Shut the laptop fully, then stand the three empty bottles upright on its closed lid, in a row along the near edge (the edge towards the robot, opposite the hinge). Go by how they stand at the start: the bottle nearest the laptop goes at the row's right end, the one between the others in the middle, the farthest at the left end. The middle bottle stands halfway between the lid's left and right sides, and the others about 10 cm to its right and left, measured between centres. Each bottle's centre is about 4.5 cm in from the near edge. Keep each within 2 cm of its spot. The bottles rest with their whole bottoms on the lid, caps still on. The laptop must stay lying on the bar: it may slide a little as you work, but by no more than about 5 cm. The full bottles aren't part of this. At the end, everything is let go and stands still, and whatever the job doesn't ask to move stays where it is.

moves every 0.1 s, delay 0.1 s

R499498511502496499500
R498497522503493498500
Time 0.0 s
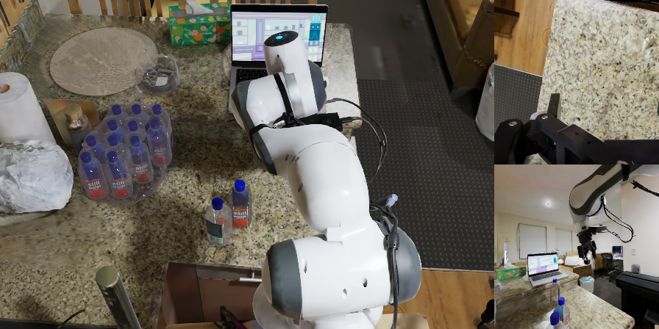C551 R541736444527596493405526484088e535661331

R496493543506485496500
R495490560508479494500
R494486578510473492500
R492484588511470491500
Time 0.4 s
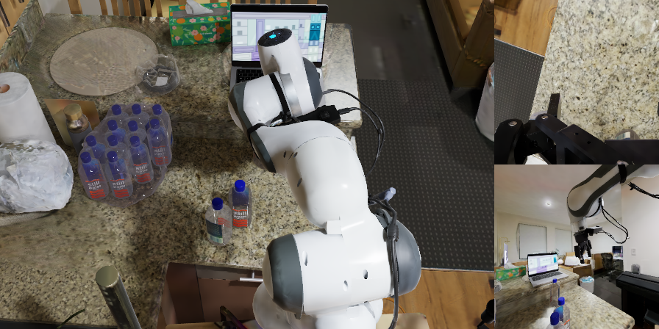C551 R539735455530595503408530474088e535661334

R492483594512467490500
R491483597512466490500
R491483597512465489500
R491483597513465489500
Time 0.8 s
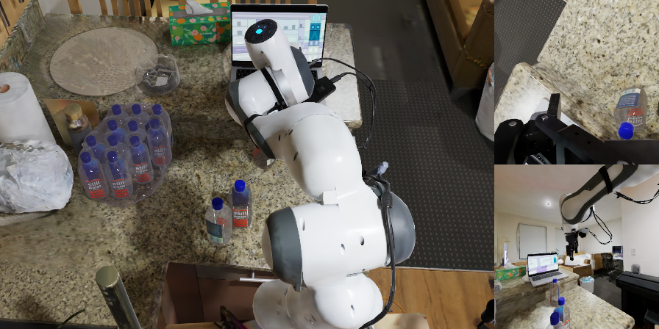C551 R536731480533590527423542452088e535659345

R492482598513464489500
R492482598513464489500
R492482598513464489500
R492482599514465489500
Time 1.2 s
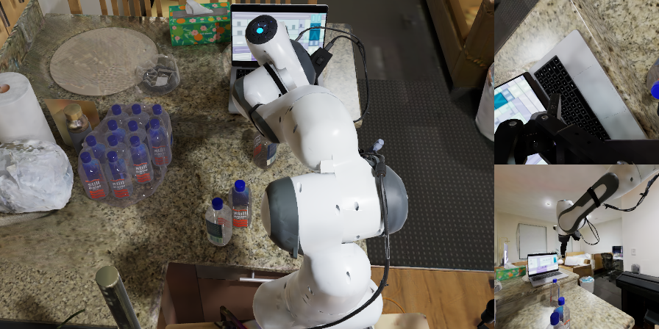C551 R533728503528583548445555437088e535658356

R492482600514466489500
R491482600514466489500
R491484594512469490500
R491484588512472491500
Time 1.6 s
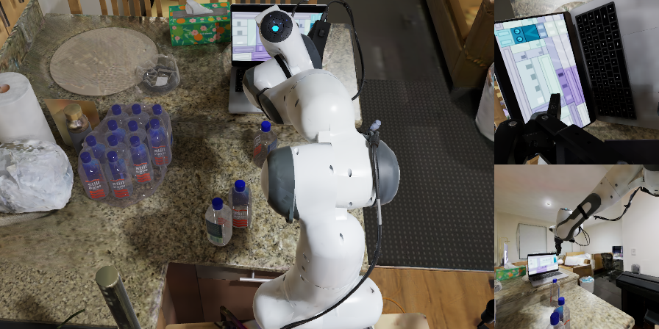C551 R529723532513572568478569432088e535661374

R494486573510479493500
R496487560508484495500
R498489540506490497500
R499489526504494498500
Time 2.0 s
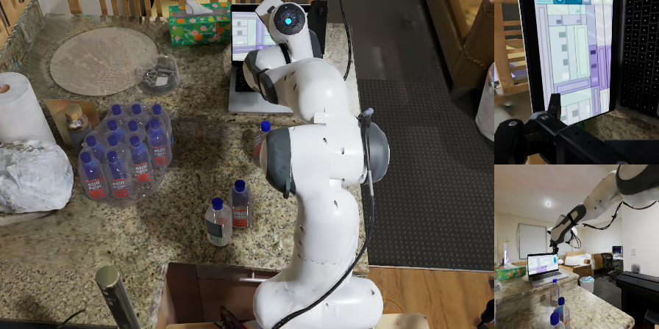C551 R527721550502565576497576435088e535666388

R500490516503496499500
R500490510502497500500
R501492508
R501493507
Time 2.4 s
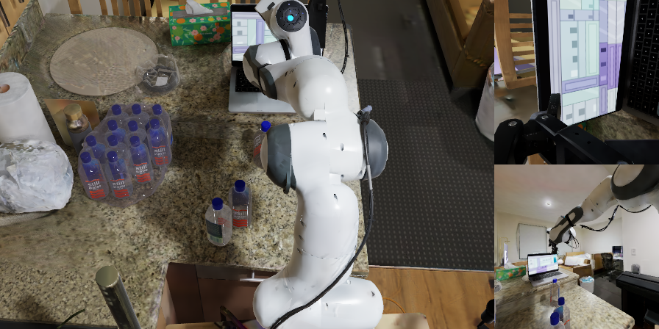C551 R526720554501564577500577436088e535668391

R502495506
R501498505
R500499503
hold
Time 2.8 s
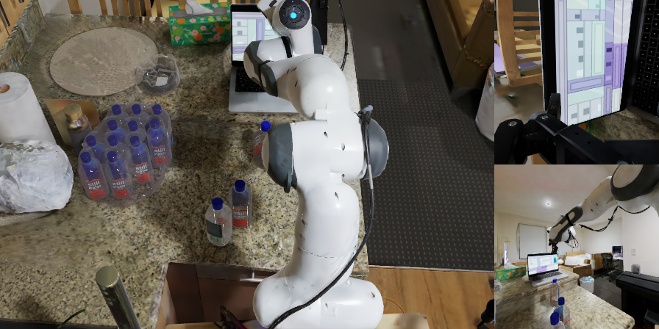C551 R527719555500563577500577437088e536668392

hold
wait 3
R503504507
R507509516
R513517533501501500500
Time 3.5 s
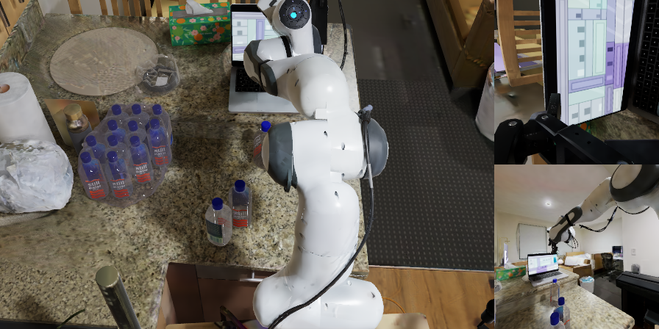C551 R527719556499563577500577437088e536669394

R518523548
R521528560
R522530567502501500500
R517526568
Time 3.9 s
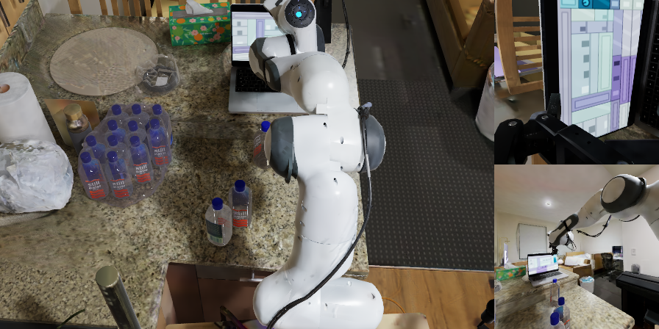C551 R532725567500563578500578437088e537675403

R512522566
R505515559
R501510554
R498506547
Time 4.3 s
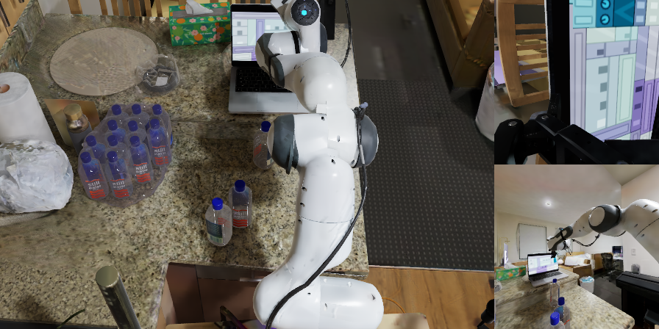C551 R537733583501562578499578438088e539690418

R497505543
R496508535
R494511529
R492514522
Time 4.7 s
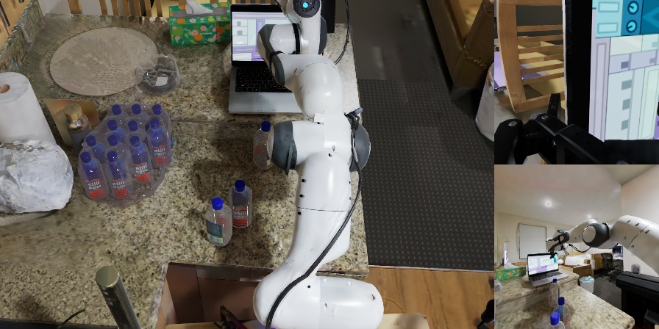C551 R538735593501562578498578438088e540705427

R490515517
R489513510
R489510503
R488506493
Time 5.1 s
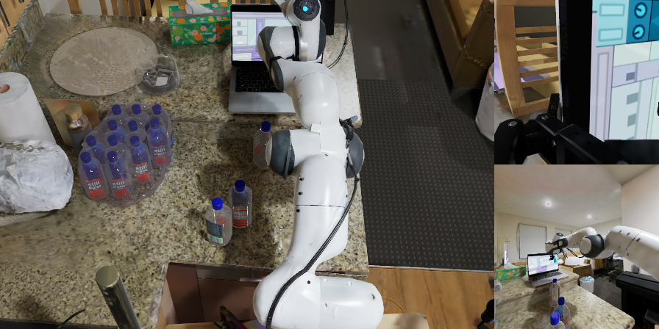C551 R539740598501562579498579439089e539715431

R488503485497499499500
R488502472494499499500
R489501459490499499500
R489501444486499499500
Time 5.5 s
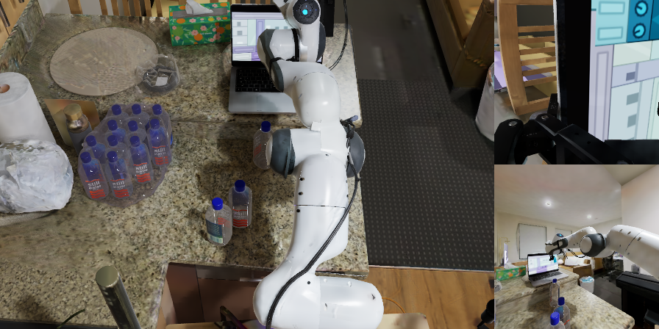C551 R539740597500561580498580439089e540712430

R488502432484500499500
R489508419482500500500
R489513408480500500500
R490523399478501500500
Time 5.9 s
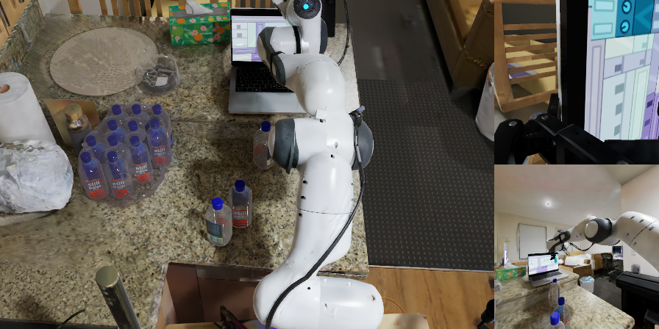C551 R538738586500567574500574433089e540697422

R490530393476501500500
R490541391474501500500
R491549391473501500500
R493558396473501500500
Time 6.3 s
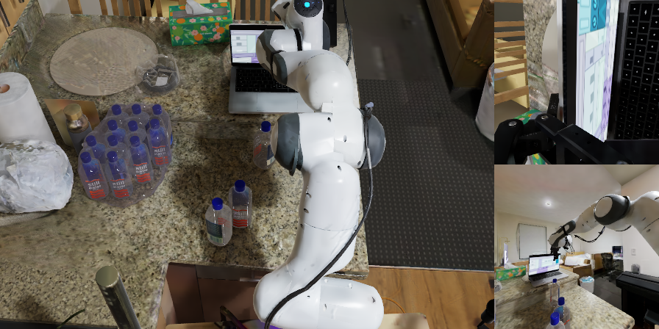C551 R536741566499578562500562422089e540681409

R496561403473501500500
R498563414474501500500
R500563423474501499500
R501559437476501499500
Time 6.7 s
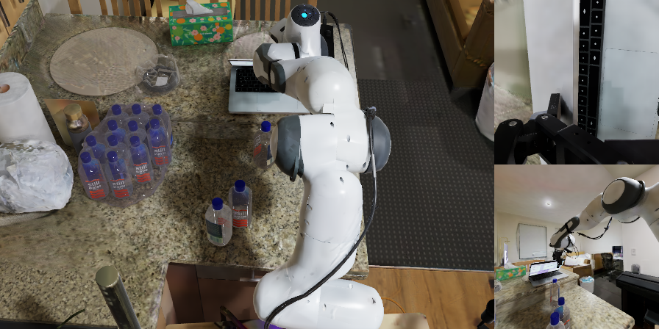C551 R534758544499591542499542409089e540674402

R502555448478501499500
R502547462482501500500
R502542472484501500500
R502536480487501500500
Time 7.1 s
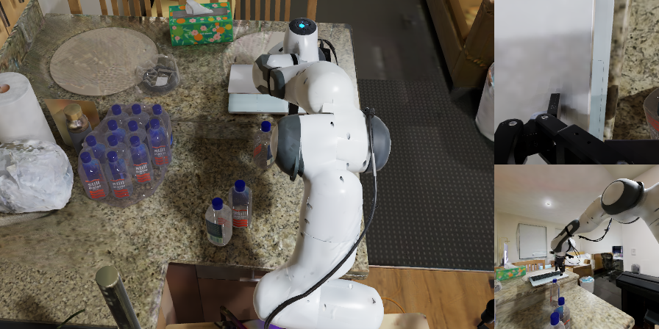C551 R534772532499597525499525403089e540675402

R502530485489501499500
R502523490491501499500
R502519493492501499500
R502512494494501499500
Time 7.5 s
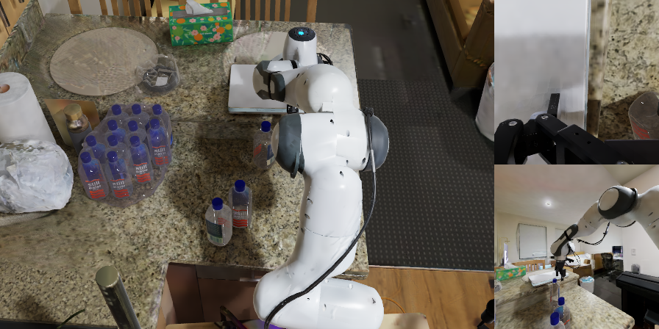C551 R534782528499599515499515401089e541678406

R502507495496501499500
R502492494497504500500
R501482492497507501500
R499461490498514504500
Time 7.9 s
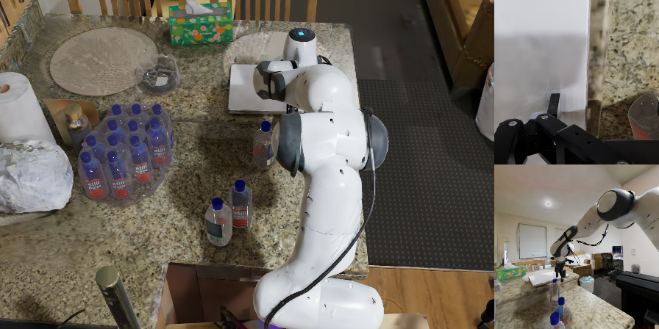C551 R534784528498599513499513401089e541679407

R499442487498520505500
R496429479499528508500
R492424472499534510500
R486440461499538512492
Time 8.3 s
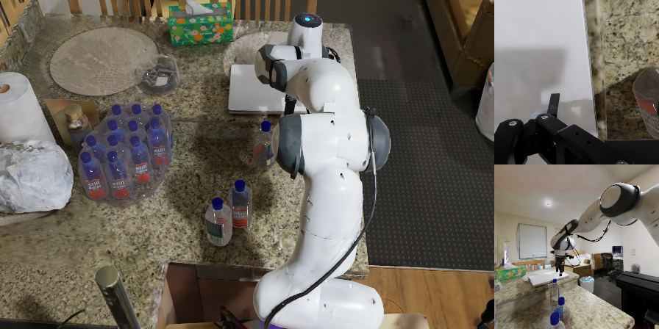C551 R532770529492598515480514403089e540675403

R481459452499540512492
R477484443499541513487
R475499439499541513494
R477506441500539511490
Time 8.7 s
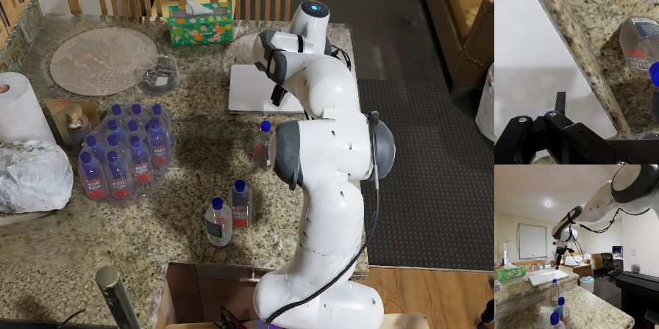C551 R525756522483596521446509416076e538668391

R479508443500537510500
R484506450500530507493
R489504457500524506500
R496502467500516503500
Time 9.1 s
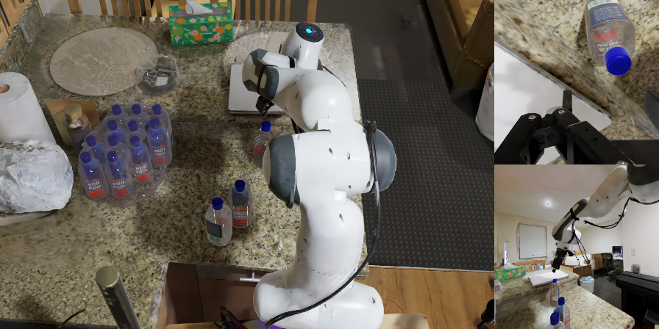C551 R518758512480594526424502435069e536663381

R501501476500511501500
R503501482499508500500
R503501485499506500500
R502501487499505500500
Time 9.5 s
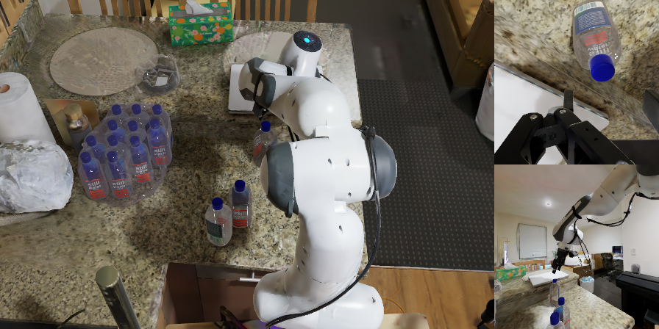C551 R517758507480594529418500443067e535661375

R502501488499504500500
R502500489499504499500
R502499492
R502499495
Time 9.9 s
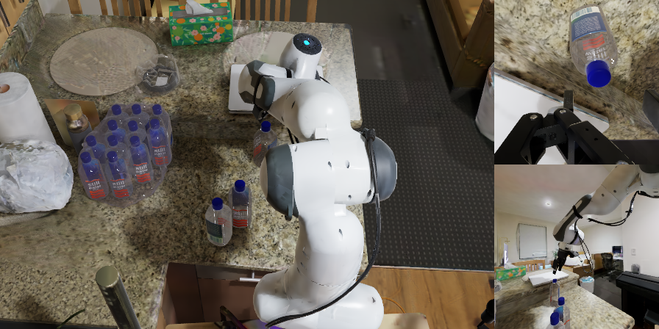C551 R517759505481594529416499446067e534661373

R502499498
R503501500
R502501502
R502502502
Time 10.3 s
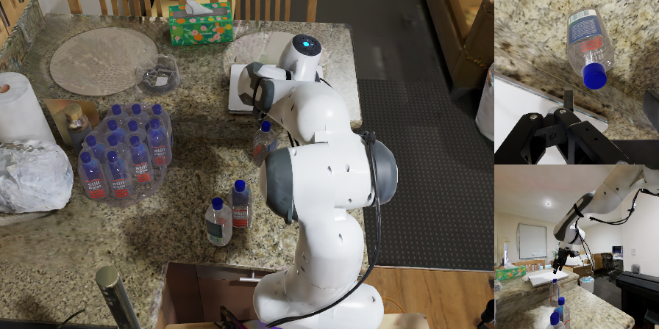C551 R517758503481594529415499448067e534660371

R501501503
R500501503
R500501503
R499501503
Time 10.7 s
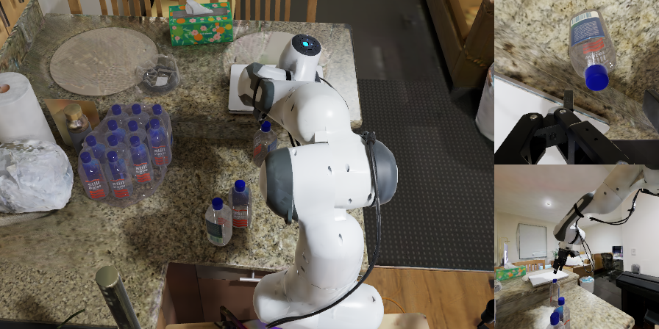C551 R518758503482594529415500447067e534660372

R499501503
R499501503
R498511506
R497521510
R495532514500499501493
R493540516500499501493
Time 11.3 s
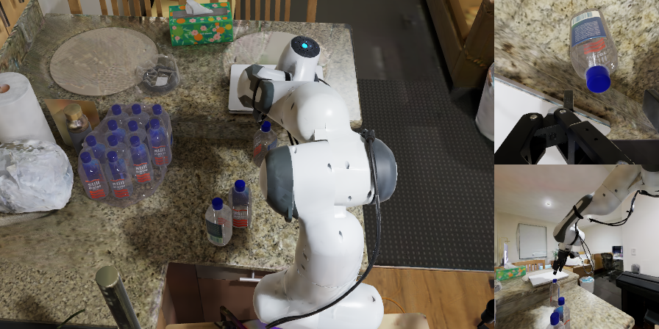C551 R517761504482594529415500447066e534661374

R493538515500499500492
R493532513
R495520510500499500494
R496509508
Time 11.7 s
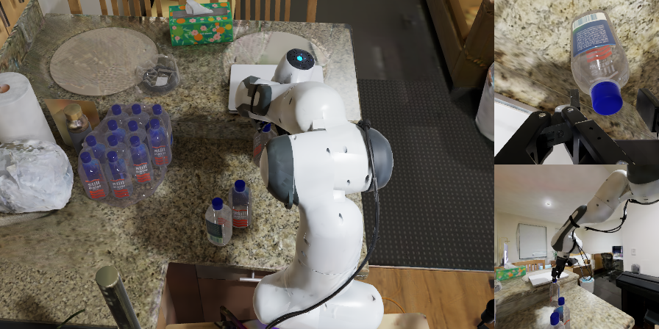C551 R516772507482594529415500447057e535663381

R498501506501499501460
R498497504501499501460
R499497503501499501460
R498497502500499501461
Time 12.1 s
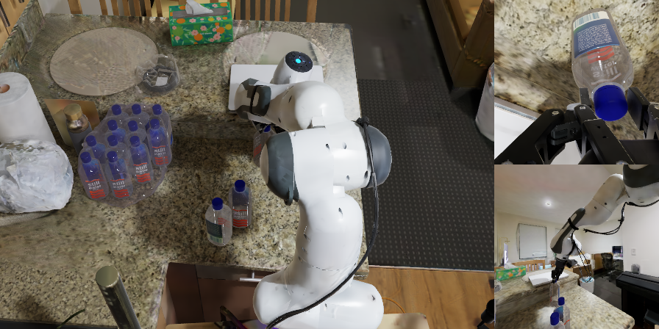C551 R515774508482594529415500447035e535664383

R498498502500499501471
R498498502500499501472
R499499501500499501472
hold
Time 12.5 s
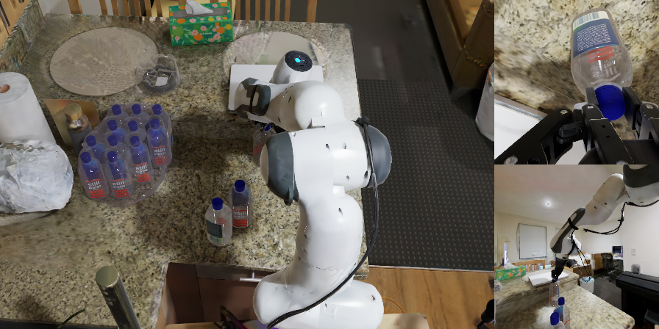C551 R515774509482594529415500447029e535664383

hold
hold
hold
R500490498
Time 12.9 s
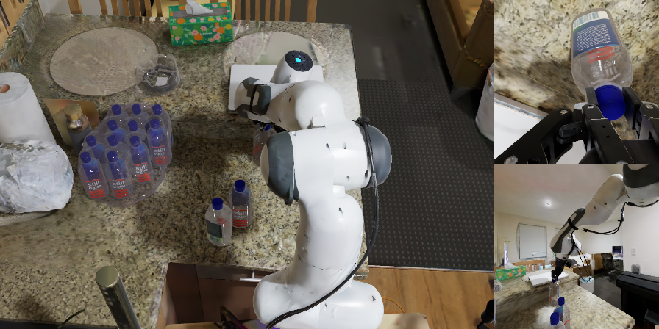C551 R515774509482594529415500447029e535664384

R499480496
R499460494499501500490
R500443491499502500490
R501425489500504499490
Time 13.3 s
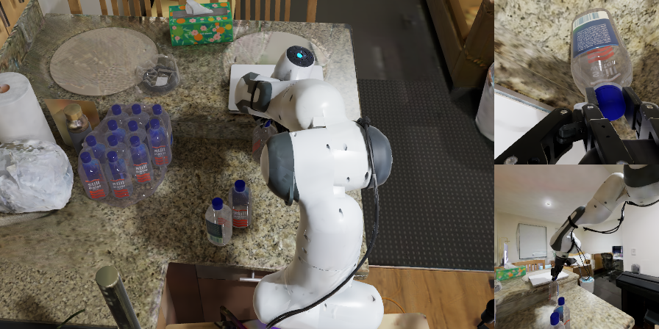C551 R515769510481594529416500446029e535663382

R502414487499507499490
R507410490499510499490
R513411494499512498490
R530428512498518497490
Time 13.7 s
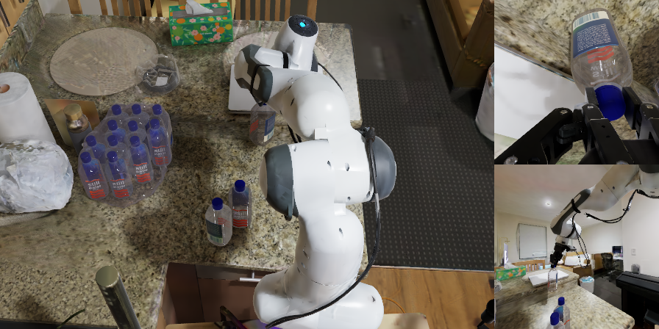C551 R513745510480593531414498449029e534661374

R544444528498524497490
R556471545497528498490
R562492557497530498490
R564507565497530499490
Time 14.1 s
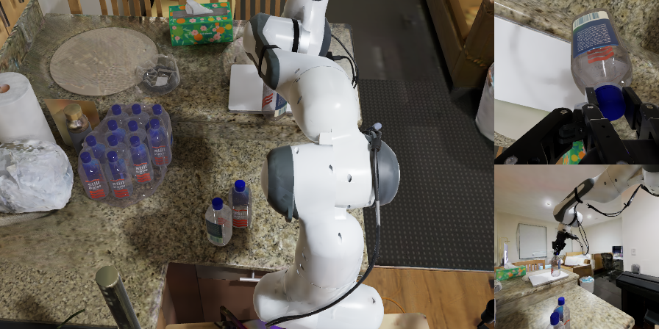C551 R522727514486593534407499464029e535660372

R563513569497530499490
R557514565497528499490
R551511559498525498490
R537511545498519498490
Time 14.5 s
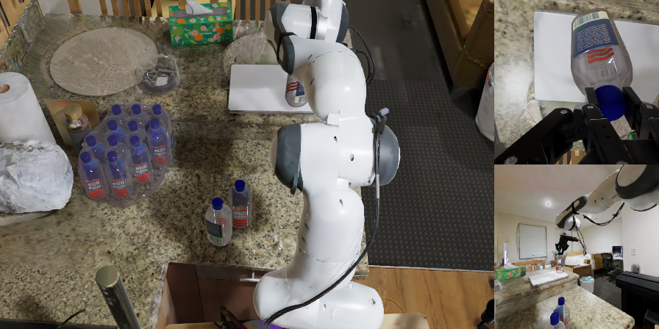C551 R542730534495593535400498492029e540667390

R527512533499514498490
R515507519499509497490
R508502510499506497490
R505497504499505497490
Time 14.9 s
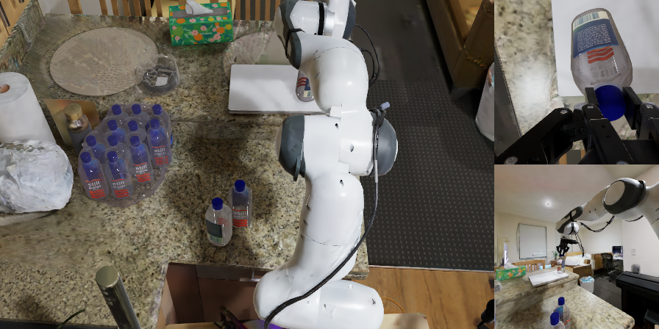C551 R549734543498594535400497503029e542673400

R503495501499505497490
R503496499499504497490
R503498499499504497490
R501499499499503497490
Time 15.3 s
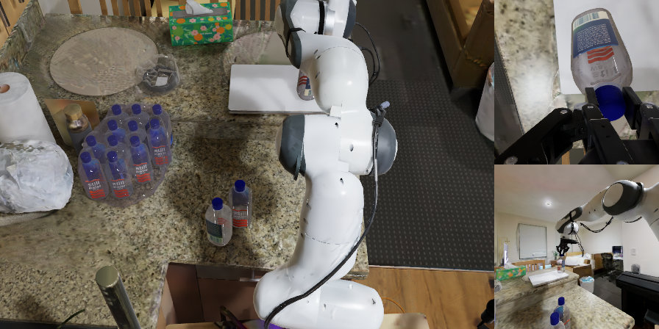C551 R550734544499594535400497504029e542674401

R500500499499503498490
hold
hold
hold
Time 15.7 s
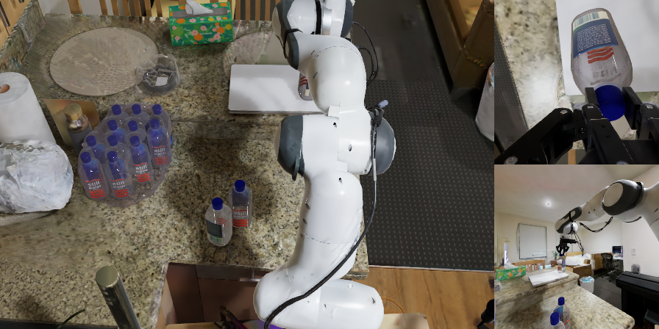C551 R550733544502594534400500507029e541674401

hold
hold
hold
hold
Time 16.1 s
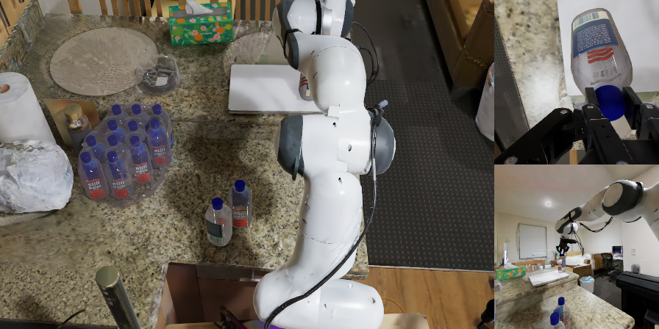C551 R551734544503594534400500508029e541674401

hold
R499506500
R499512500
R499517500
R499519500
R499515500
R499509500
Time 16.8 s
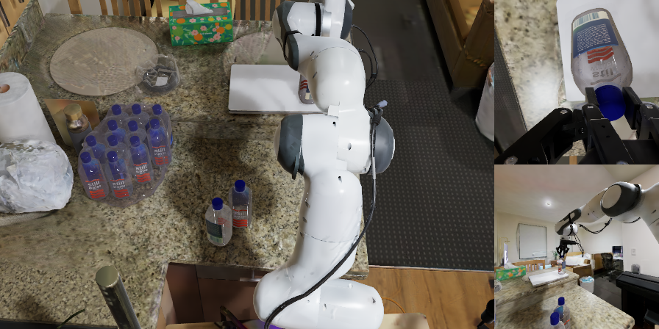C551 R550738544502595533400500507029e542675402

R500504499502499500530
R500501499502499500530
R500501499502499500530
R500501499502499500521
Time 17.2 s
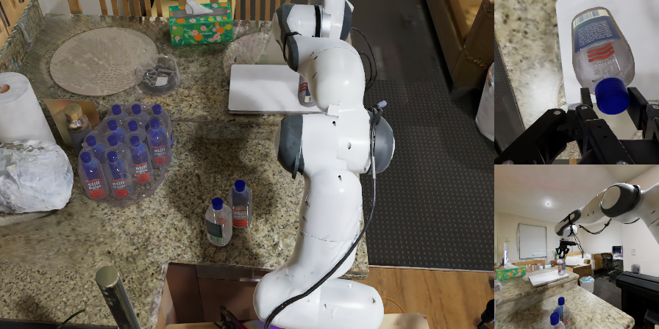C551 R550739544502595532400500507038e542675403

R500501498502499500511
R500501497
R500500495
R500499495
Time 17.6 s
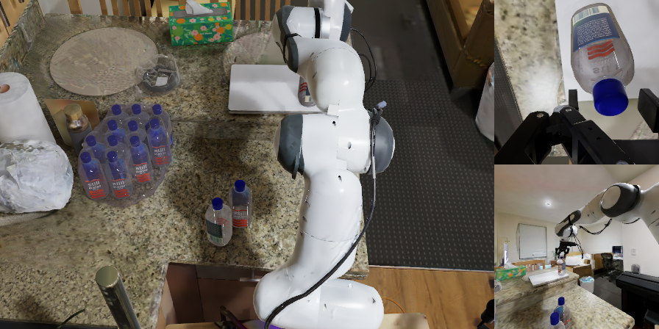C551 R550740545502594534400500507059e542675403

R500498496
R500498497
hold
hold
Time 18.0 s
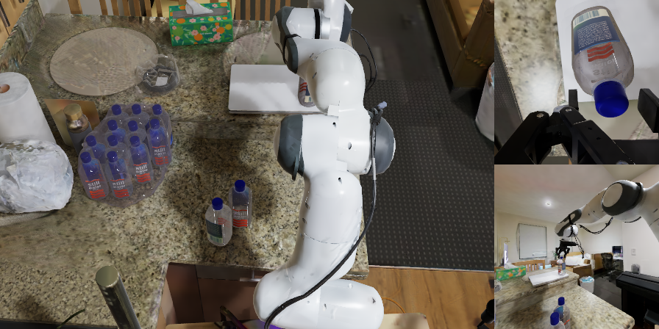C551 R550739544503594534400500507059e541674401

hold
R499492499
R498482496
R495467485500500501507
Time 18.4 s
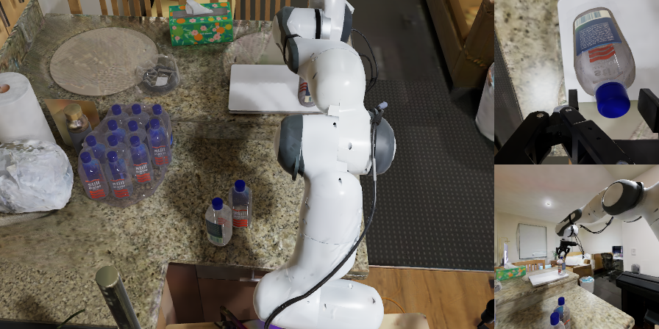C551 R551738543503594534400500507059e541673400

R492456475499499501507
R482467459498496501508
R473483446498494501500
R466503435498492501500
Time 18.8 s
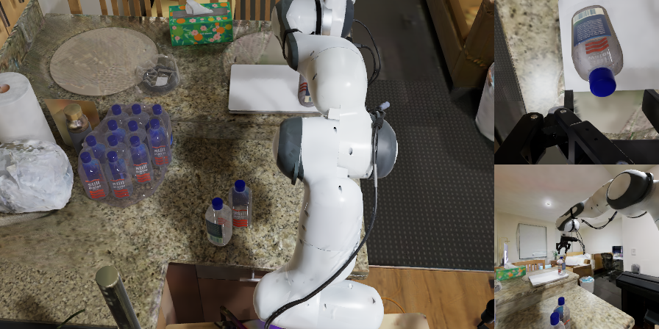C551 R549728538503593536400501505066e540669394

R463515429498491501500
R461520425499491501500
R460522422499490501500
R459521420500490501500
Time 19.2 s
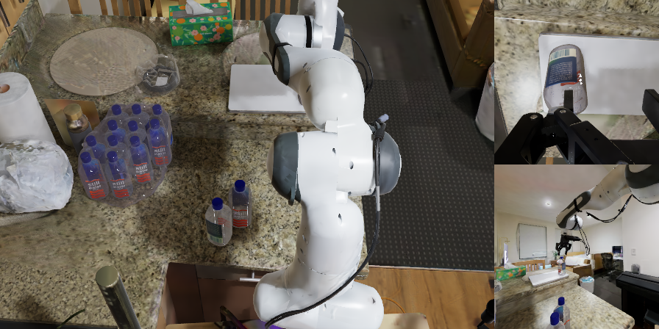C551 R538731521499594534400501495067e537662378

R458519420501489501500
R458518420501489501500
R459517421501489501500
R459516422502490501500
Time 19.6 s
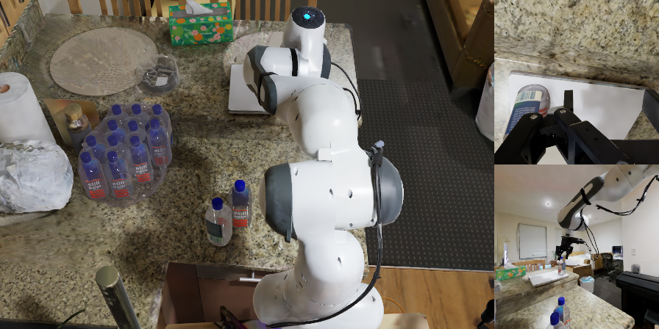C551 R526738499495594532401500484067e534659359

R459515423502490501500
R458515424502490501500
R458514425502489501500
R459516427503490501500
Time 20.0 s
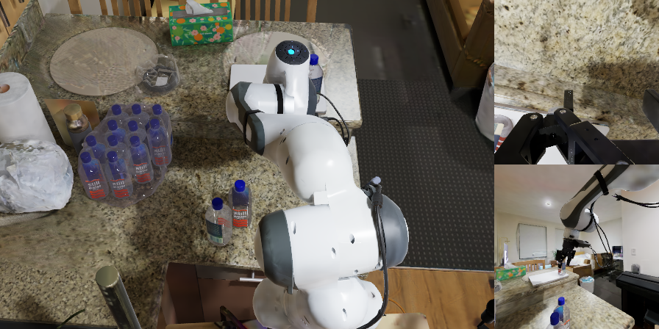C551 R515744476492595531404500473067e532660339

R460519429503490501500
R465523438503493502500
R469525447502495502500
R477522463502497502500
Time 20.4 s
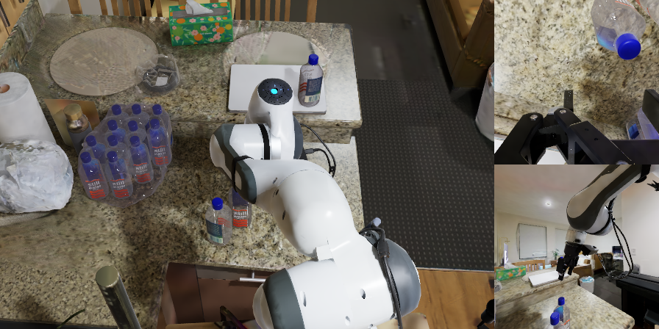C551 R504752455489595530407501464067e534664322

R482518475
R487508488
R489501496
R489495501501502503500
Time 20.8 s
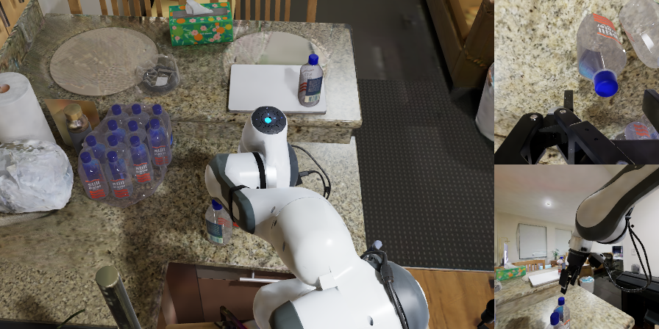C551 R501760447489594531408502461067e536668315

R489493504501502503500
R488492504500501503500
R488493503
R489493503
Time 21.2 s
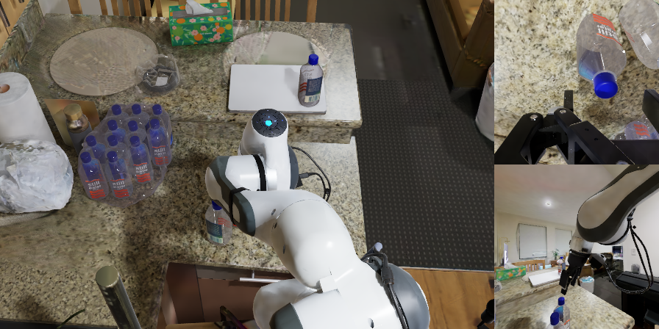C551 R501760446488594532408502461067e536668314

R492494503
R495495503
R498498502
hold
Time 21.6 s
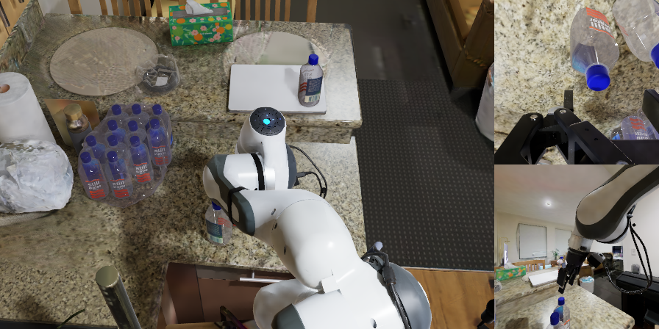C551 R499758447487594533408500462067e537668314

hold
R500502500
hold
hold
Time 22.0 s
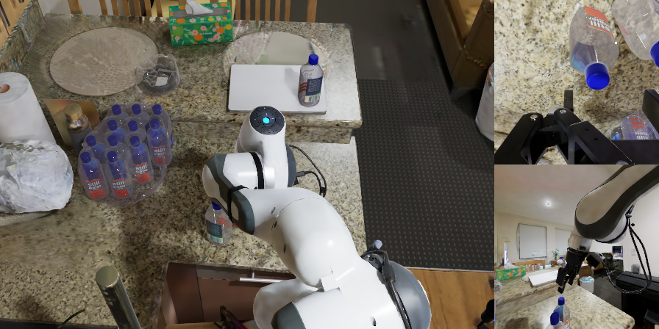C551 R498758447487594532408500462067e537668315

hold
hold
hold
hold
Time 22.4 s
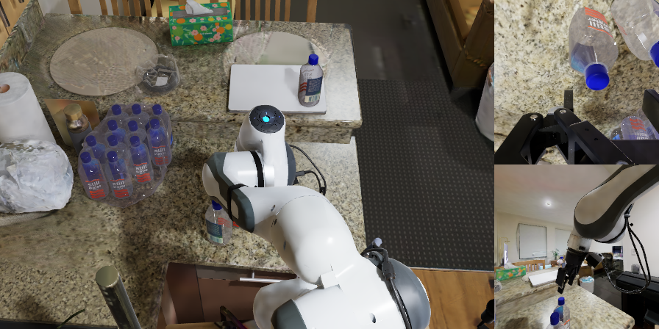C551 R498758447486594531408499462067e537667316

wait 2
R500510504
R499520508
R497532512501500499493
R496541517502500499493
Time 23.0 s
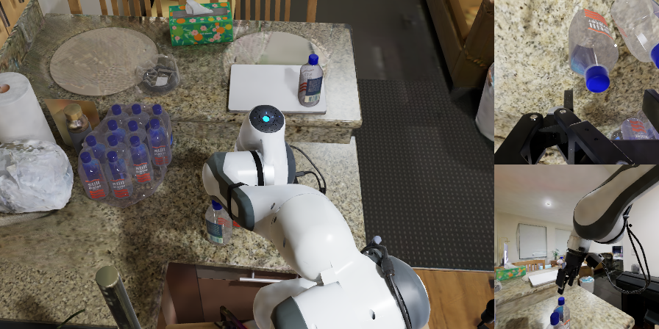C551 R498760448487594531407499462066e536666318

R495542515501500499492
R495538513
R495527510502500500494
R496517507
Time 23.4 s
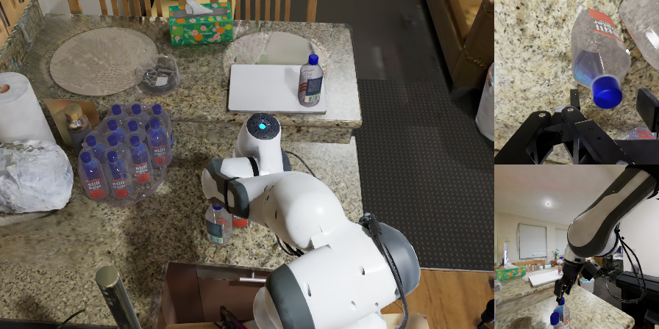C551 R498770451488595530407500463057e535662328

R497509504503499500460
R497504502503499500460
R498501502503499500460
R498501502503499500461
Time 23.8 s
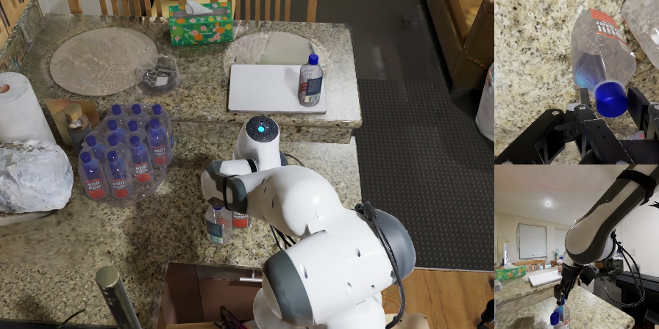C551 R497773452488595530407499463035e534661332

R498501502503499500471
R498501501502499500472
R500502499502499500472
R501502499
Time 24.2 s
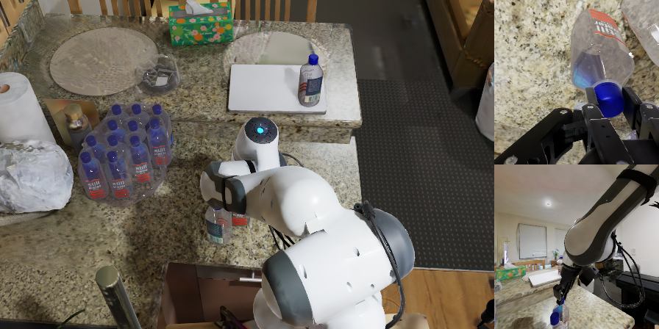C551 R496773453487594531407500463029e534661332

R501501499
R502501499
R502501498
R502491499
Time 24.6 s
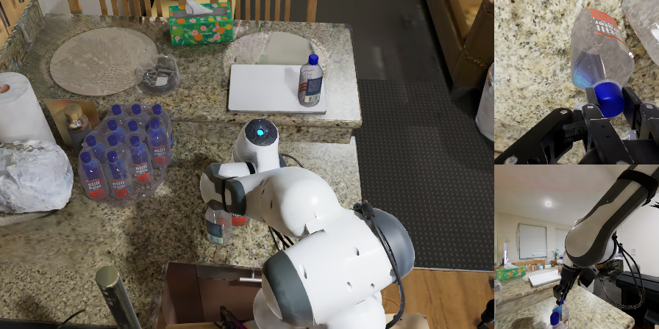C551 R496773453487594532407500462029e534661332

R503482499
R505463505
R507446510499501500490
R511428521
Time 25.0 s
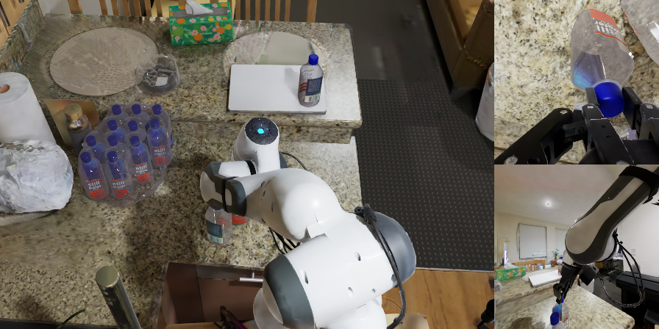C551 R496772453487594533408500462029e534661331

R515418528499503499490
R519415534499503498490
R521415537498504497490
R524424546498505497490
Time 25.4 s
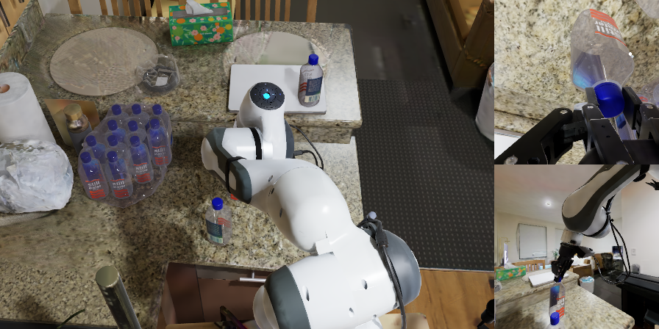C551 R497752459485593534407498463029e535663325

R527433555497507497490
R530452568496509497490
R533469579495510497490
R534486587495512497490
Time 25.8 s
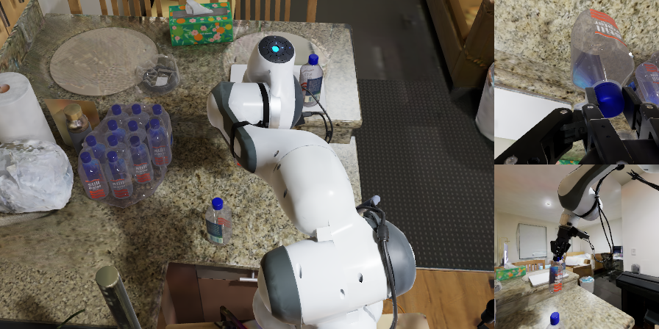C551 R502729474486592536406499466029e533661333

R534497592495513498490
R534502593495513498490
R533502594496513498490
R534500594497513498490
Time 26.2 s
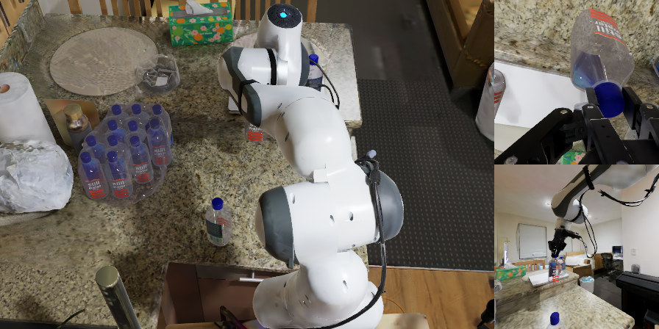C551 R510729497489593535403499474029e532659355

R534499594498514498490
R534498591498513498490
R534498587497513498490
R532499578497512498490
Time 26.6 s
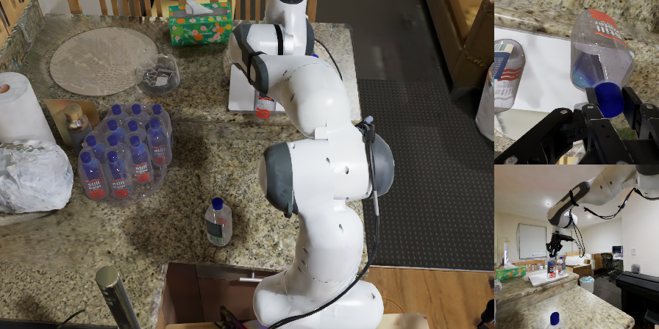C551 R515730518492593536402498481029e534661376

R531500570497512498490
R527504555497510498490
R523507542498508497490
R519504526498507497490
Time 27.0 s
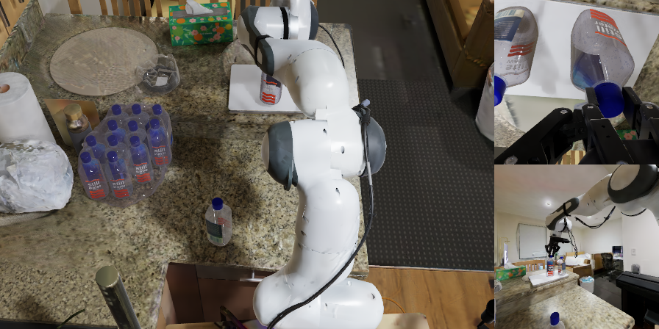C551 R521733539493593536401497488029e536670395

R516499515498506497490
R514494507498506497490
R514491503498505497490
R514491501498505496490
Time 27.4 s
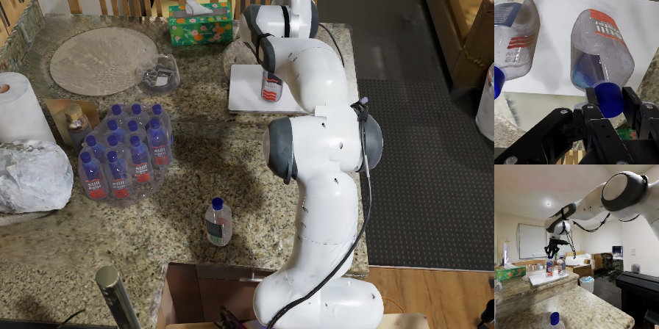C551 R522736544493593536401497489029e536673401

R514493501498505496490
R511495502498505497490
R508498502499503499490
R504500502
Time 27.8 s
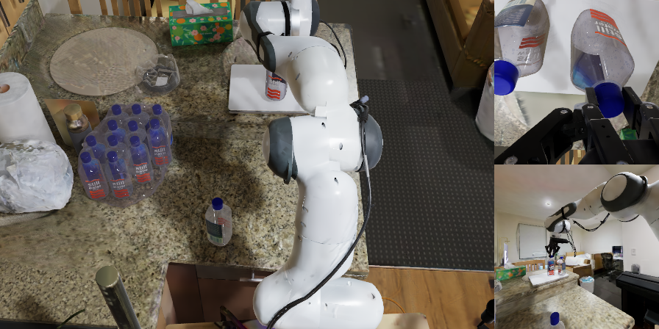C551 R525733544497594535400500493029e536674401

R502502501
hold
hold
hold
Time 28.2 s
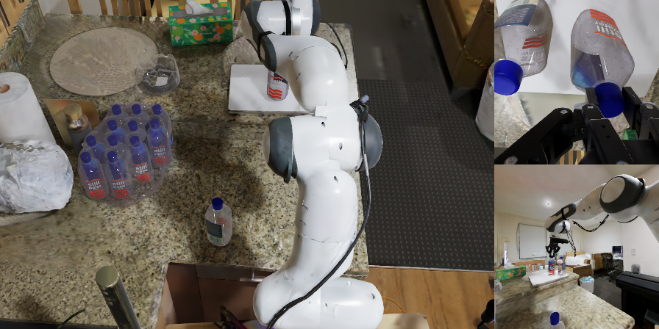C551 R526734545498594534400500494029e536674402

R499499499
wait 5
R499505499
R499511499
R499516499
R499520499
R499517500
R499512501
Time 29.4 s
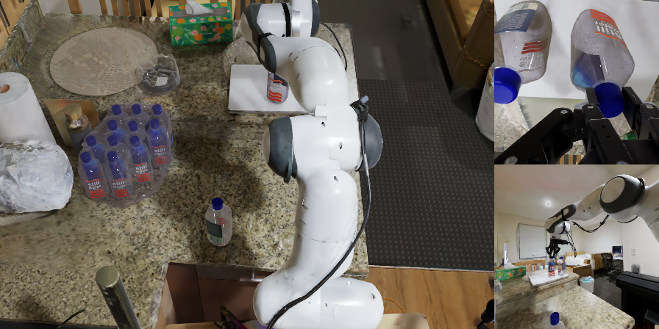C551 R525737544498594533400500494029e536674402

R499507501501500500530
R499504501502500500530
R499504502502500500530
R500504501502500500521
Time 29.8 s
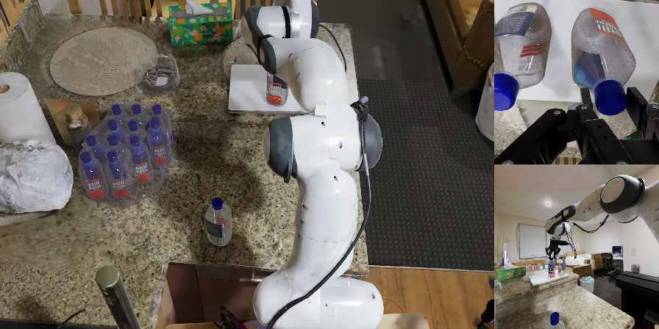C551 R525738544498594533400500494043e536674402

R500504500501500500511
R500503499
hold
hold
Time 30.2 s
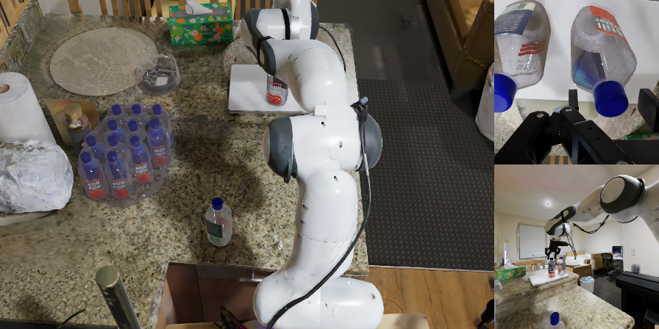C551 R525739545498594534400500494059e536674402

R501499498
R501499498
R501499498
R501499498
R501499499
R500489496
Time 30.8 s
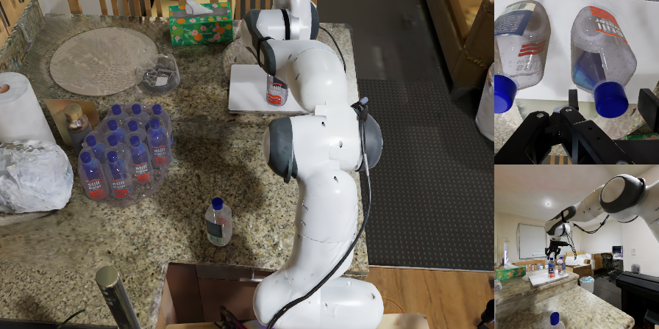C551 R525739544498594534400500494059e536674402

R500480492
R498466480499499500507
R495457467499498500507
R488470450498495500506
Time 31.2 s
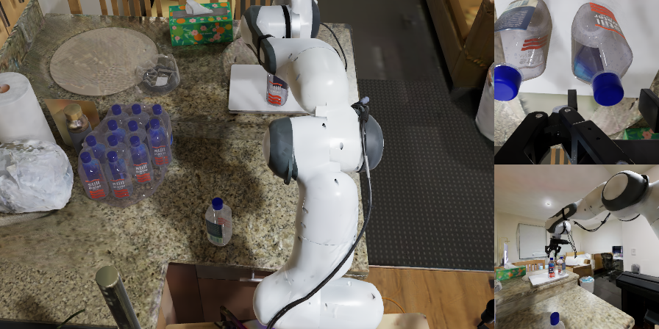C551 R525735544498593536400500494061e536673400

R481487437498493500500
R475507425497490501500
R472517419497488501500
R471521415499487502500
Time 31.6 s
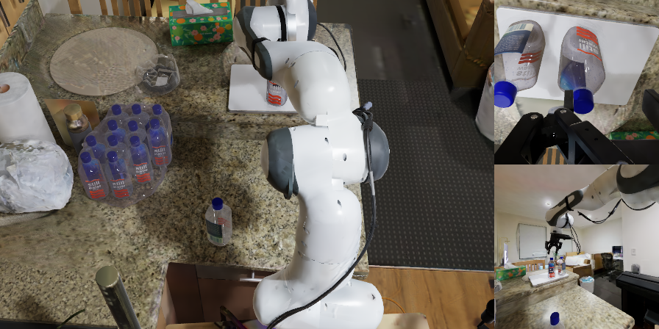C551 R521727530498594535401502490066e535666388

R471521413500486502500
R470520410500486502500
R470519410501486502500
R468517410501486502500
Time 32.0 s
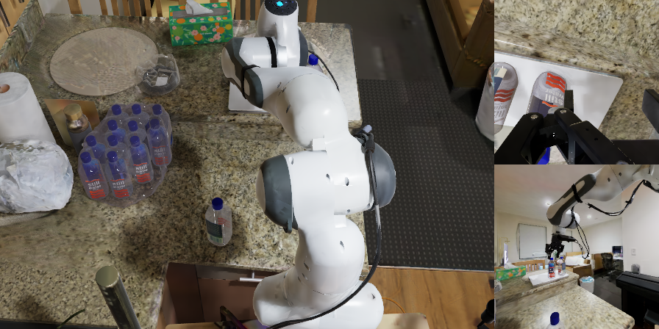C551 R512734507494594532402501478066e533660368

R468516412502486502500
R468515413502485502500
R467514414502485503500
R467513415502485503500
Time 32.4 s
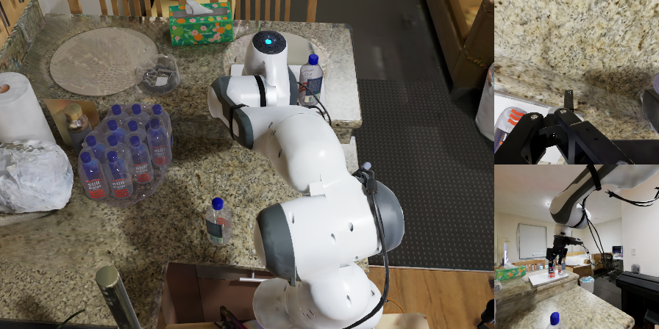C551 R502741479490595530407502464066e532659344

R466512417503486504500
R466513418503486504500
R466516419503486504500
R469520429503488504500
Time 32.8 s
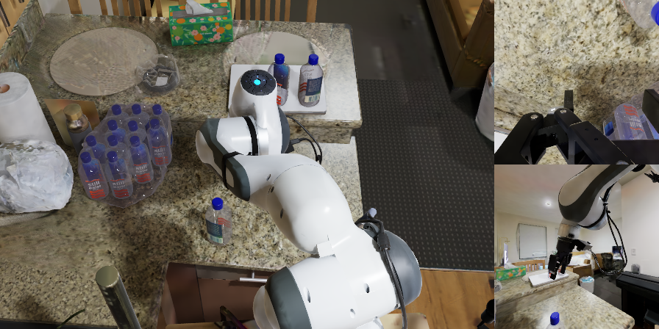C551 R494748454487595528412502453066e536664323

R472524438503491504500
R477522455502494504500
R481518469502496504500
R484508484501498505500
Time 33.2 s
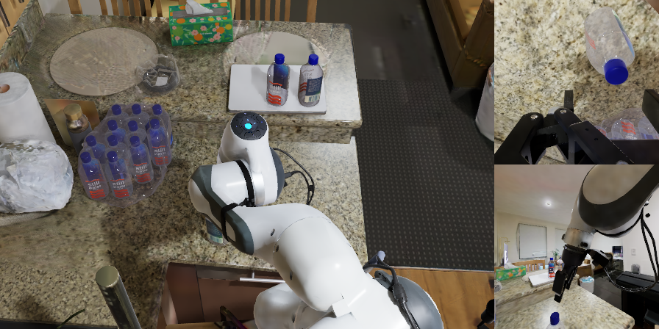C551 R489757436486595528416503446066e542671309

R485499493500499505500
R485494498500499505500
R484491500500499505500
R484491501500499505500
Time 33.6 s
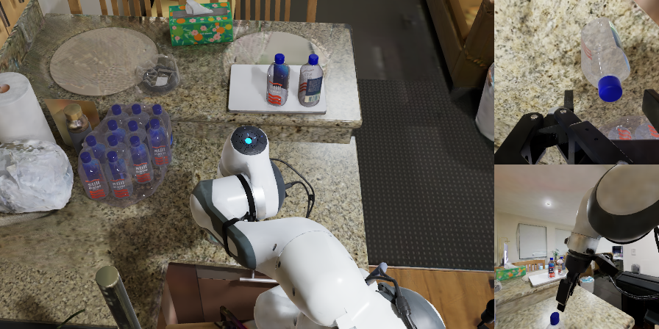C551 R489760433486594529416504446066e543674306

R484491500499499505500
R486492500499499504500
R489493501499499503500
R493494502
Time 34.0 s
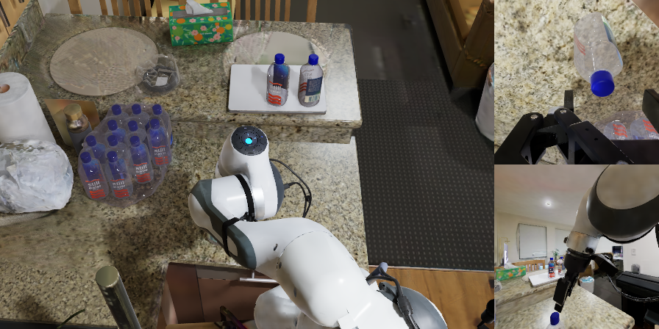C551 R486759432482594530416502445066e544674306

R497497502
hold
hold
R500502500
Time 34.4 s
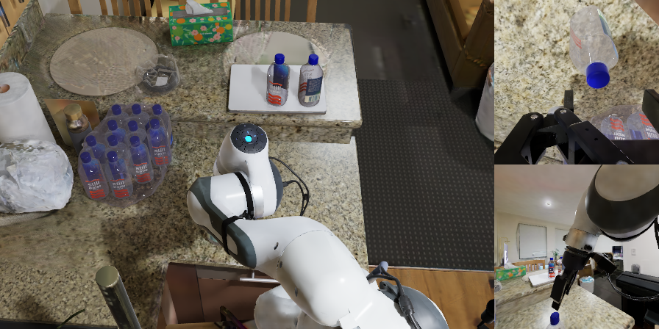C551 R485758433481593530416500445066e544673306

R500502499
hold
hold
hold
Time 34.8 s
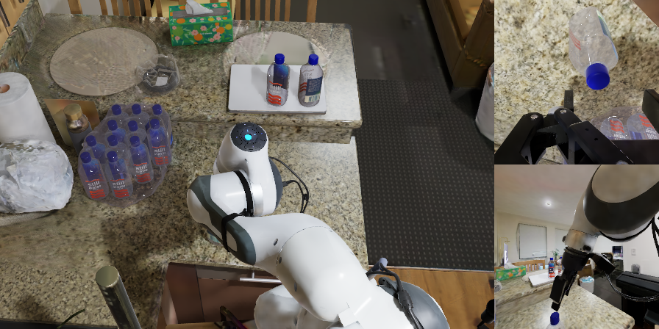C551 R485758433481594529416500445066e544673307

hold
hold
hold
R500509503
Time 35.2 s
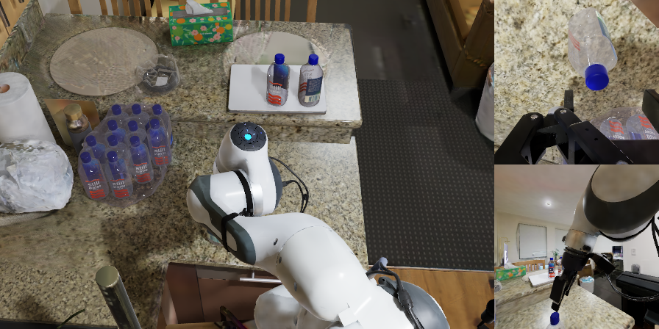C551 R484758433481594528416500445066e544672308

R498519507
R496532512501500500494
R493542516501500500494
R493543515501500500492
R493539513
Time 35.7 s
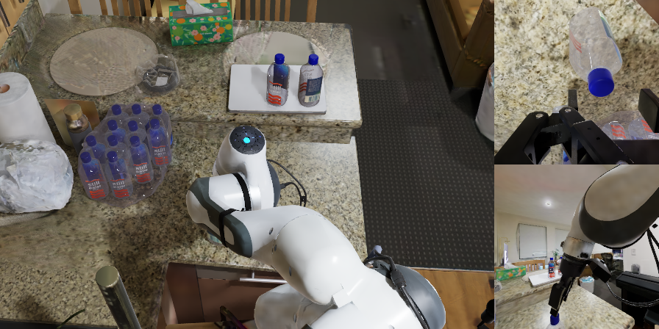C551 R484763435481594528416499445060e543669312

R495527509501500500493
R496518507
R497509504502500500460
R497504503503500500460
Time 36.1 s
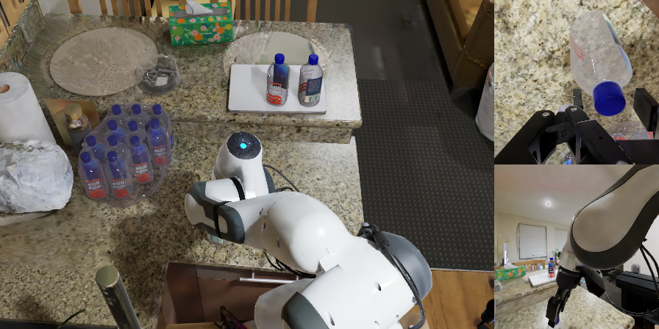C551 R483773437482595526417499445051e540664322

R497502503503500501460
R498501503503500501462
R498501503503500501472
R499501503503500500472
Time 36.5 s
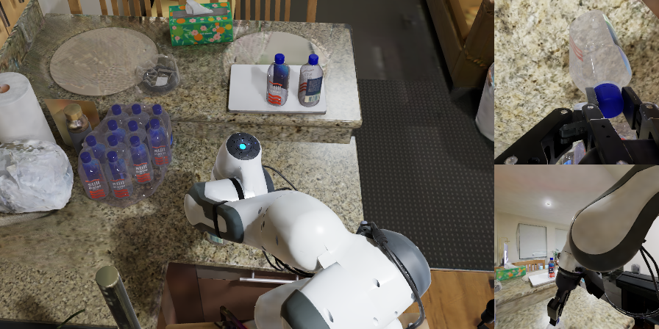C551 R482773437481595526417499445029e539664323

R499502502503500500472
R500503501
R502502500
R502501499
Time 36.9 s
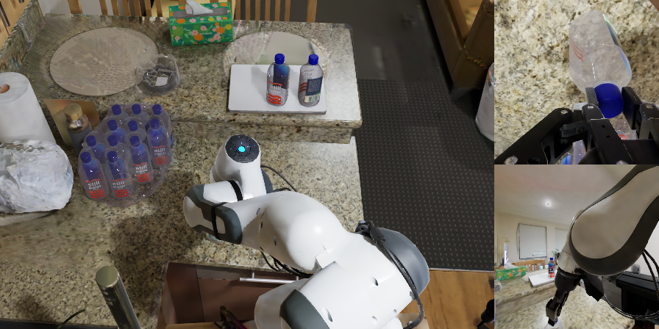C551 R481773438481594529417500445029e539664323

R502501499
R502491499
R502481499
R504463505
R505445510499502500490
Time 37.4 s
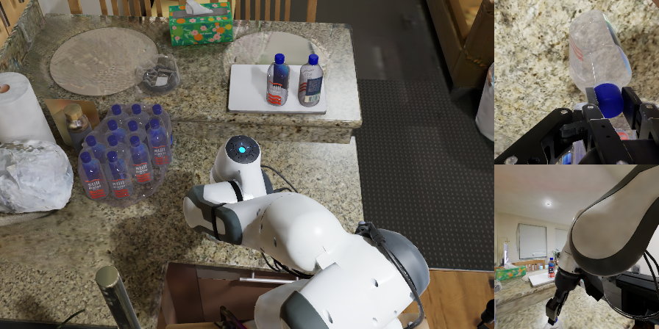C551 R481772438481594529417500445029e539664322

R507427521e494510478
R511416529499503498490e491507486
R513413535499504498490
R515414538499504497490
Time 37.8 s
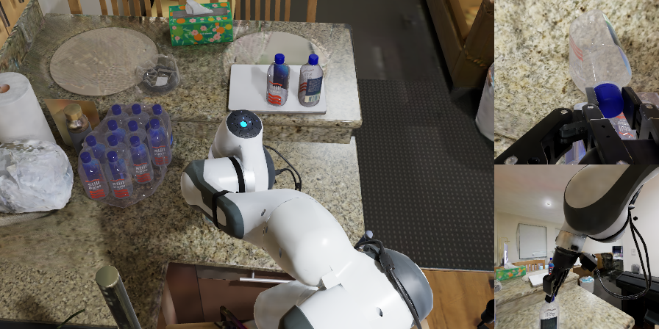C551 R481754443479593530416499446029e538667317

R517424548498506497490
R518433558497507497490
R520453571496509497490
R521470582495511497490
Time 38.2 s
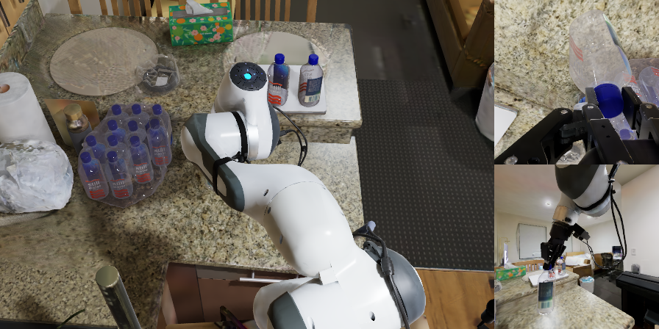C551 R484732455480592533414500448029e535665321

R521486590495512497490
R521496593495512497490
R520499595496513498490
R519499597497513498490
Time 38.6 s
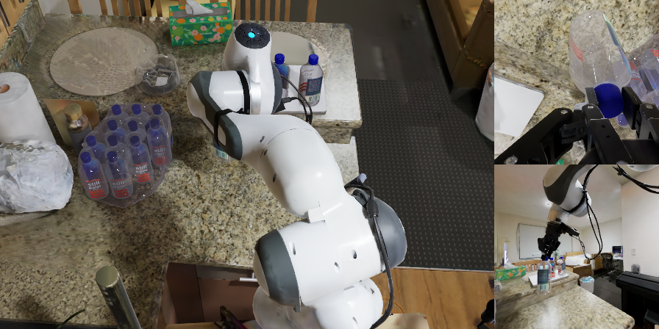C551 R488728478483593533410500456029e531660341

R519498598498513498490
R518497598498513499490
R519497598499513499490
R519497597499513499490
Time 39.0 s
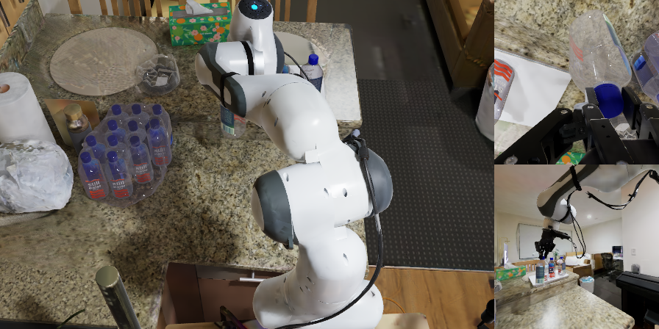C551 R492730503486593533407499464029e531660365

R520497592499513498490
R520496587498513498490
R520497577497512498490
R520498570498511498490
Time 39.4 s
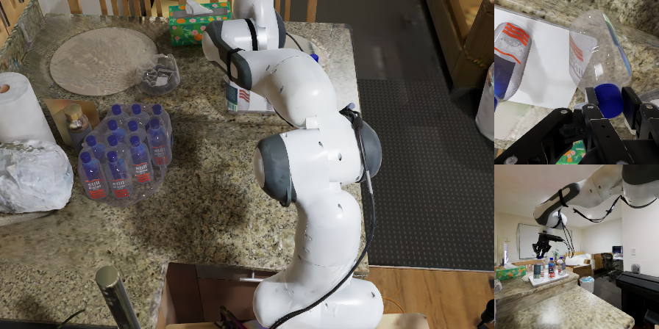C551 R495731527488593535404498472029e532666387

R518502555498509497490
R516506542498508497490
R512503527498507496490
R511498516498506496490
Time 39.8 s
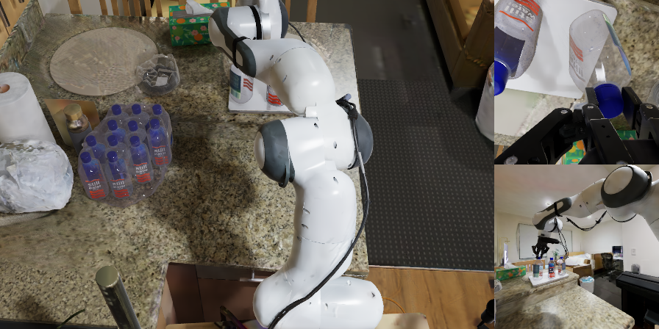C551 R498734542489593534403497476029e532674401

R510493508499505496490
R511491504499505496490
R512491502499505496490
R512492501499505496490
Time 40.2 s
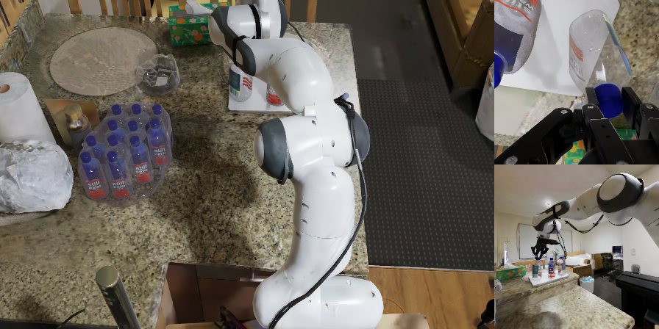C551 R497735544489593534403497477029e532676404

R510494501499505496490
R507497501499503497490
R503500501
hold
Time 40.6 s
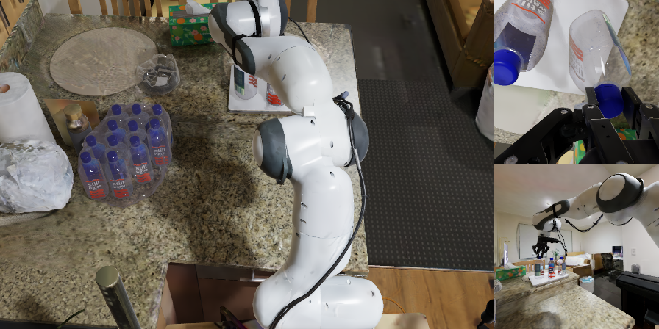C551 R500733544493594534402500481029e531677405

R500502501
hold
hold
hold
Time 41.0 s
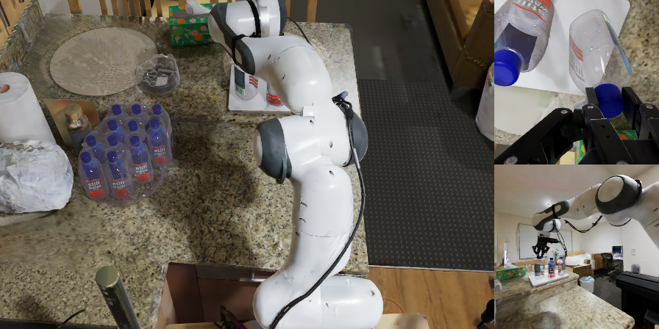C551 R500734545494594533402500481029e531677405

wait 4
R500506499
R500512498
R500517498
R500521499
R500516500
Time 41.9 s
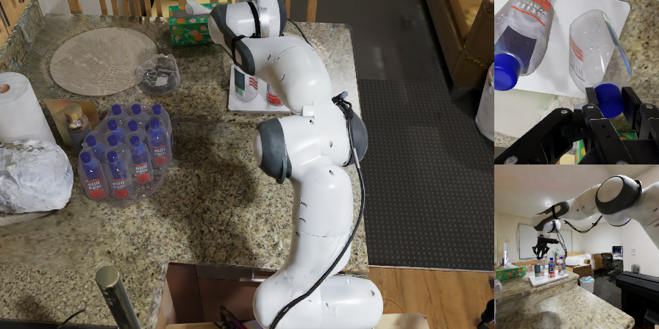C551 R500736544494594532402500481029e531677406

R500511501
R501506501502500501530
R501503501502500501530
R501503501502500501530
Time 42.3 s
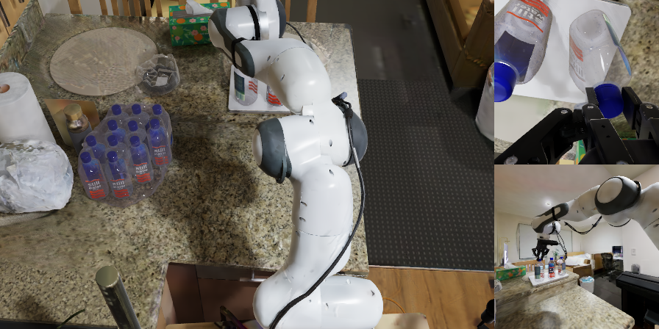C551 R500738544494595532402500481030e531678406

R501503500502500501528
R501502498501500500518
R501500497500500500509
R501498496
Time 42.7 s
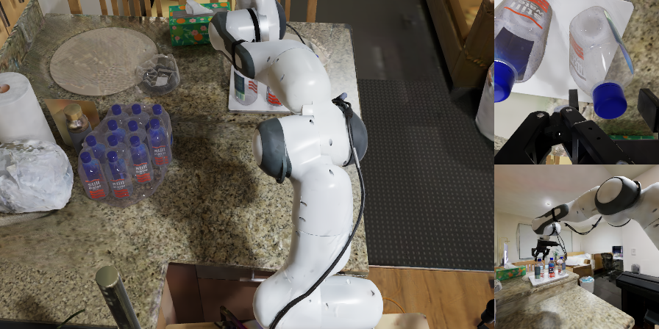C551 R500740545494594534402500481059e531678406

R501497497
R501498497
R501499498
hold
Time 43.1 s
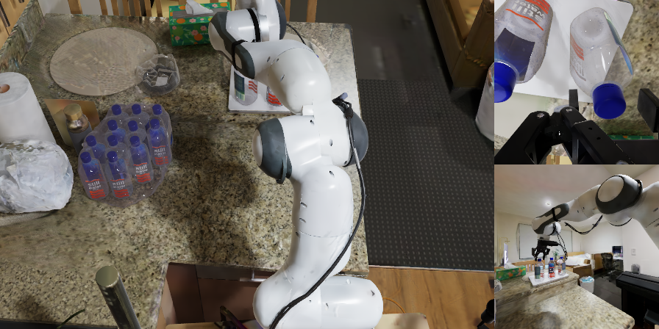C551 R500739545494594534402500481059e531677405

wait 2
R499493497
R500485495
R501470488500500501507
R502459482499500501507
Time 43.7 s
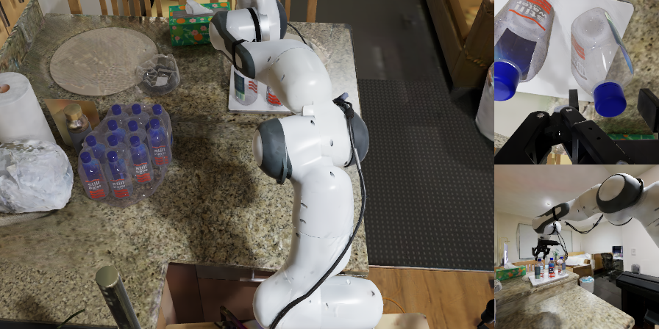C551 R501737544494594534402501481060e531676404

R505452467499500501516
R506450455498499501511
R507458449498499501517
R508466447498498500508
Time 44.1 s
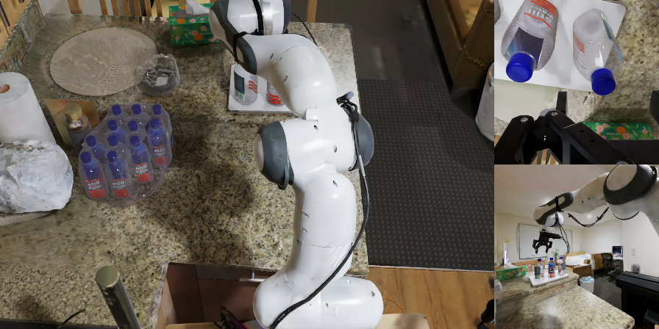C551 R503723538494593535402501483078e532671397

R506478455498498500510
R505487463498498500500
R502495475498497501500
R501500485498497501500
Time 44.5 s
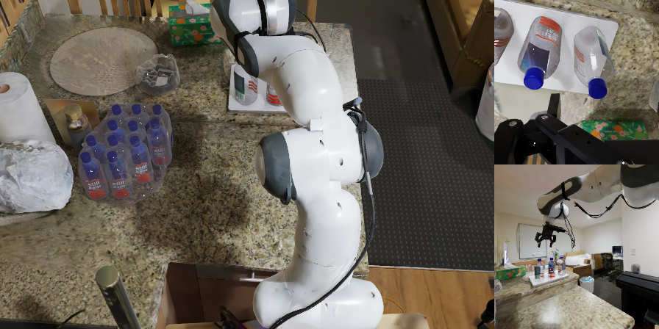C551 R505715527495593536401501483089e532665386

R499502493498497501500
R499502497499497501500
R498501499499497501500
R498500499499497501500
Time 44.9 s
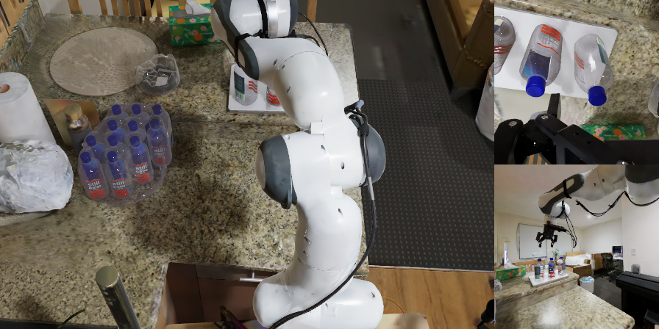C551 R505715523495594534401501483089e532664383

R498499500
R498499500
R498499500
hold
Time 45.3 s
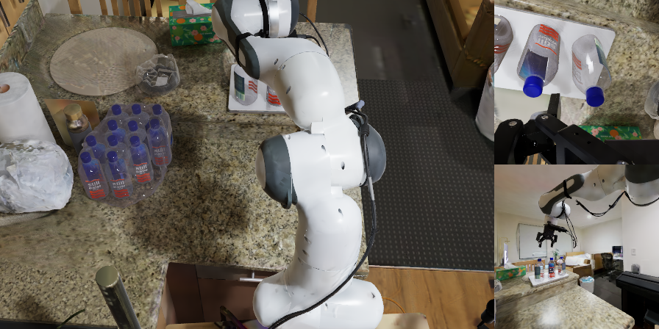C551 R505715523494594534402500481089e533664383

hold
hold
R500498501
R500498501
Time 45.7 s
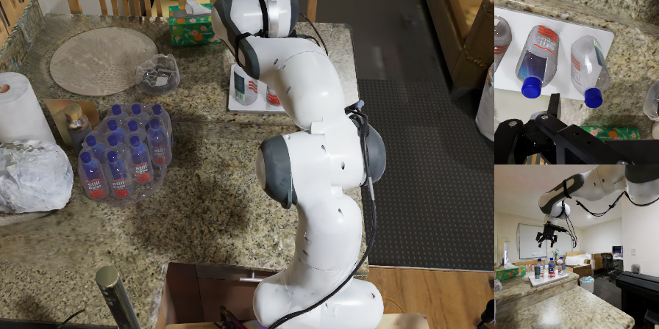C551 R505715523493594534402500481089e533664383

R500499502
hold
hold
hold
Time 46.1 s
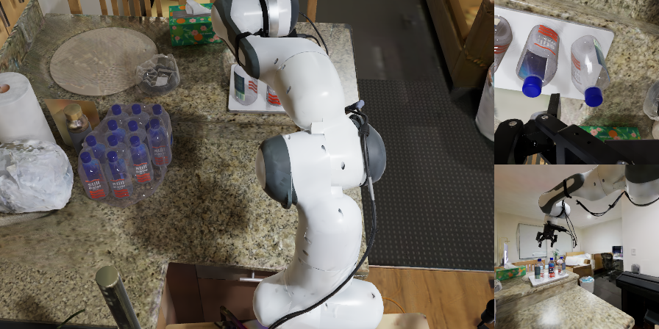C551 R505715523493594534402500481089e533664383

hold
hold
hold
hold
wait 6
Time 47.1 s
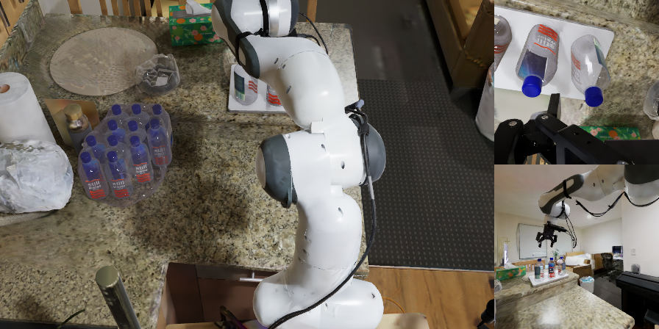C551 R505715523493594534402500481089e533664383

hold
hold
hold
hold
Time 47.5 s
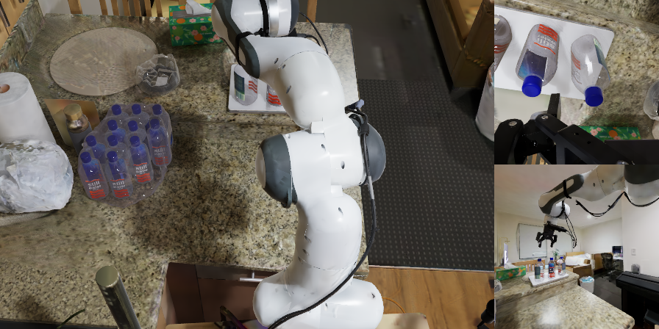C551 R505715523493594534402500481089e533664383

done
